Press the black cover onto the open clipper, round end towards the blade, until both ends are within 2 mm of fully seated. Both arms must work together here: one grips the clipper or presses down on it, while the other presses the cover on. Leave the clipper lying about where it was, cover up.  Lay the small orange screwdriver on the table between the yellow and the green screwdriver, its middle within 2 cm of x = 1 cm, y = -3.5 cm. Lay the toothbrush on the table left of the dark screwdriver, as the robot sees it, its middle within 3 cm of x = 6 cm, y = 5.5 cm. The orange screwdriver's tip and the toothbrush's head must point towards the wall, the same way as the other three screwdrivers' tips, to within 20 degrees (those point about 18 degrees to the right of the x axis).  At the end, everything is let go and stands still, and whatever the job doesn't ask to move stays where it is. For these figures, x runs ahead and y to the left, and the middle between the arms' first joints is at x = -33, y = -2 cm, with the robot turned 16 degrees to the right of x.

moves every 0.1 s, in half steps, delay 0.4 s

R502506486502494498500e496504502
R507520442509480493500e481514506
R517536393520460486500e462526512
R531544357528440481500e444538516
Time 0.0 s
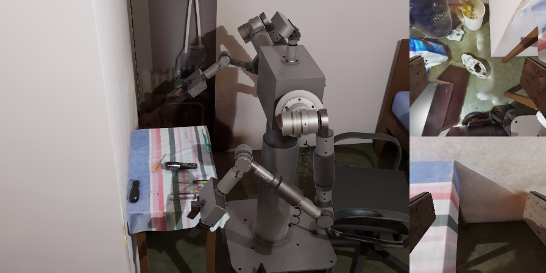C534 R465785751422563493492501600078e612760763 L492785530446584494491501600078e606776535

R551548343539426480500e427544520
R568548347547416481500e417544520
R582546369554412484500e407544519
R586538399558412489500e403538519
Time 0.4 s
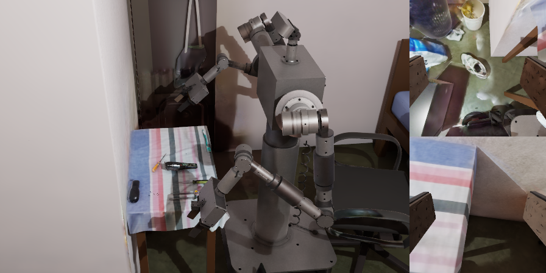C534 R468790736430570485470490595078e607763765 L492785530446584495491501600078e606776535

R580530435557416493500e403532517
R568522468555426494500e408526513
R554514488549440498500e418518509
R534508498538456500500e439512505
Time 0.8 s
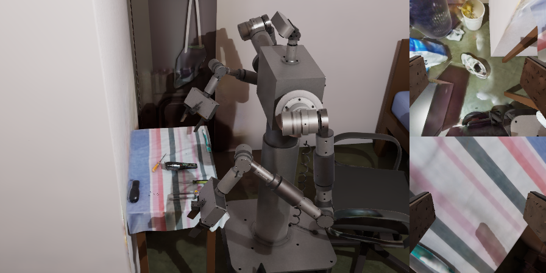C534 R484801708454586478419470551078e590772769 L492785530446584495491501600078e606776535

R518504502522474501500e464506502
R506500499506490499500e484502498
R500500496
R501500494
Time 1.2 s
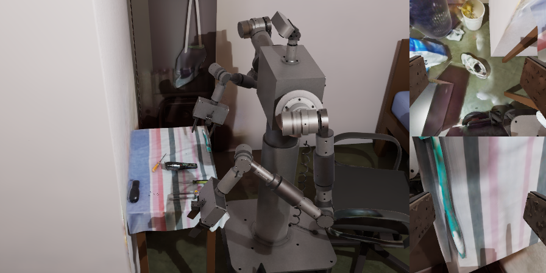C534 R498806703465594494407465492078e573777772 L492785530446584495491501600078e606776535

R501498494
R501498494
R500500496
hold
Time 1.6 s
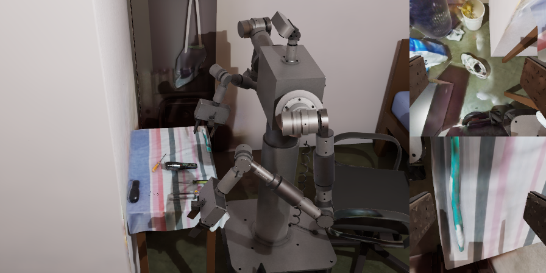C534 R499806703466594497408466482078e569777772 L492785530446584495491501600078e606776535

R502502498500500496460
R504504498501500492460
R504506500501502488474
R504506500501502488491
R504506500501500490495
R504506500501500492500
R504506500499500490500
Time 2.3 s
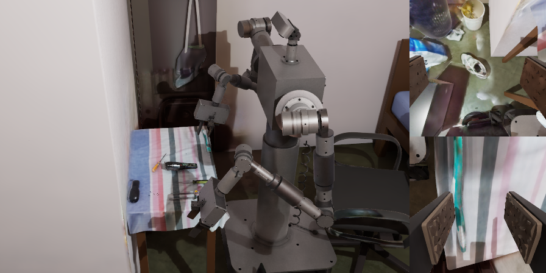C534 R500807703470595498406470482041e568778771 L492785530446584495491501600078e606776535

R504506500499500490500
R504506500501502490500
R504506500501502488500
R502504500501500488500
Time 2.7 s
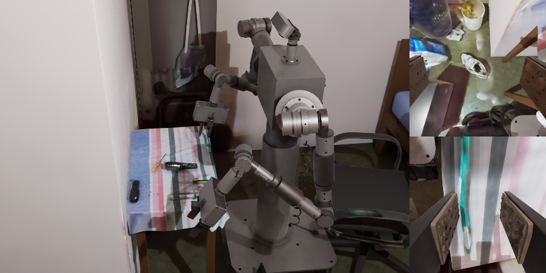C534 R501809704477597499404477483036e565779767 L492785530446584495491501600078e606776535

R502504498501500492500
R504504498499500492500
R504506500499500490500
R504506502501500488500
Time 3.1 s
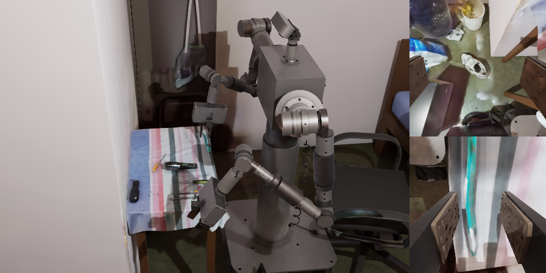C534 R501810704485599500402486483035e563780764 L492785530446584495491501600078e606776535

R504506500501502488500
R504506500501502488500
R504504500501500492500
R500504500
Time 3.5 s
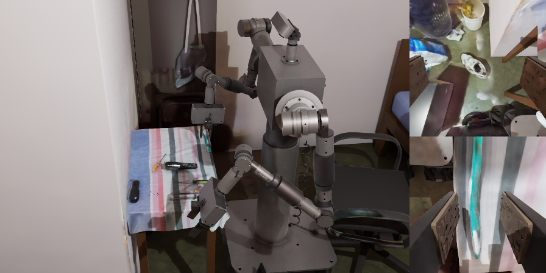C534 R502811704492600500402493483035e561780762 L492785530446584495491501600078e606776535

R500506500
R500508500
R500508498
R500508500
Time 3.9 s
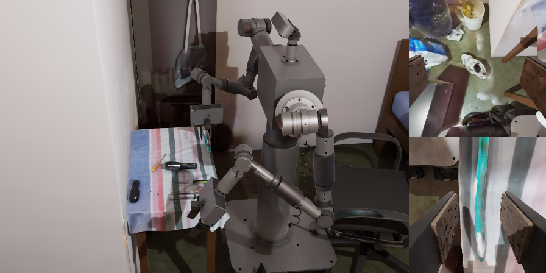C534 R503812704499600501401499484035e559781760 L492785530446584495491501600078e606776535

R500508500
R500508500
R500504500
R500504500
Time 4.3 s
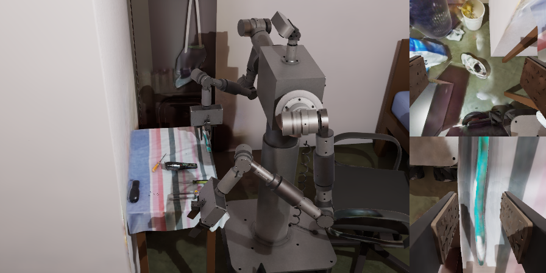C534 R503813704499600501401500484035e559780760 L492785530446584495491501600078e606776535

R500506500
R500506500
R500506500
R500506500
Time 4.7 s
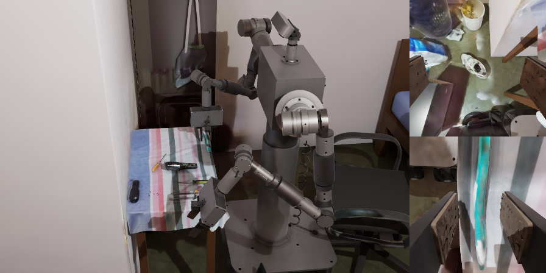C534 R503815704500600501401500484035e560780760 L492785530446584495491501600078e606776535

R500506500
R500506500
R500506500
R500504500
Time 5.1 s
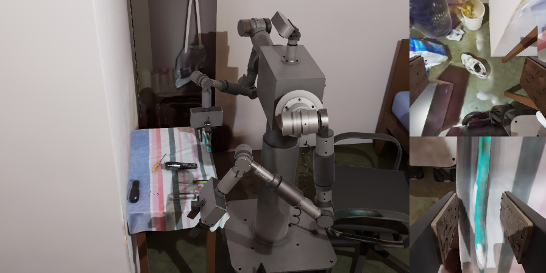C534 R503816704500600501401500484035e561780761 L492785530446584495491501600078e606776535

R500506500
R500508500
R500504500
R500500500
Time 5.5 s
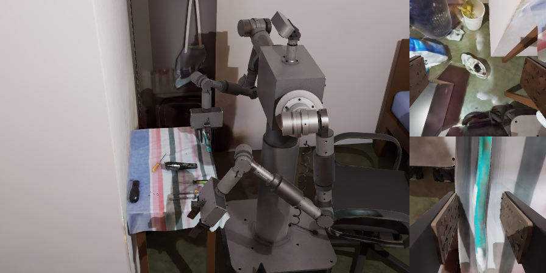C534 R503817704500600501401500484035e561780761 L492785530446584495491501600078e606776535

hold
R500500500
R500498500
R502496500
hold
R500498500
R500496500
R500496500500500500471
R500500500500500500471
R500500500500500500489
hold
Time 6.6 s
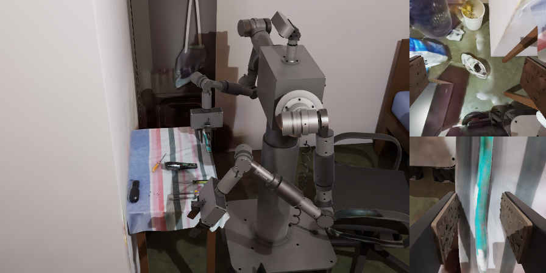C534 R503817704500600501401500484035e562780761 L492785530446584495491501600078e606776535

hold
hold
R500476500
R500450500
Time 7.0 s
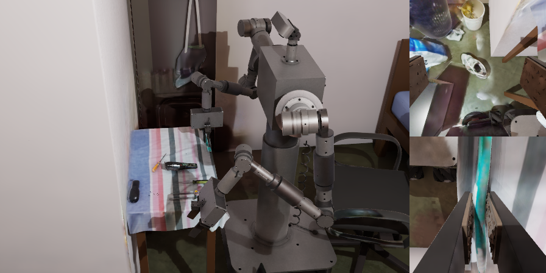C534 R503817704500600501401500484010e561780761 L492785530446584495491501600078e606776535

R494430479
R493420457
R494450469
R497486490
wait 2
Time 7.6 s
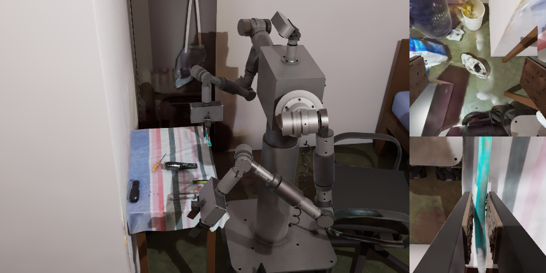C534 R503806702500600502401500484010e555781757 L492785530446584495491501600078e606776535

hold
R498500498e498500498
R493502489498504500491e495500493
R488504478496510500491e489500489
R482504466496514500491e484500484
R477504455494518501491e478498479
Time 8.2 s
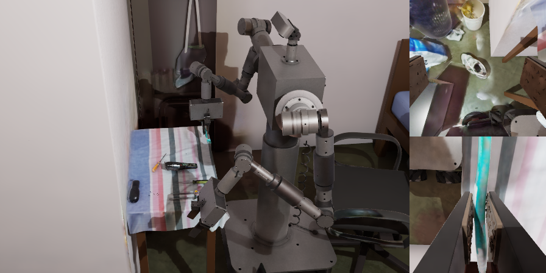C534 R503802699499600501401499483010e550781751 L492785530446584495491501600078e606776535

R474504445492520501491e475498475
R471506436492522499491e471496470
R468506426490526499491e468494464
R469504418488530497491e466492462
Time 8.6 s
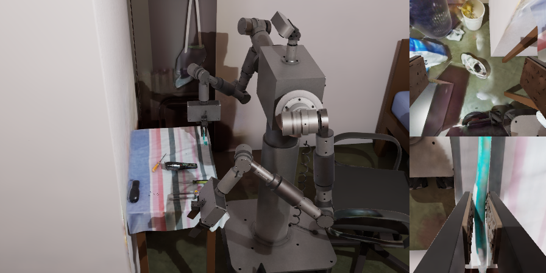C534 R500803694500600499400499493010e548781749 L492785530446584495491501600078e606776535

R470504412488532497491e464490460
R471502406488534497491e463488457
R473500402489534495491e463486453
R478500399489536493491e464484449
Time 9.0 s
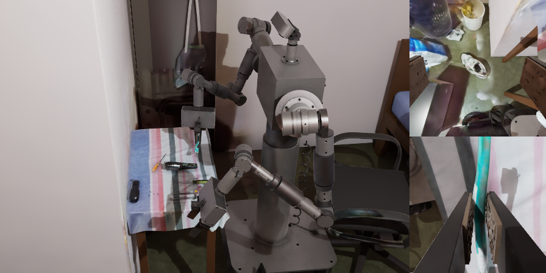C534 R493804680499600492401500512010e542780743 L492785530446584495491501600078e606776535

R482500395489538491491e464480449
R484498393491538491491e464478449
R488496394491538491491e466476448
R492494394491538489491e470476450
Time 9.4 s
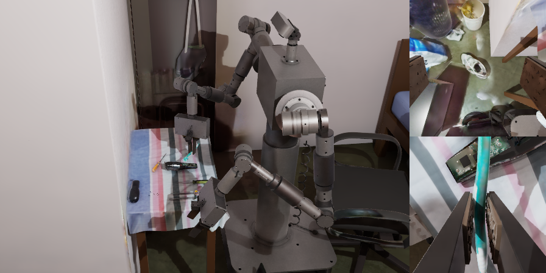C534 R487805661500599484408506538010e535777734 L492785530446584495491501600078e606776535

R498496397491538489491e472474450
R502494400491536489491e475472453
R505496404493536487491e477472453
R507496410495536487491e479470453
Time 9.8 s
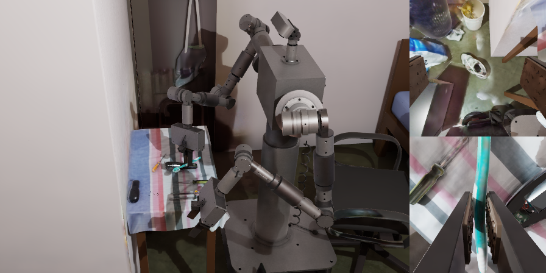C534 R484805639501597477424516563010e528773724 L492785530446584495491501600078e606776535

R510496417495534489491e483472458
R511496423495532489491e485472460
R512498431497530490491e486474462
R511498439497528490491e490474465
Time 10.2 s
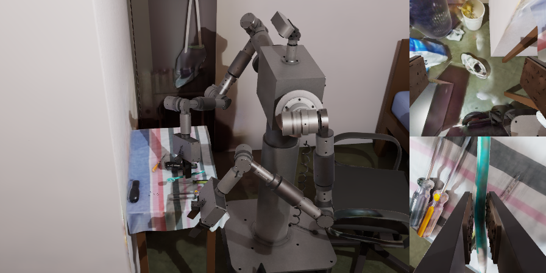C534 R484804618502596471447526581010e523768714 L492785530446584495491501600078e606776535

R513500445497524492491e492478469
R512500453499520492491e493478473
R509500461499518494491e495480477
R507500471498516496491e496486481
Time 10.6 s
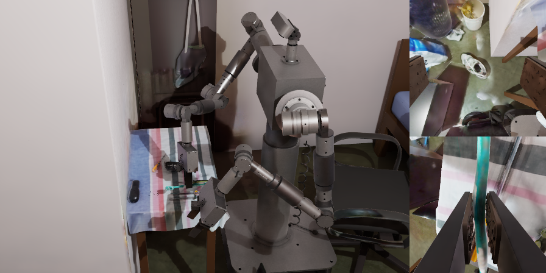C534 R487804603503595468471532590010e520762706 L492785530446584495491501600078e606776535

R506500481500510496491e497490488
R503500488e497492490
R501498494e500496496
hold
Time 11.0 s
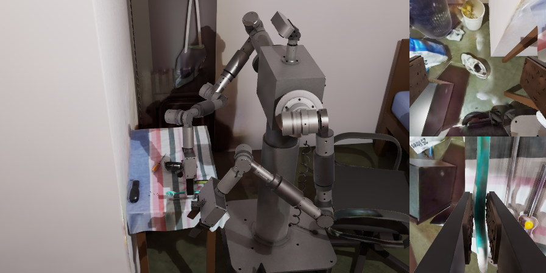C534 R489804594503594466488534593010e518758701 L492785530446584495491501600078e606776535

hold
hold
hold
R500514500502502500491
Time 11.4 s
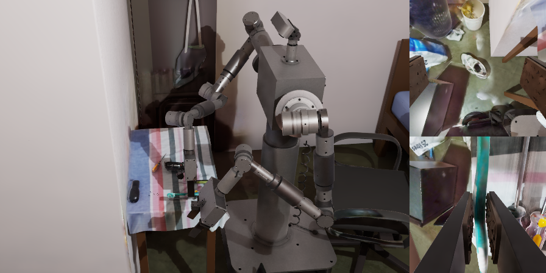C534 R489804592503594466491534594010e518757699 L492785530446584495491501600078e606776535

R500524500506502501491
R500528500508500501491
R500528500506500501491
R500528500506500501491
R502528500506500501491
R502524498506500501491
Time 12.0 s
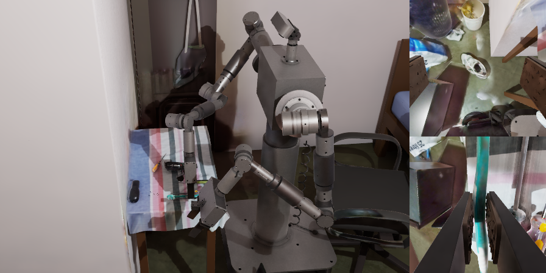C534 R489808592503595469492531595010e518756698 L492785530446584495491501600078e606776535

R500516500
R500510500
R500506500500500500514
R500502500500500500509
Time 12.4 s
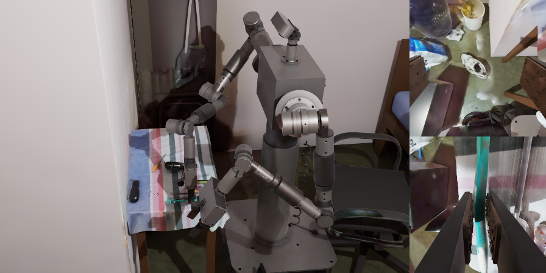C534 R489814592502596473492527596010e518755697 L492785530446584495491501600078e606776535

hold
hold
hold
hold
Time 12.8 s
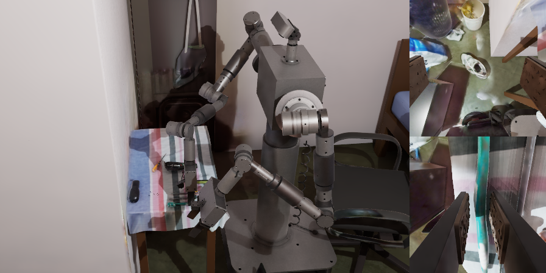C534 R489815592502597474492526596019e519755696 L492785530446584495491501600078e606776535

hold
R500476500
R500450500
R493444507500500500527
R486450518500500500527
R488472515500502500511
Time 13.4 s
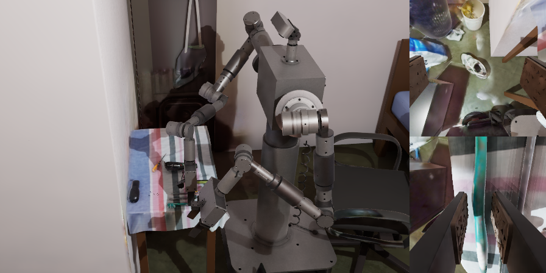C534 R489815592502597474491526596020e518755696 L492785530446584495491501600078e606776535

R498492504
R500500500
hold
hold
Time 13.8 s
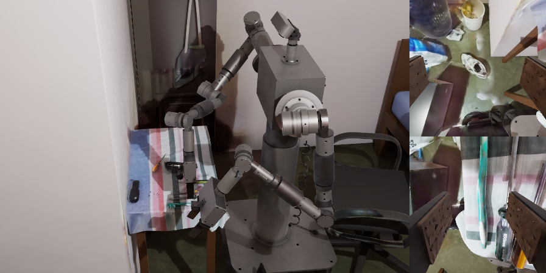C534 R488805593502596474491526596047e516753696 L492785530446584495491501600078e606776535

R498500502e500502502
R491500507500508498500e500502502
R482498516502520496500e500502504
R473496523505530495500e500504504
R464496530505538495500e499504506
R457496539505544493500e501506510
R452496547505552491500e501508510
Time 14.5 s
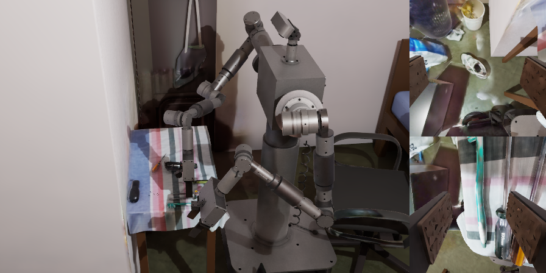C534 R487804595502597474497526597047e516754696 L492785530446584495491501600078e606776535

R450496552505558491500e499508512
R447498560507562491500e499508512
R444498568507566491500e499508512
R445500572507568491500e499508512
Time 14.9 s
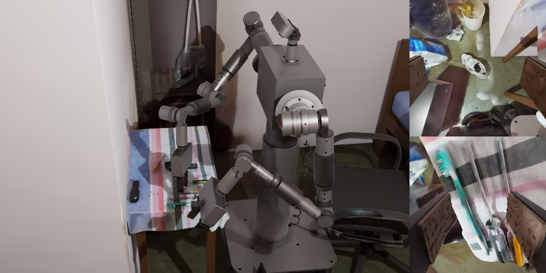C534 R479803602499597477527522594047e516754698 L492785530446584495491501600078e606776535

R447502576509570491500e499508512
R450502579509570491500e499506512
R452502581507568491500e498508514
R458504582507566493500e500508514
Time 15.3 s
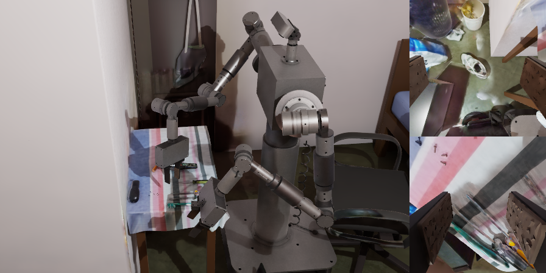C534 R468802615497598483569514571047e516756700 L492785530446584495491501600078e606776535

R465506578509564493500e501508512
R469506573509558493500e499506510
R474504567507552495500e499506510
R479504560506546497500e501506510
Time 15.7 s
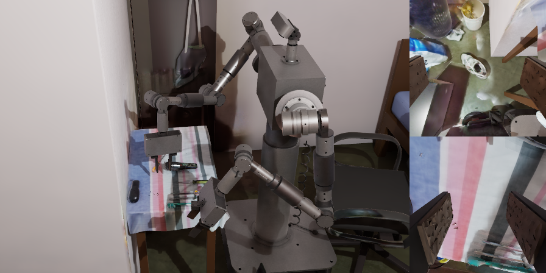C534 R458803631496600491596506527047e516757703 L492785530446584495491501600078e606776535

R486504549506536497500e499504508
R490504535504526496500e499502506
R493502521502516498500e500502504
R497500508e502502502
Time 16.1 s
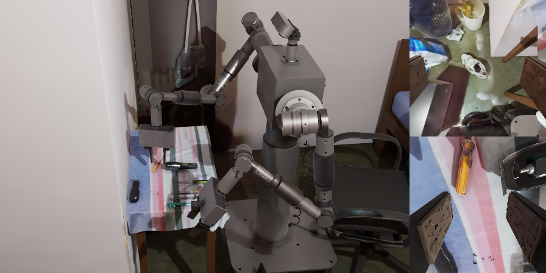C534 R452803646498600497599501485047e516759705 L492785530446584495491501600078e606776535

hold
hold
hold
hold
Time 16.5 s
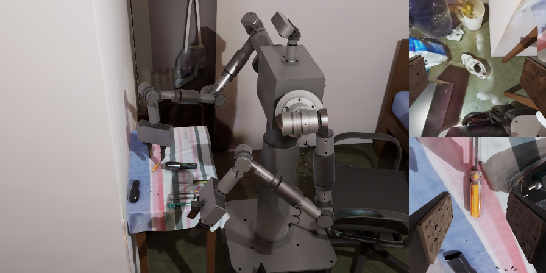C534 R450804652500600500595500469047e515759706 L492785530446584494491501600078e606776535

R498512502500502500488
R496524500500502500488
R496530500500504500495
R496528500
R496528500500504500500
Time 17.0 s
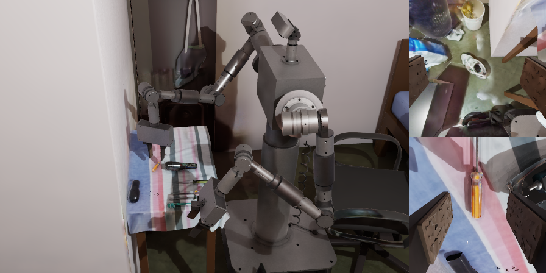C534 R450804652500600500595500468043e515759706 L492785530446584494491501600078e606776535

R498520500
R500520500e494506515
R500526500e494506517
R498524502
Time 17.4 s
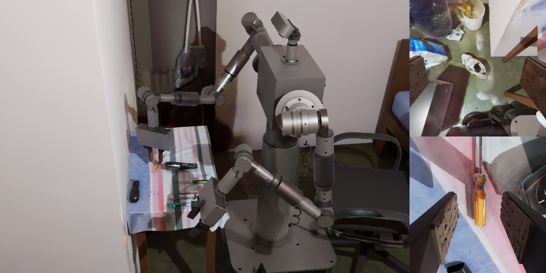C534 R449810653499600501594501466036e516760707 L492785530446584494491501600078e606776535

R500516502
R500512500
R500506500500500500473
R500502500498500500473
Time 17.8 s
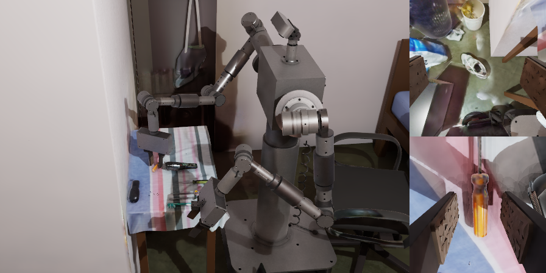C534 R449814652500600500594500465036e516761709 L492785530446584494491501600078e606776535

R500500500498500500490
R500500500500500500495
hold
hold
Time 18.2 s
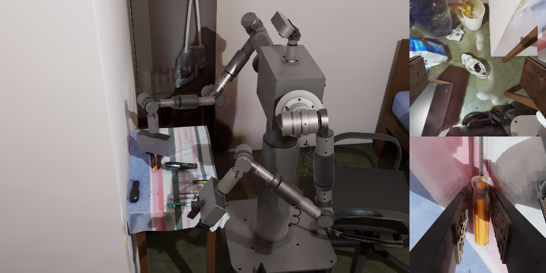C534 R449817652500600500594500465017e516761709 L492785530446584494491501600078e606776535

R500476500
R500450500
R509444493
R520450486
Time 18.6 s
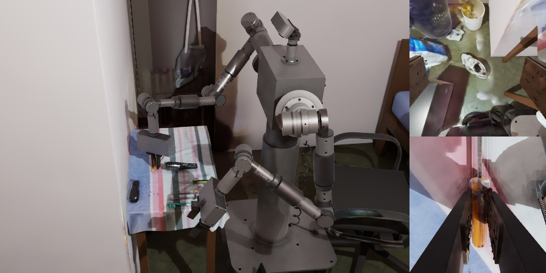C534 R449817652500600500594500465012e516761709 L492785530446584494491501600078e606776535

R513474491
R504492496
hold
hold
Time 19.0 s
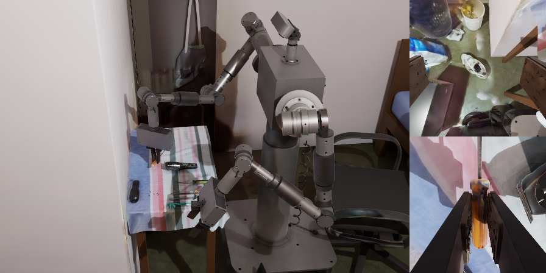C534 R450808652500600500594500465012e515760708 L492785530446584494491501600078e606776535

R502500496500498500500e500498498
R508498487500488500500e498498498
R515494478500476502500e498498498
R520492466498466502500e500498498
R529492457498456502500e500498496
R538490450498446504500e500498496
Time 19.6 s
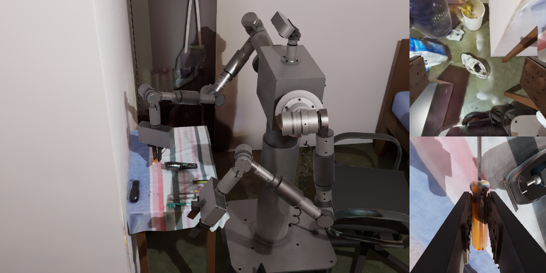C534 R451805650499600500594500466012e515760707 L492785530446584494491501600078e606776535

R545490447498438504500e500498496
R551492446500434504500e498498496
R557494444500430504500e499498494
R563496447500426504506e498498496
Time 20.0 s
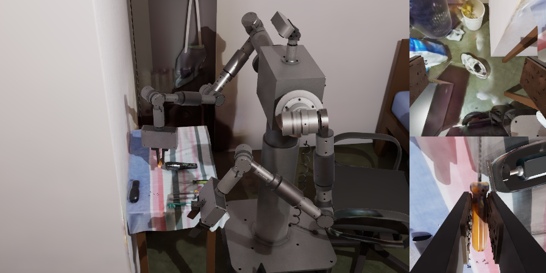C534 R456804643499600498600501495012e515759706 L492785530446584494491501600078e606776535

R568500452500424502500e498498496
R569504458502424502500e496496496
R569506462504426502500e497496494
R568508468504428502500e497496494
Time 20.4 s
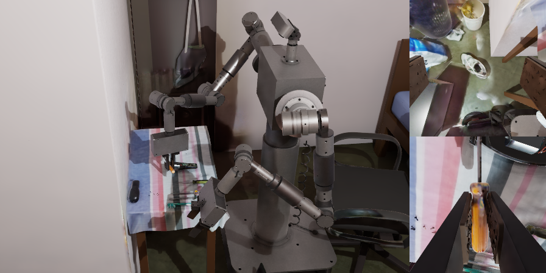C534 R468803632497600497589504545012e515759705 L492785530446584494491501600078e606776535

R565508475504432500500e496498496
R560510483504438500500e496498498
R554512486504446500500e496498498
R547514491504454498500e498498498
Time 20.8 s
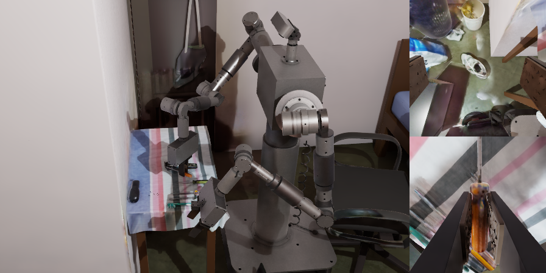C534 R482803623498600497551504586012e514758704 L492785530446584494491501600078e606776535

R537510494502462498500e498498498
R527506497502472500500e498500500
R516504498502484500500e498498500
R506502499e500500500
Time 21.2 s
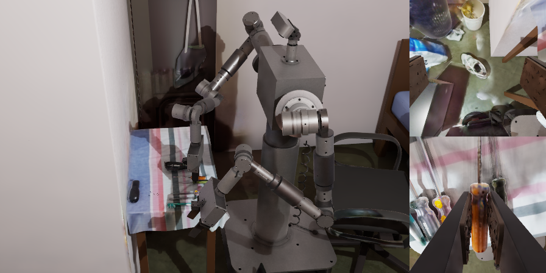C534 R494806619499600499509501600012e514758704 L492785530446584494491501600078e606776535

hold
hold
hold
hold
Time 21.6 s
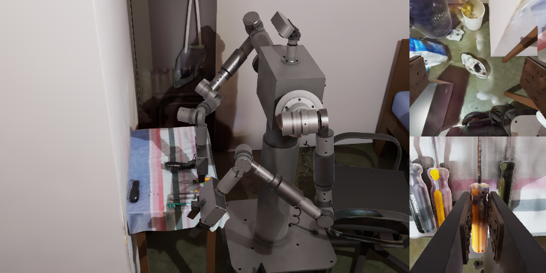C534 R499807618500600500491500600012e513758703 L492785530446584494491501600078e606776535

R500512500
R500524500
R500528500
R500528500
R500530500e520514502
R500526500e522514503
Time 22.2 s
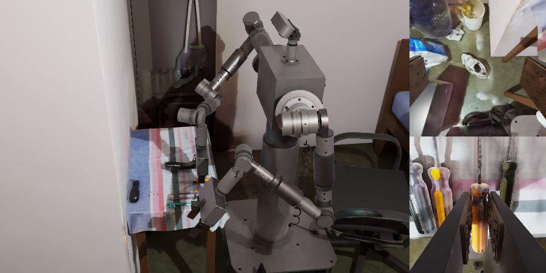C534 R499808618500600500491500600012e514758704 L492785530446584494491501600078e606776535

R502516500
R502510500
R500506500500500500514
R500502500500500500509
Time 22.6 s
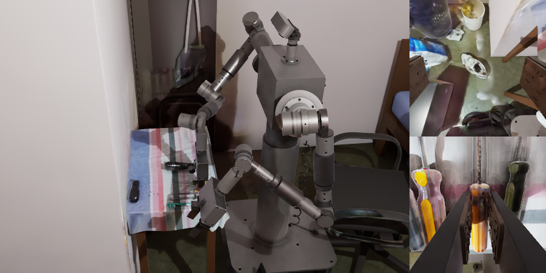C534 R499814618499600500491500600012e516760704 L492785530446584494491501600078e606776535

hold
hold
hold
hold
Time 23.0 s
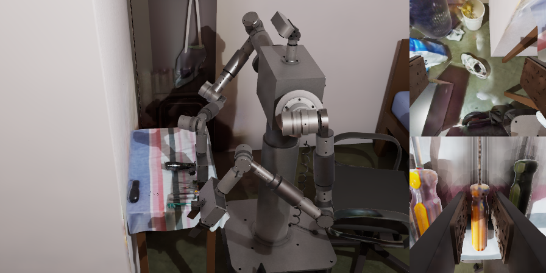C534 R499816618500600500491500600022e517761704 L492785530446584494491501600078e606776535

hold
R500476500
R500450500
R495444509498500500539
R489450521498500500539
R490474515500500500521
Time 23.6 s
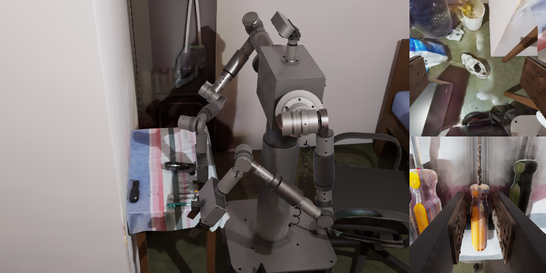C534 R499816618500600500491500600022e517760704 L492785530446584494491501600078e606776535

R495494505e508502497
Re511504495
hold
hold
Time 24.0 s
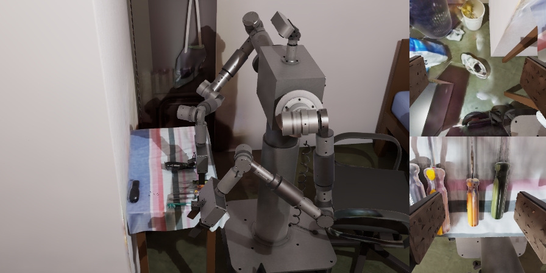C534 R498806620500600499491501600061e515759704 L492785530446584494491501600078e606776535

hold
R486500514500502498500e495502511
R451500561501502492500e475510543
R407498620501502488500e453518589
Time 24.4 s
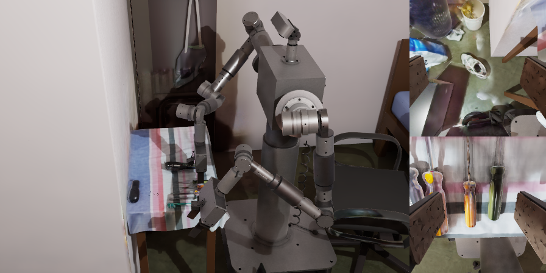C534 R498805621500600499491500600061e515760706 L492785530446584494491501600078e606776535

R381498673500502486500e444520630
R378494711499500488500e447518657
R396486729501498490500e460508668
R422480718503498492500e475498658
R449480679505496495500e489492630
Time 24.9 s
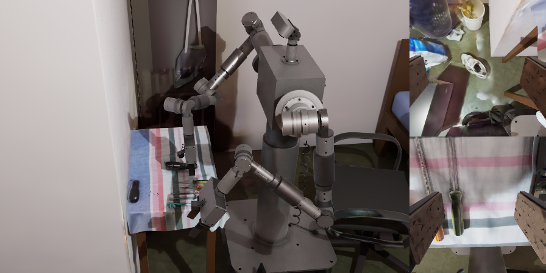C534 R485805638506600500491501600061e510762717 L492785530446584494491501600078e606776535

R472486616e496492582
R491494545e502498534
R499500510
hold
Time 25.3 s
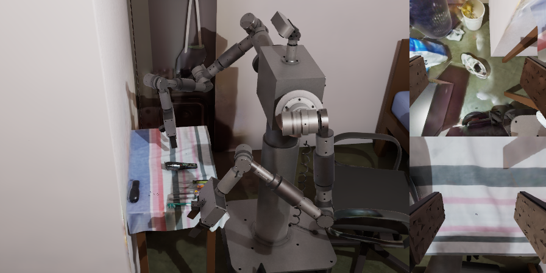C534 R466801682513599501488501599061e502763748 L492785530446584494491501600078e606776535

hold
hold
L488504517498506500500e488502499
L453514561496524500500e459510491
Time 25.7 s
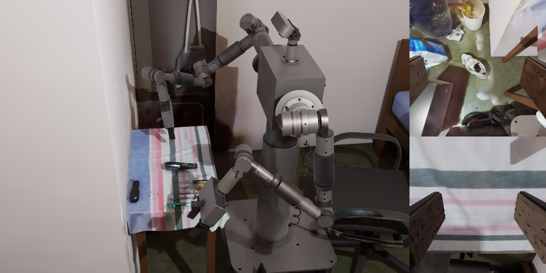C534 R464800692514599502488500599061e502762757 L492785530446584494491501600078e605776535

L413524621490548501500e417514484
L385528672481568504500e379514482
L379530707471582505500e349508484
L384530718461588505500e324494489
L393530709451588508500e315478498
L402528680444582512500e318460507
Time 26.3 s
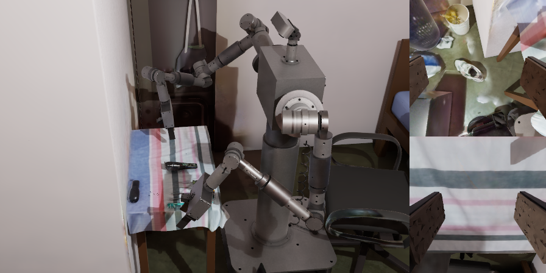C534 R464800692514599502487500599061e502762757 L480789548445584503516507599078e593778533

L407526638440574515500e331444512
L410520594440562515500e351436515
L415512556446546514500e377436518
L428500530458532513500e412446516
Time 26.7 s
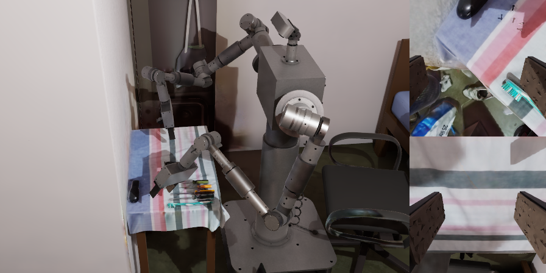C534 R464800692514599502487500599061e502762757 L457798591448584511569534564078e559775531

L454496513475518509500e448466510
L481496504492506503500e479486504
L496498502
hold
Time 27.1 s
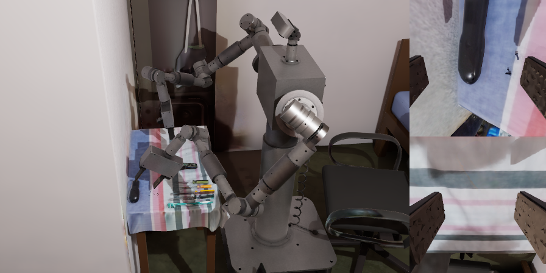C534 R464800692514599502487500599061e502762757 L440803609442582500581557512078e532764534

hold
hold
L498500500500500500460
L496502500500500502460
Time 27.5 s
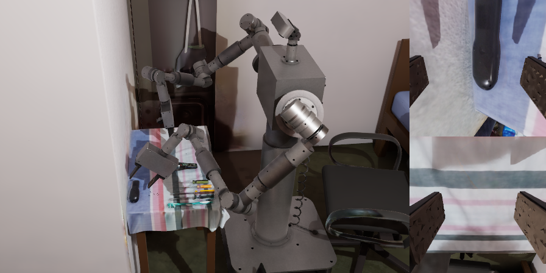C534 R464800692514599502487500599061e502762757 L436802610440580497580560504078e526761535

L496504500500500502460
L496504498500500502460
L496504498500500502470
L498504498500500500492
L498504500
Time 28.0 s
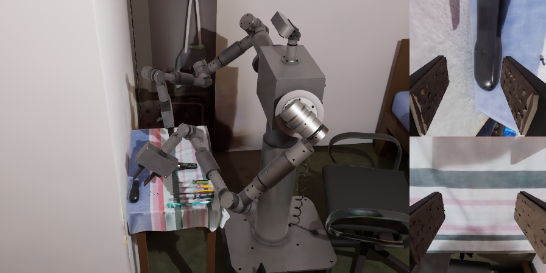C534 R464800692514599502487500599061e502762757 L436802610440580497580560504036e526761535

L496504500500500502500
L496504500
L496504500
L496502498
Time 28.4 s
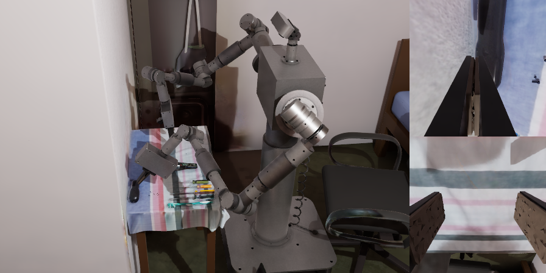C534 R464800692514599502487500599061e502762757 L435803610439579497579561503000e526761535

L496504498500500502500
L496504500
L498504500
L496504500
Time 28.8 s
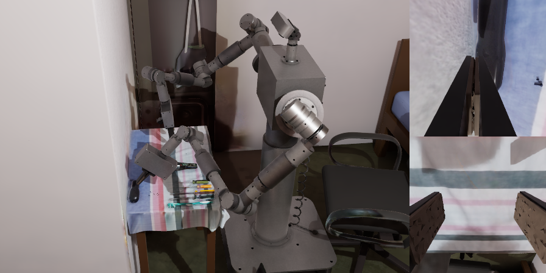C534 R464800692514599502487500599061e502762757 L434804610438579497579562503000e526761535

L496504500500500502500
L496502498
L496504498
L496504500500500502500
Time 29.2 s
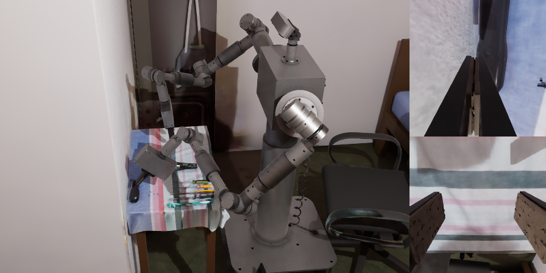C534 R464800692514599502487500599061e502762757 L434804610438578497578562503000e527761535

L498504500
L498504500
L496504498500500502500
L496504498
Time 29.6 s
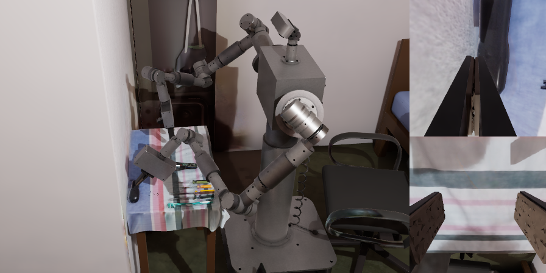C534 R464800692514599502487500599061e502762757 L433805610437577497577563503000e527761535

L496504500
L496502500502500502500
L496502500
L496504498
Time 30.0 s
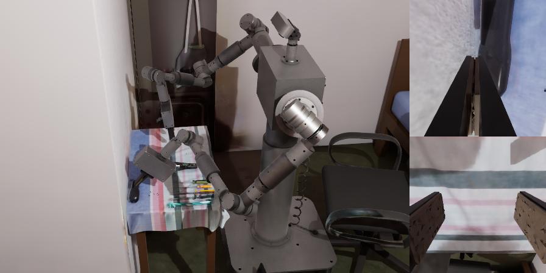C534 R464800692514599502487500599061e502762757 L432806609436577497577564503000e527761534

L496504498
L496504500500500502500
L496504500
L498504498
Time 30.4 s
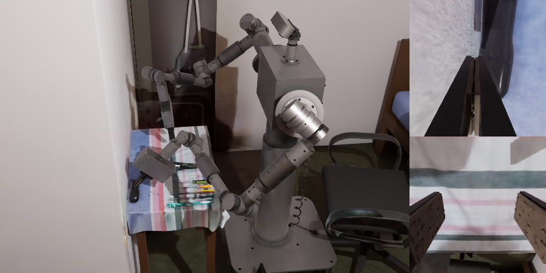C534 R464800692514599502487500599061e502762757 L431806609435576498576565503000e528761534

L498504500500500502500
L496504500
L496504500
L496504498
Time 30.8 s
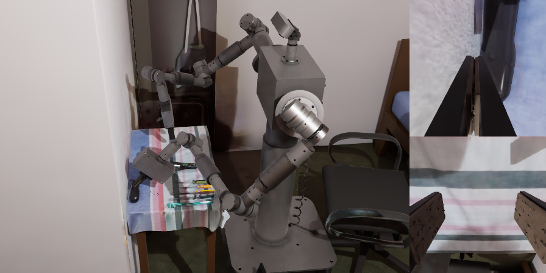C534 R464800692514599502487500599061e502762757 L431807609434575498575566503000e528761534

L496504498500500502500
L496502500
L496504500
L496504500500500502500
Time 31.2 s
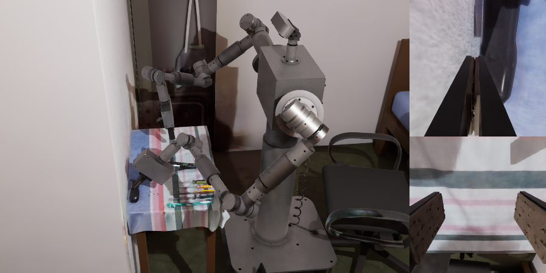C534 R464800692514599502487500599061e502762757 L430808609434575497575566503000e528761534

L498504498
L498502500
L496504500500500502500
L496504500
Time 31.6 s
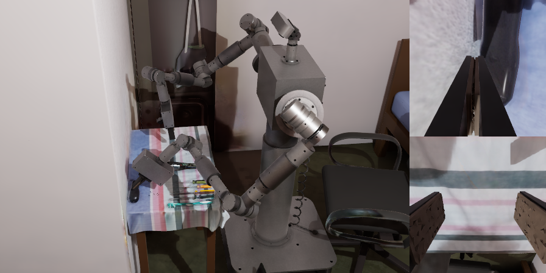C534 R464800692514599502487500599061e502762757 L429809609433574497574567502000e528761534

L496504498
L496504498
L496504500500500502500
L496504500
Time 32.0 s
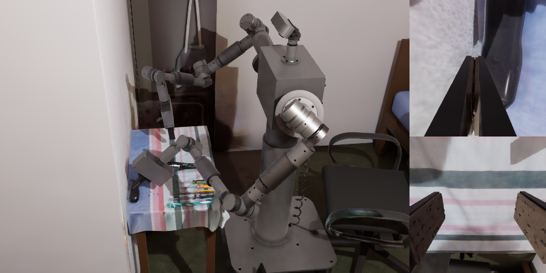C534 R464800692514599502487500599061e502762757 L429809609432573497573568502000e528762534

L498504500
L498504500500500502500
L496502498
L496504498
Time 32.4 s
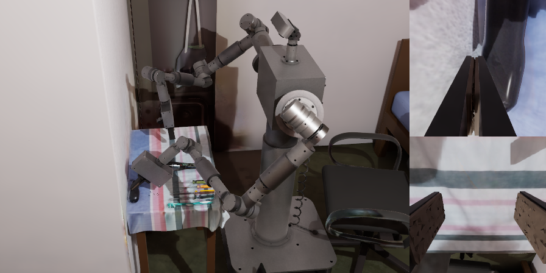C534 R464800692514599502487500599061e502762757 L428810609431573497573569502000e528762534

L496504500500500502500
L496504500
L496504498
L496504498
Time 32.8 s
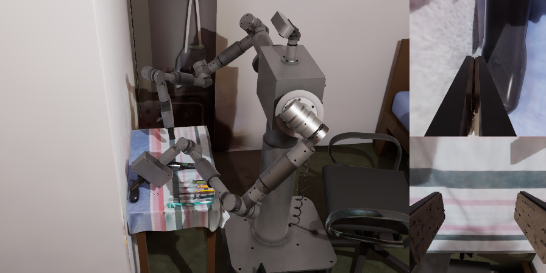C534 R464800692514599502487500599061e502762757 L427811608431572497572569502000e528762533

L498504500
L500504500
L500504500
L500504500
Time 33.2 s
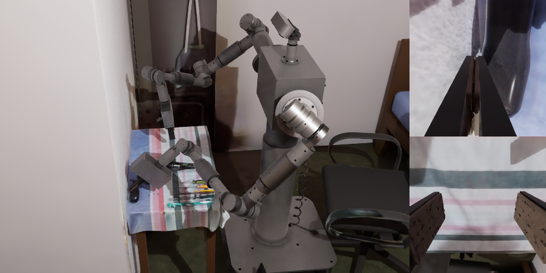C534 R464800692514599502487500599061e502762757 L427812608430571497571570501000e529762533

L500504500
L500506500
L500506500
hold
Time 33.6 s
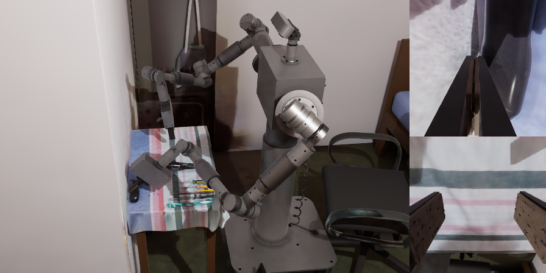C534 R464800692514599502487500599061e502762757 L426812608430571497571570502000e529762533

L500504500
L500506500
L500500500
L500500500
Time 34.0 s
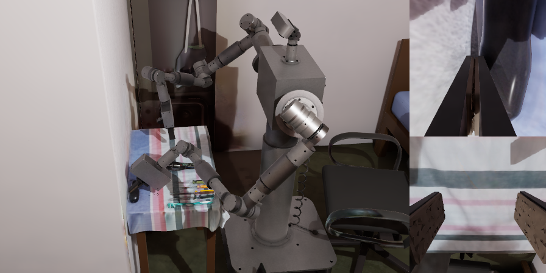C534 R464800692514599502487500599061e502762757 L426813608430571497571570501000e529762533

hold
hold
L502504498
L502504498
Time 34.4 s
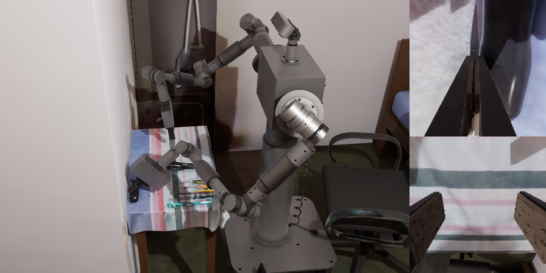C534 R464800692514599502487500599061e502762757 L426813608429571497571571501000e529762533

L513504491
L524504487
L526504483
L524504485
L524504485
L524504483
L526504483
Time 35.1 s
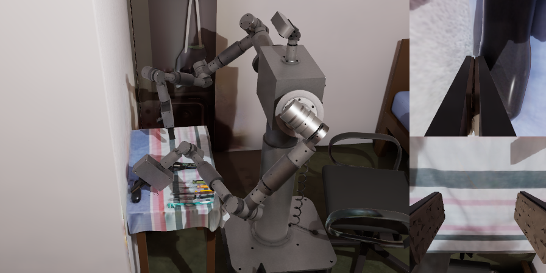C534 R464800692514599502487500599061e502762757 L429813607429570498570571501000e531763531

L524504485
L524504485
L522504484
L520504486
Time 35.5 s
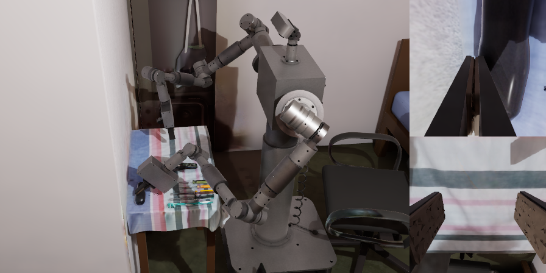C534 R464800692514599502487500599061e502762757 L434813604429570498570571501000e534764528

L520504488
L517504490
L513504491
L507492493492496485500
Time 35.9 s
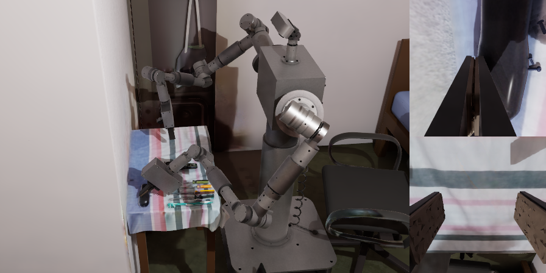C534 R464800692514599502487500599061e502762757 L438813602429570498570571502000e538765525

L504480496483492470500
L504478500482490466540
L501480506484492468540
L502484504484492468540
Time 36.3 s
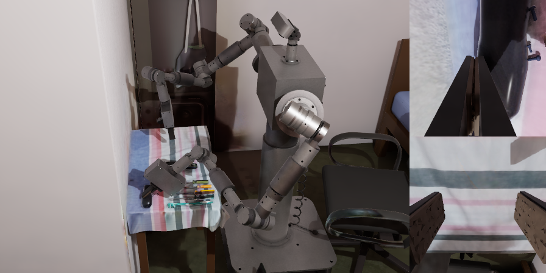C534 R464800692514599502487500599061e502762757 L441813599431572496572569501000e538765524

L502482504484490468520
L504484502482490468507
L502480504482492468500
L499486506490496481500
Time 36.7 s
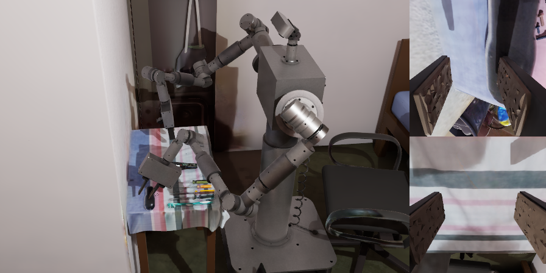C534 R464800692514599502487500599061e502762757 L442810598451585481587550498044e526760536

L497492506
hold
hold
hold
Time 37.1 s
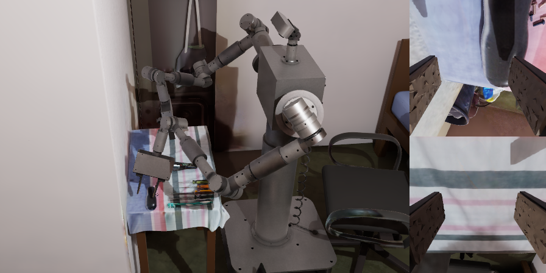C534 R464800692514599502487500599061e502762757 L443808598473591468596528499057e516753549

L502502500504500498500
L504504500507500495500
L504504500507498495500
L504502500507498495500
L504502498509498495500
L504504498509498495500
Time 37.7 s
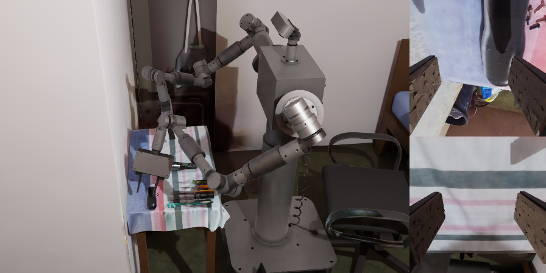C534 R464800692514599502487500599061e502762757 L444808598475592469597526500057e515752550

L504504498507500495500
L504502500507500495500
L502502500507498495500
L502502498507498495500
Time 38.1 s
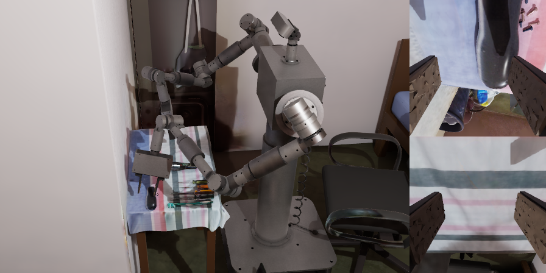C534 R464800692514599502487500599061e502762757 L445808598479594473597522502057e515753549

L504502500509500495500
L504504500509500495500
L504504498509498495500
L504502498507498495500
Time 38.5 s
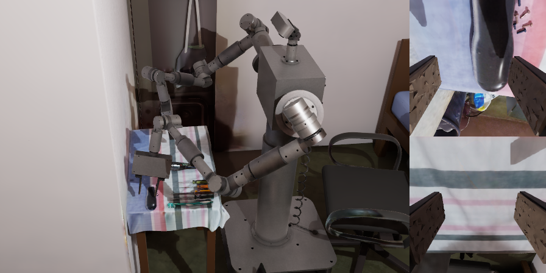C534 R464800692514599502487500599061e502762757 L445809598483596477598518504057e516753548

L504504498507498495500
L504504500509500495500
L504502500509500493500
L504502498507498495500
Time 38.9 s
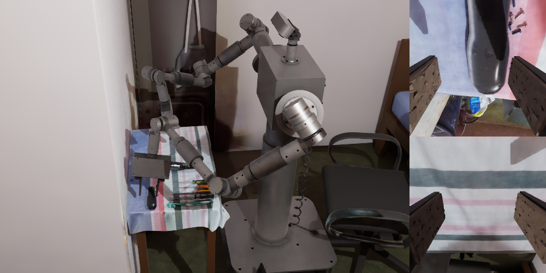C534 R464800692514599502487500599061e502762757 L446809598487598483599514505057e516753546

L502502500506498497500
L504502500507498495500
L504502498507500495500
L504502498509500495500
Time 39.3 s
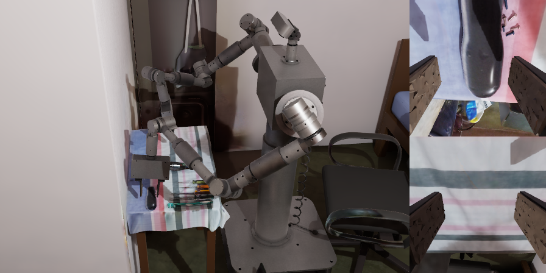C534 R464800692514599502487500599061e502762757 L447810598491599488599510506057e517754545

L504504498509498495500
L504504500509498495500
L504502500509498495500
L504502498507498493500
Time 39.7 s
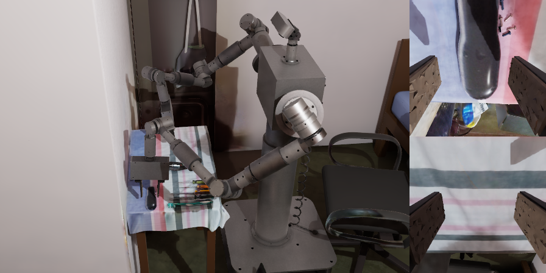C534 R464800692514599502487500599061e502762757 L448811598494600492600506507057e517754544

L502502498505500495500
L502504500
L500504500
L500504500
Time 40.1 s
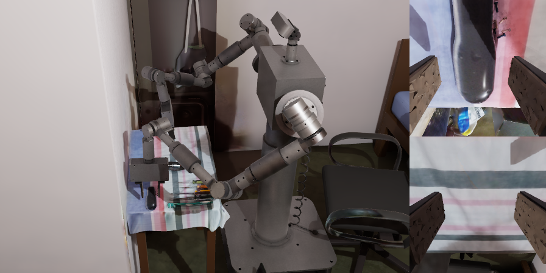C534 R464800692514599502487500599061e502762757 L449811598499600498600502509057e517755543

L500504500
L500504500
L500504500
L500506500
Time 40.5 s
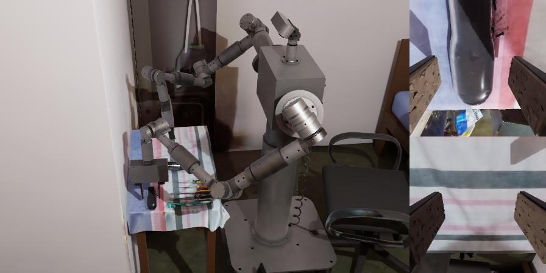C534 R464800692514599502487500599061e502762757 L449812598500600499600500509057e517755543

L500506500
L500504502
L500504502
L500504500
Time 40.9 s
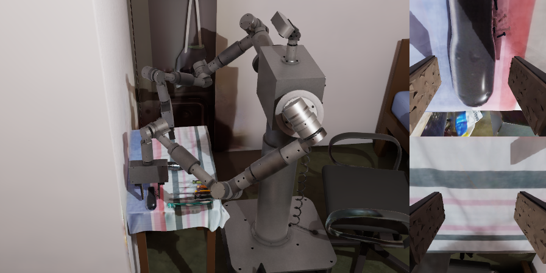C534 R464800692514599502487500599061e502762757 L449813598500600499600500509057e518755542

L500504500
L500504500
L500504500
L500504500
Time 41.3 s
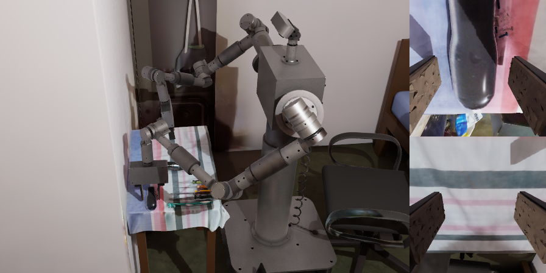C534 R464800692514599502487500599061e502762757 L449814598500600499600500509057e518755543

L500506500
L500506500
L500504500
L500504500
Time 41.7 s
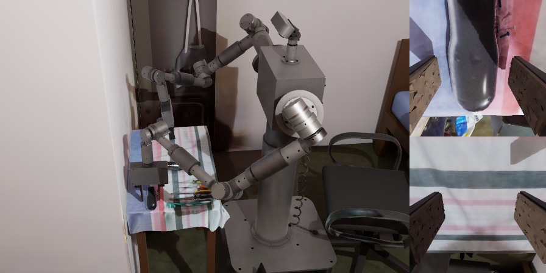C534 R464800692514599502487500599061e502762757 L449815598500600499600500509057e518755542

L500504500
L500504500
L500504500
L500504500
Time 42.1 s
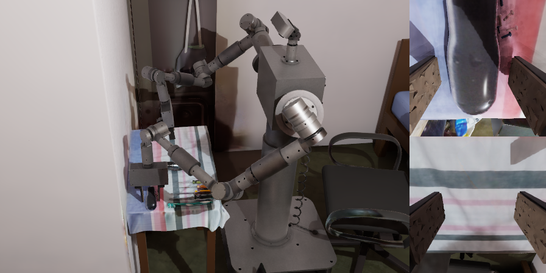C534 R464800692514599502487500599061e502762757 L449816598500600499600500509057e518755543

L500504500
L500504502
L500504502
L500504500
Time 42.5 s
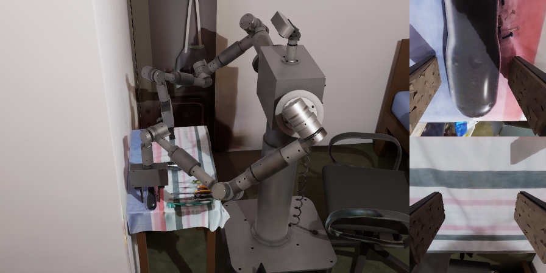C534 R464800692514599502487500599061e502762757 L449817598500600499600500509057e518756543

L500504500
L500500500
L500500500
L500500500
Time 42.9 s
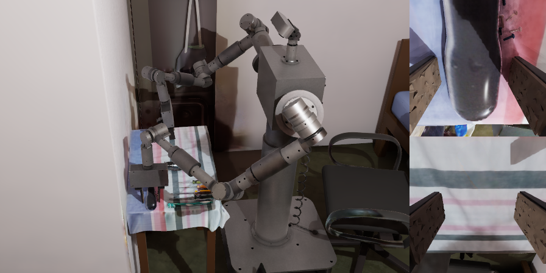C534 R464800692514599502487500599061e502762757 L449817598500600499600500509057e519756543

L500496500
L502496500
hold
L500498500
L500496500
L500496500500500500481
L500498500500500500481
L500500500500500500493
L500500500500500500494
L500498500500500500494
L500500500500500500494
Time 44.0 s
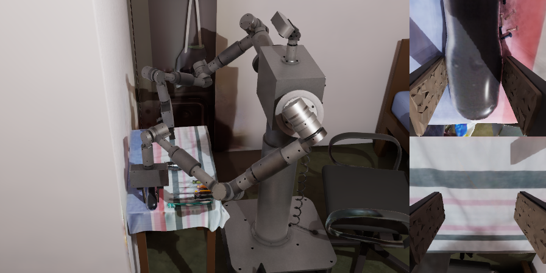C534 R464800692514599502487500599061e502762757 L449817598500600499600500509045e519756543

L500476500500500500504
L500450500
L507444509
L516450518
L511472513
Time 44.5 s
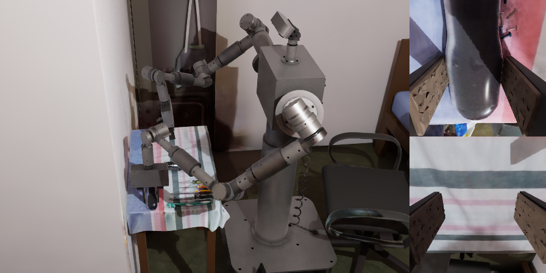C534 R464800692514599502487500599061e502762757 L449816598501600499600499509045e519756543

L502492504
hold
hold
L501494512500506502500e496496502
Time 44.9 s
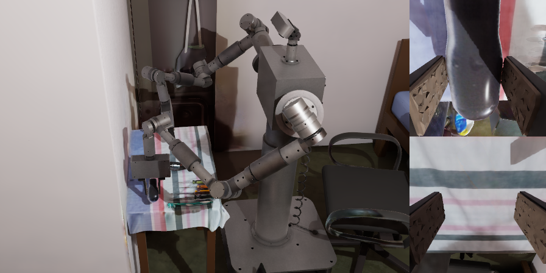C534 R464800692514599502487500599061e502762757 L451806599500600499600500509045e517754543

L503480543501526506500e487486505
L509464578503552512500e475472507
L522456607500574514500e464460512
L542458622498588516500e458448517
L564468620494598515500e458442517
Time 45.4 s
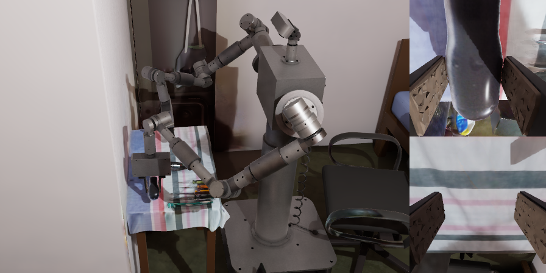C534 R464800692514599502487500599061e502762757 L452805602499600499600501504045e516753543

L584486605489600511500e459440519
L597504582485596506500e461440522
L598518556484588502500e468444518
L587526528484574500500e474452515
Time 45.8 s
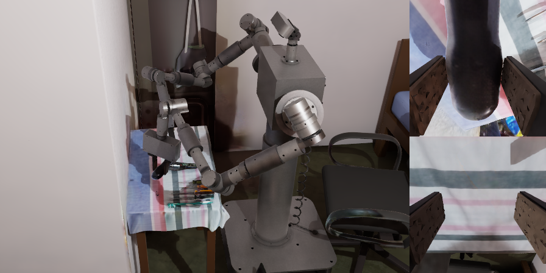C534 R464800692514599502487500599061e502762757 L459797625490599503585510449044e509745546

L567526510488556499500e480462512
L540518501492532499500e489476507
L514506500496512500500e495490505
hold
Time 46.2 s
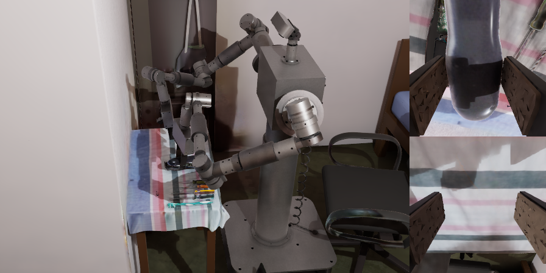C534 R464800692514599502487500599061e502762757 L479799640488599501533505406044e502734550

hold
hold
hold
R493500487e495498489
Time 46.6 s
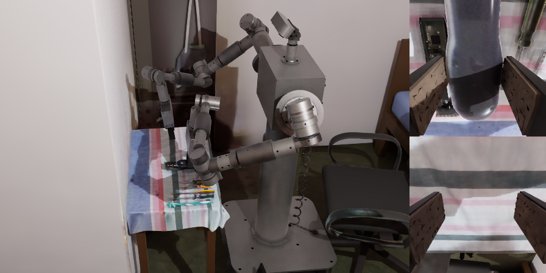C534 R464800692514599502487500599061e502762756 L486802640489599498512499401044e500729551

R480502451498502500500e487492460
R466502409496502500500e475484425
R462502377494502499500e470474398
R466504359e471464384
R478506359500498500500e478458379
R491504374504496500500e487456388
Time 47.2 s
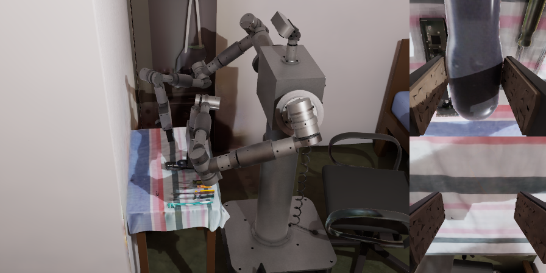C534 R461800685514599501488501599061e500761750 L486802640489599498512499401044e500729552

R501504403504496502500e494462413
R503502440e500476448
R503500476e501488476
R500500496
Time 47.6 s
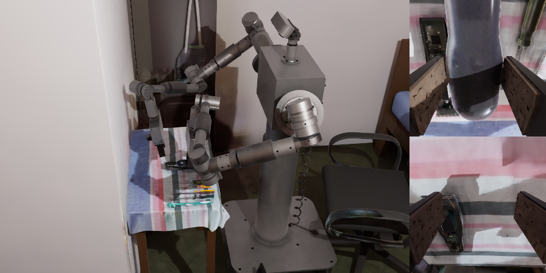C534 R455802658515599500489502599061e495754729 L486802640489599498512499401044e500729552

hold
hold
hold
R504508500502500500492
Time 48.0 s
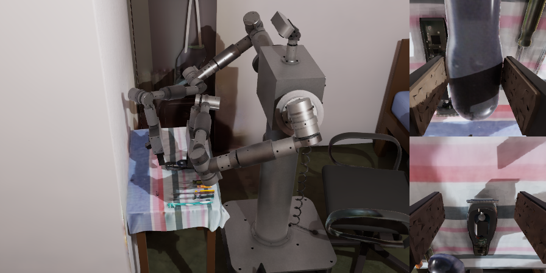C534 R456803647514599501486501599061e495750718 L486802640489599498512499401044e500729552

R508514503502500500492
R510516503
R510516503
R508514503
R506512503e517512492
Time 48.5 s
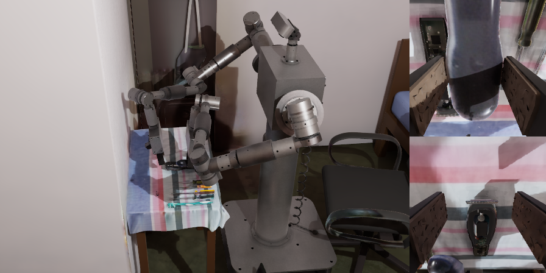C534 R456803648514599502487500599056e495750718 L486802640489599498512499401044e500729552

R506512503e519512490
R508512501
R506508503
R502508502
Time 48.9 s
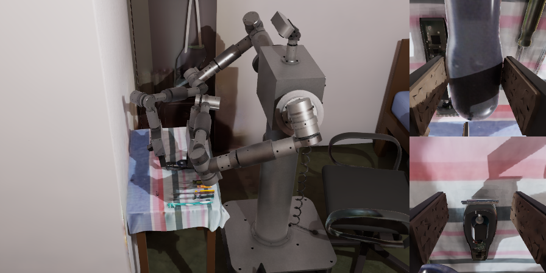C534 R457806648513599502487500599054e497752719 L486802640489599498512499401044e500729552

R500508500
R500508500
R500508500e511504489
R500508500e512504487
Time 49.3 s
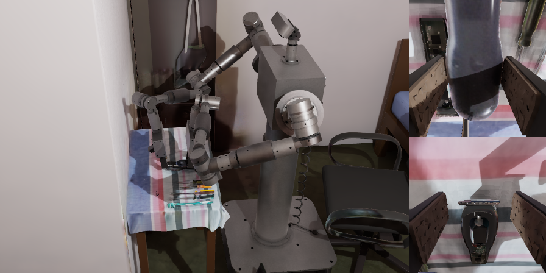C534 R458808649514599502487500599054e499755719 L486802640489599498512499401044e500729552

R502508498
R500508500
R500508500
R500506500
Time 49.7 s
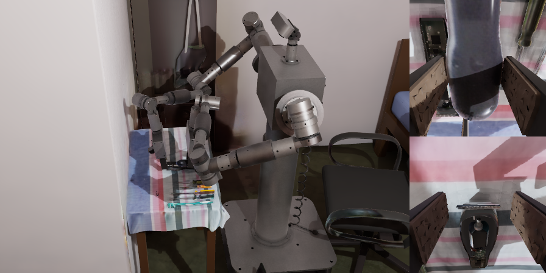C534 R458810649513599502487500599054e500755718 L486802640489599498512499401044e500729552

R500506500
R500508500e509502489
R500508500e512502487
R502504500502500498477
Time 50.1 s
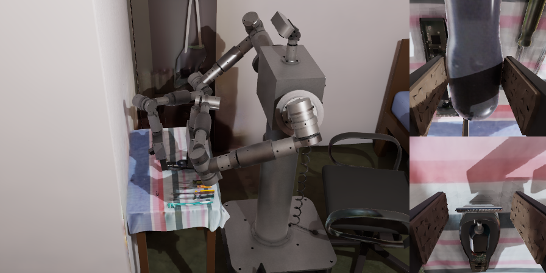C534 R458811649513599502487500599054e501756718 L486802640489599498512499401044e500729552

R500500500502500500477
R500500500500500500491
R500500500500500500494
R500500500500500500494
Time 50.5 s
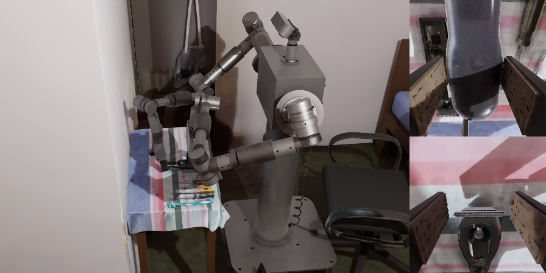C534 R458813649514599502487499599047e503757717 L486802640489599498512499401044e500729552

R500500500500500500493
hold
R500500500500500500504
hold
R500500500500500500490
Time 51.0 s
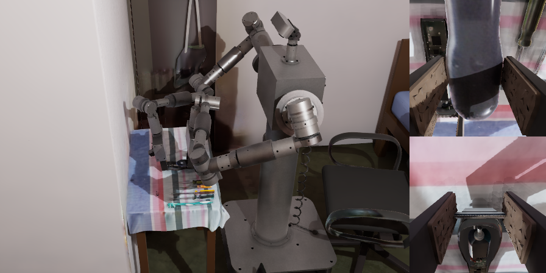C534 R458813649514599503487499599038e503756716 L486802640489599498512499401044e500729552

L491514521e499498522
R500500500500500500504 L477538562e503494563
L476540570e504494571
L490518537e503496539
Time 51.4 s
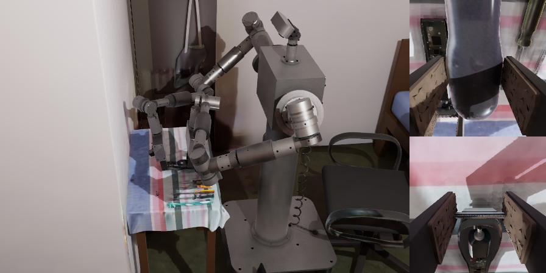C534 R458813649514599503487499599038e503756716 L486802640489599498512499401044e500729553

L499504508
hold
hold
hold
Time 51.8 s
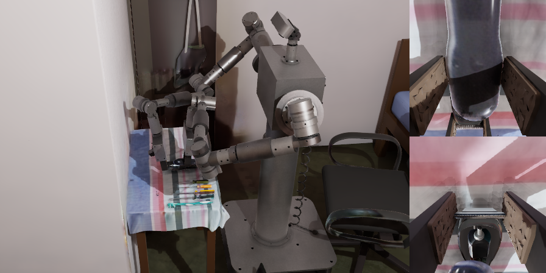C534 R458813649514599503487499599038e503756716 L482808650489599498512500401044e500728561

L494496501500502500500
L488490501
L486488500500502500500
L484494500
L482498500
L482500500
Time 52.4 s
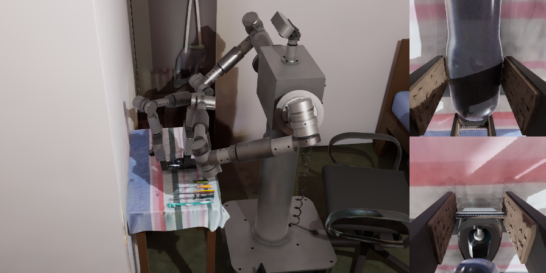C534 R458813649514599503487499599038e503756716 L482808651489599498511500401044e500728562

L482500500
L484500500
L490506499
L496512500
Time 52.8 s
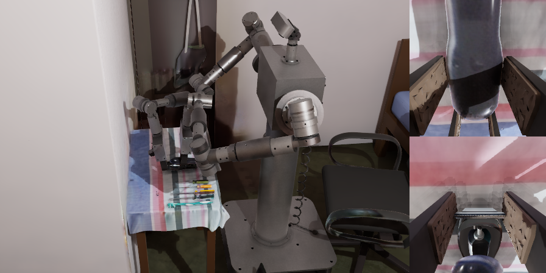C534 R458813649514599503487499599038e503756716 L478807650489599498510499401044e499726562

L498510500
L498508500
L500510500
L502510500
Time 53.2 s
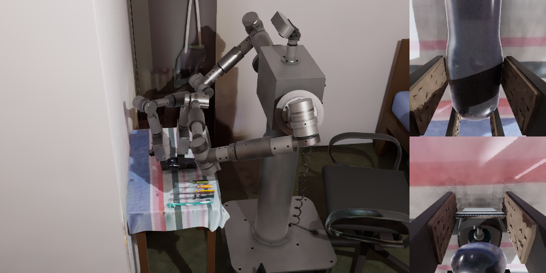C534 R458813649514599503487499599038e503756716 L475807650489599498511500401044e499726563

L500510500
L498506500
L500506500
R500500500500500500490 L500506500
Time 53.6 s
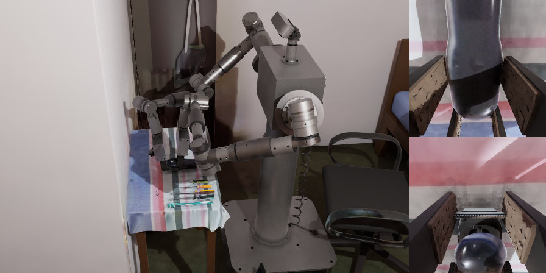C534 R458813649514599503487499599038e503756716 L475809651489599499511500401044e500727563

R500500500500500500504 L500506500
L500506500
R500500500500500500490 L500506500
L500506500
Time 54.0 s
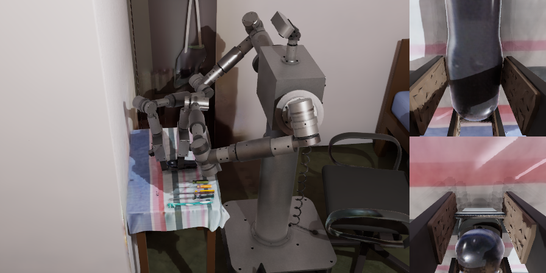C534 R458813649514599503487499599038e503756716 L475810651489599498510500401044e500727563

R500500500500500500504 L500504500
L500504500
L500500500
L500500500
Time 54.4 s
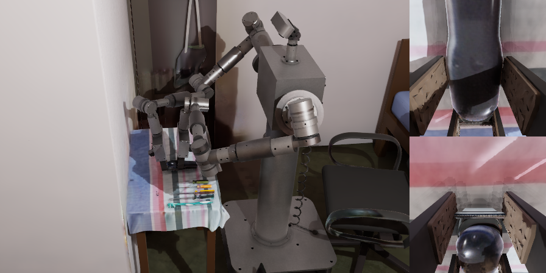C534 R458813649514599503487499599038e503756716 L475811651489599498510500401044e500728563

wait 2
R500500500500500500514 L500502500500500500514
R500500500500500500514 L500502500500500500514
R500500500500500500506 L500502500500500500506
hold
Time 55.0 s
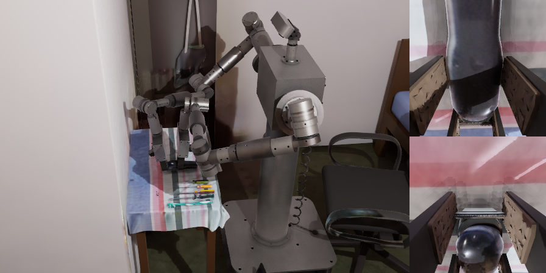C534 R458813649514599503487499599038e503756716 L475811651489599499510500401044e500728563

hold
hold
R500466500 L500466500
R500432500 L500432500
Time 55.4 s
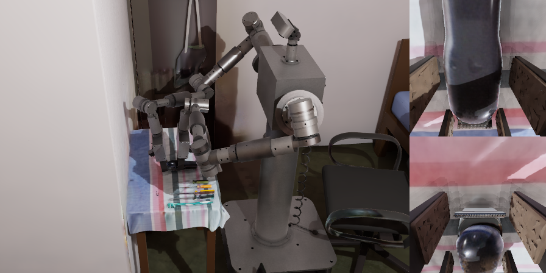C534 R458813649514599503487499599052e503756716 L475812650489599498511500401058e500727563

R499448508 L499448490
R499478522 L501478478
R501492528 L501490472
R501492528 L501490472
R501492526 L501492472
R500496516e510508503 L500496484
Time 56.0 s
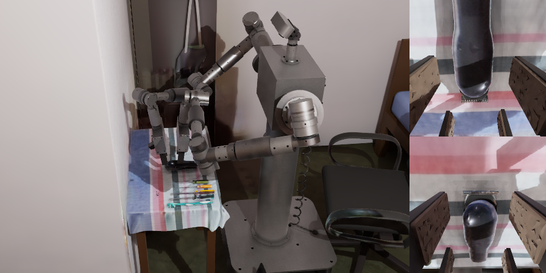C534 R459804649514599502487500599052e501755716 L475803649488599499510500400058e498724561

R500494516e510508501 L500494484
R501492522 L503492478
R501492524 L501492474
R499494522 L501492478
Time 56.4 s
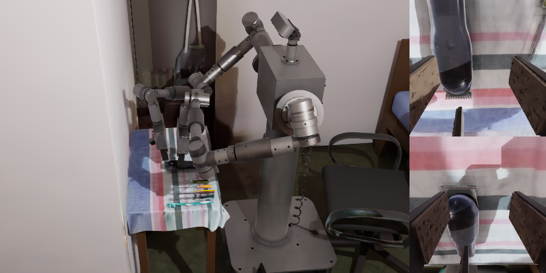C534 R459802655513599503487499599052e501757720 L476801644488599498510499401058e498724555

R500494520 L500494480
R500494518 L502494482
R500496514 L502496486
R501496512 L499496488
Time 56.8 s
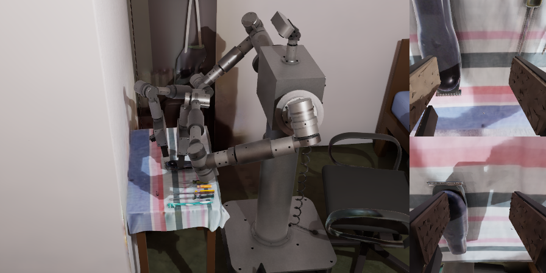C534 R459801659514599503487499599052e503758722 L476800640488599498510499400058e497724551

R501496512 L501496488
R501496512 L501496488
R501496512 L501496490
R499496510 L499496490
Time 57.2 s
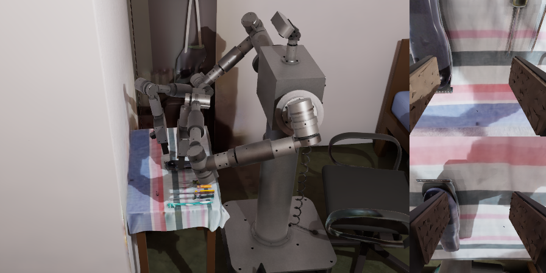C534 R459800663514599503487499599052e503759724 L476799636488599498510500401058e497724548

R499498508e508504497 L499496490
R499498508e508506497 L501498492
R501498508 L501498494
R501498506 L501498494
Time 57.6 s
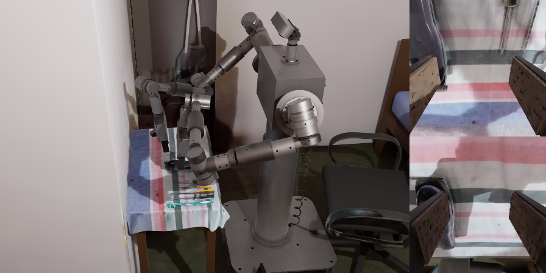C534 R459799665514599503487499599052e503760725 L476798634488599498510499401058e497724546

R501498506 L501498494
R501498506 L501498494
R500498504 L501498494
R500500504 L501498494
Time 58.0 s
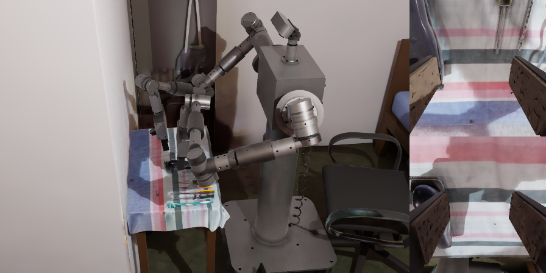C534 R459798667514599503487499599052e504761725 L476797632488599498510499401058e497724544

R500500504 L500498496
R499498506 L500500496
R501498506 L500500496
R502498504 L500498496
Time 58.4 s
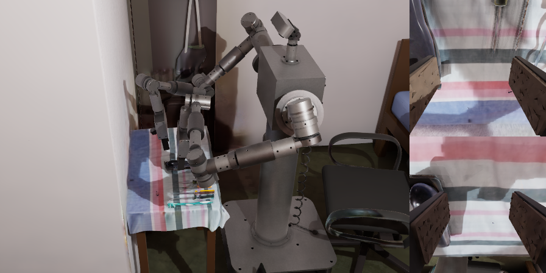C534 R459798668514599503487499599052e504761726 L477797631488599498510499401058e497724543

R500498504 L500498496
R500498504 L499498494
R500498504 L499498494
R500500504
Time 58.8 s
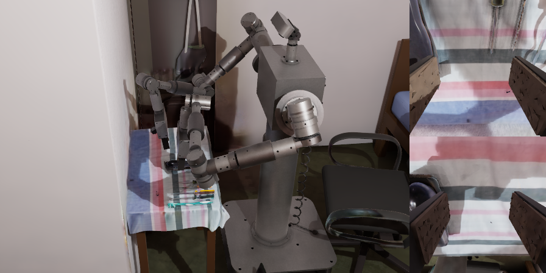C534 R459797669514599503487499599052e504761727 L477797630488599498510499401058e498723542

hold
hold
hold
hold
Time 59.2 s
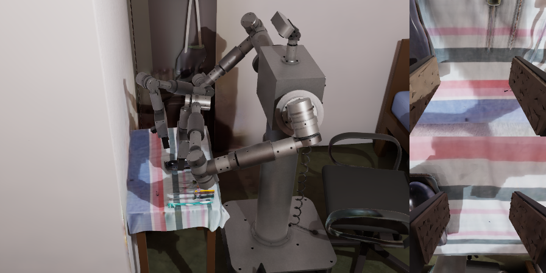C534 R459797669514599503487499599052e504761727 L477796629488599498510500401058e498723541

L496498500500496500500e502502500
L486496502504484500500e504512500
L473496503508468501500e510524499
L462496500510454501500e514534500
L452496494512442501500e520542500
L448502484512432499500e524548501
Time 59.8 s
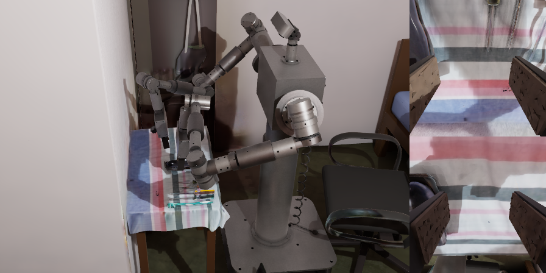C534 R459797670514599503487499599052e504761727 L476796629488599499513500401058e498724541

L447510474513426495500e528554501
L448518462511420493500e532556502
L455528450509418493500e534556502
L466538444507422491500e536554502
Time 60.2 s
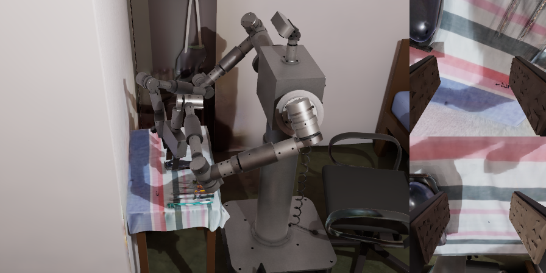C534 R459797670514599503487499599052e504761727 L467795629487599502549508413058e501731541

L477544441503426488500e536548502
L487544442501434488500e532542504
L494540449501446490500e528536503
L498534462501458492500e522526503
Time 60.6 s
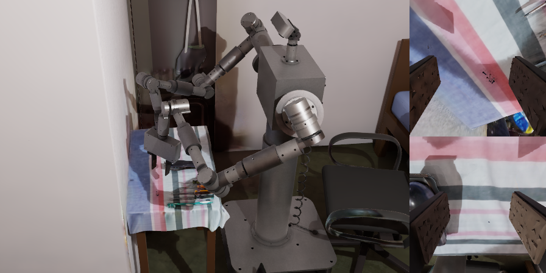C534 R459797670514599503487499599052e504761727 L456798620490599502590510457058e507742542

L503522478499476494500e512514503
L501508492498492498500e504506502
hold
hold
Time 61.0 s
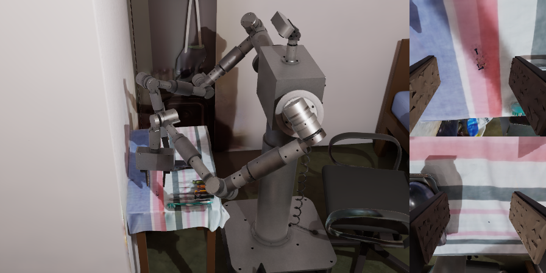C534 R459797670514599503487499599052e504761727 L453807609496600500600504501058e513750542

hold
hold
L500508500500514498476
L500518502500528498476
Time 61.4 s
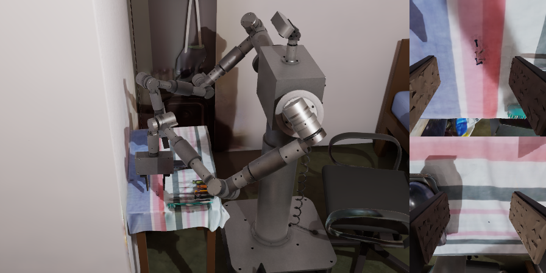C534 R459797670514599503487499599052e504761727 L453809607498600499600502508058e515752542

L500522502500532498491
L500522500500534498500
L500520500500532498500
L500518500500528498500
L500512502500520500500
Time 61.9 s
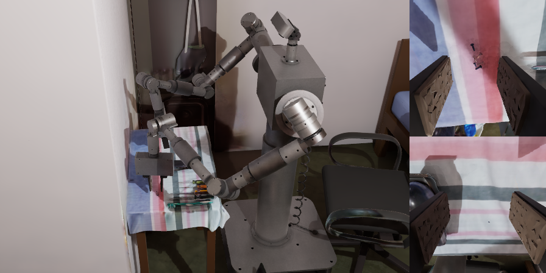C534 R459797670514599503487499599052e504761727 L453811607499600500600501495036e515751542

L500510500500508500500
L500512500
L500508500
L500504500
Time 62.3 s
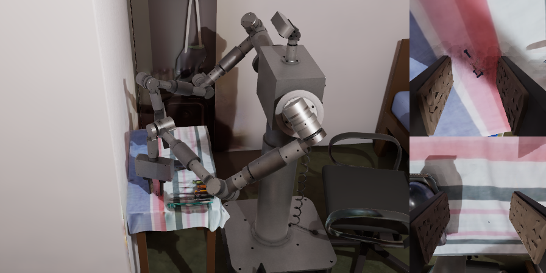C534 R459797670514599503487499599052e504761727 L454815607501600500596499473036e514751542

L500506500
L496504500
L492500499
L490500499
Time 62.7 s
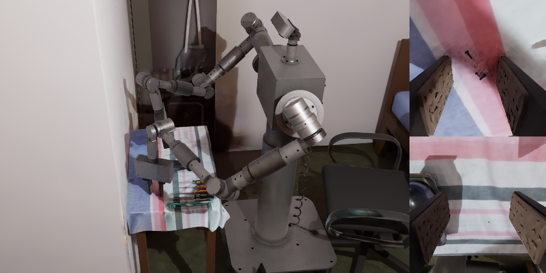C534 R459797670514599503487499599052e504761727 L453816607501600500596499471035e514751542

L490500499
L492500501
L492500501
L492500499
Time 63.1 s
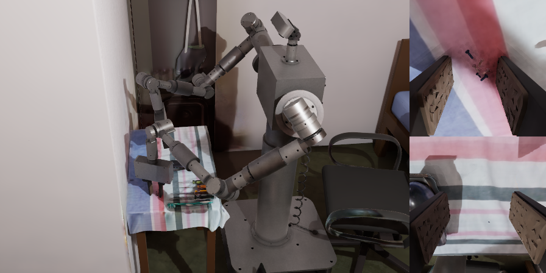C534 R459797670514599503487499599052e504761727 L453817607501600500596499471035e514751542

L492500499
L494500499
L494500499
L496500500
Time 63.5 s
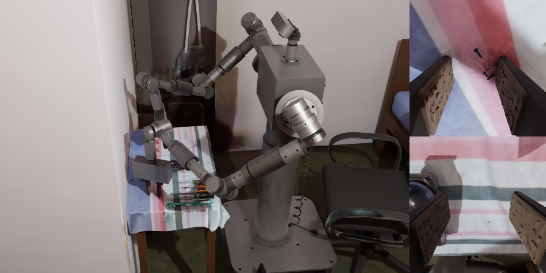C534 R459797670514599503487499599052e504761727 L451817607501600500596499471034e513750543

L496500500
L494500499
L494500499
L494500499
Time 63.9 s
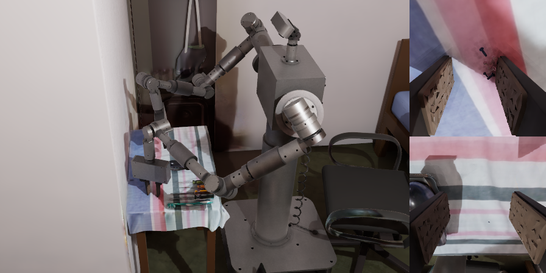C534 R459797670514599503487499599052e504761727 L450817607501600500596499471034e513749543

L494500499
L494500499
L494500499
L496500500
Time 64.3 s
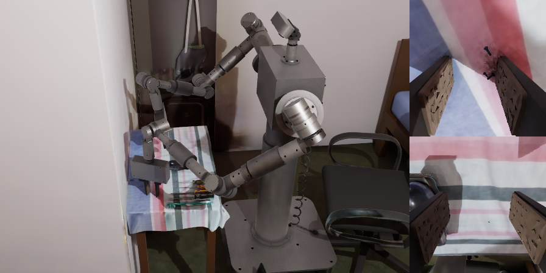C534 R459797670514599503487499599052e504761727 L449817607501600500596499471034e512749544

hold
hold
hold
hold
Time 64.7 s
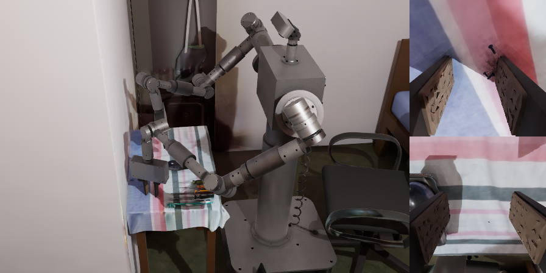C534 R459797670514599503487499599052e504761727 L448817607501600500596499471034e512748544

L496500500
L494500499
L494500499
L496500500
hold
L500498502
L506490501
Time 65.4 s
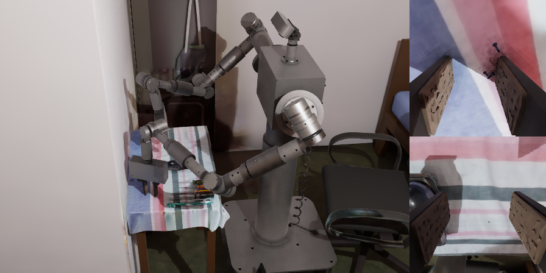C534 R459797670514599503487499599052e504761727 L447817607501600500596499471034e511748544

L514484502
L513490512
L509498523
L507500527
L509500529
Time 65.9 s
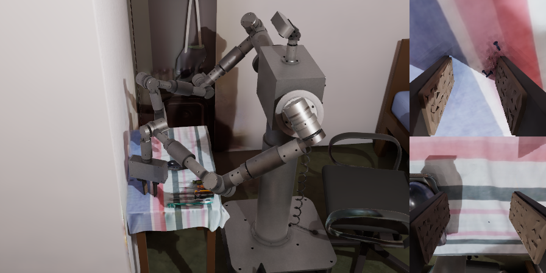C534 R459797670514599503487499599052e504761727 L448816607501600500596499470034e511748544

L509500527
L506506517
L502512504
L500510500
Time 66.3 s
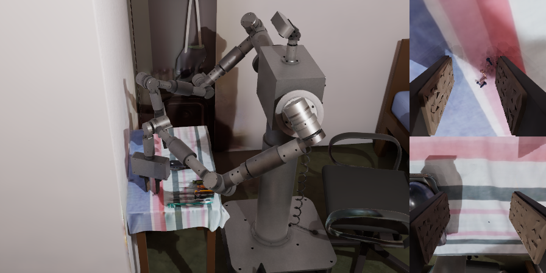C534 R459797670514599503487499599052e504761727 L450815611501600500596499471034e511748546

L500504500
L494502499
L488500501
L486500500
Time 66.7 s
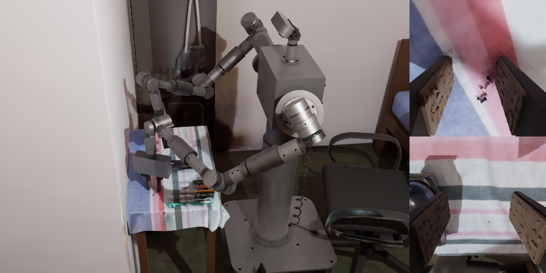C534 R459797670514599503487499599052e504761727 L450816614501600500596499471034e511748548

L486500500
L486500498
L484498498
L490496501
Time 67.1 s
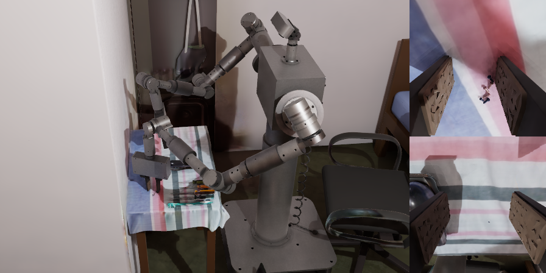C534 R459797670514599503487499599052e504761727 L449817614501600500596499471034e511748549

L500496502
L506470501
L510444501
L513440471
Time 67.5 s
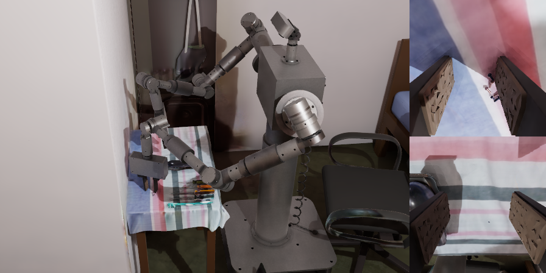C534 R459797670514599503487499599052e504761727 L447817614501600500596499471034e510746550

L517446442
L517450427
L517452427
L519452428
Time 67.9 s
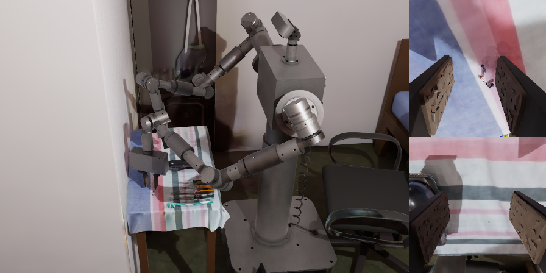C534 R459797670514599503487499599052e504761727 L448810613501600500595499470034e509745548

L519452428
L519450428
L519450428
L509472459
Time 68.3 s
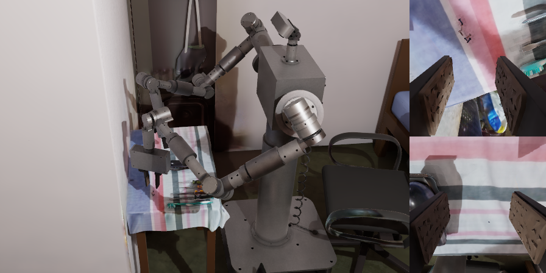C534 R459797670514599503487499599052e504761727 L452799599501600500595499470034e511746536

L501494488
hold
hold
hold
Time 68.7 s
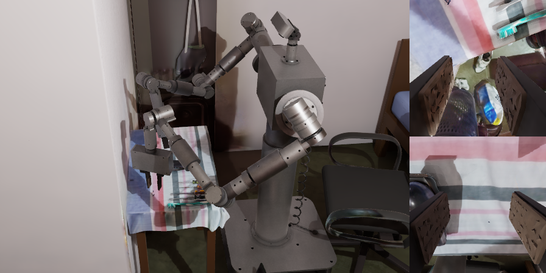C534 R459797670514599503487499599052e504761727 L455789585500600500596499471034e513745525

hold
hold
hold
hold
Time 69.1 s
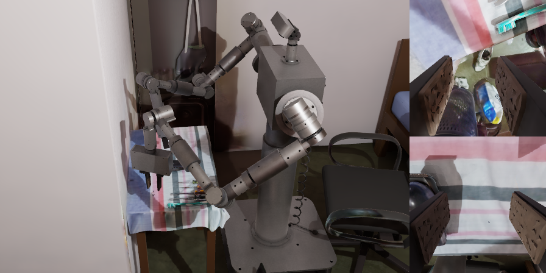C534 R459797670514599503487499599052e504761727 L455788584500600500596499471034e513745524

hold
hold
hold
hold
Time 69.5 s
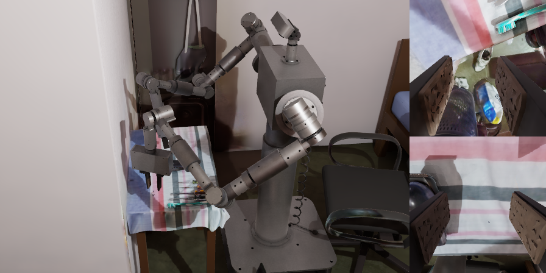C534 R459797670514599503487499599052e504761727 L455788584501600500596499471034e513745524

hold
hold
hold
hold
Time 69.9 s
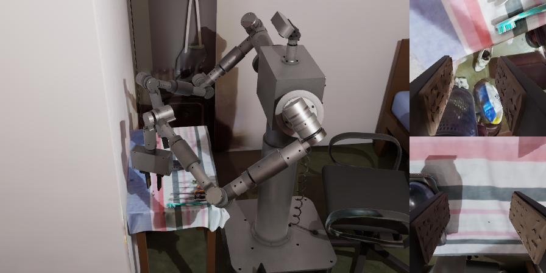C534 R459797670514599503487499599052e504761727 L455788584501600500596499471034e513745524

done
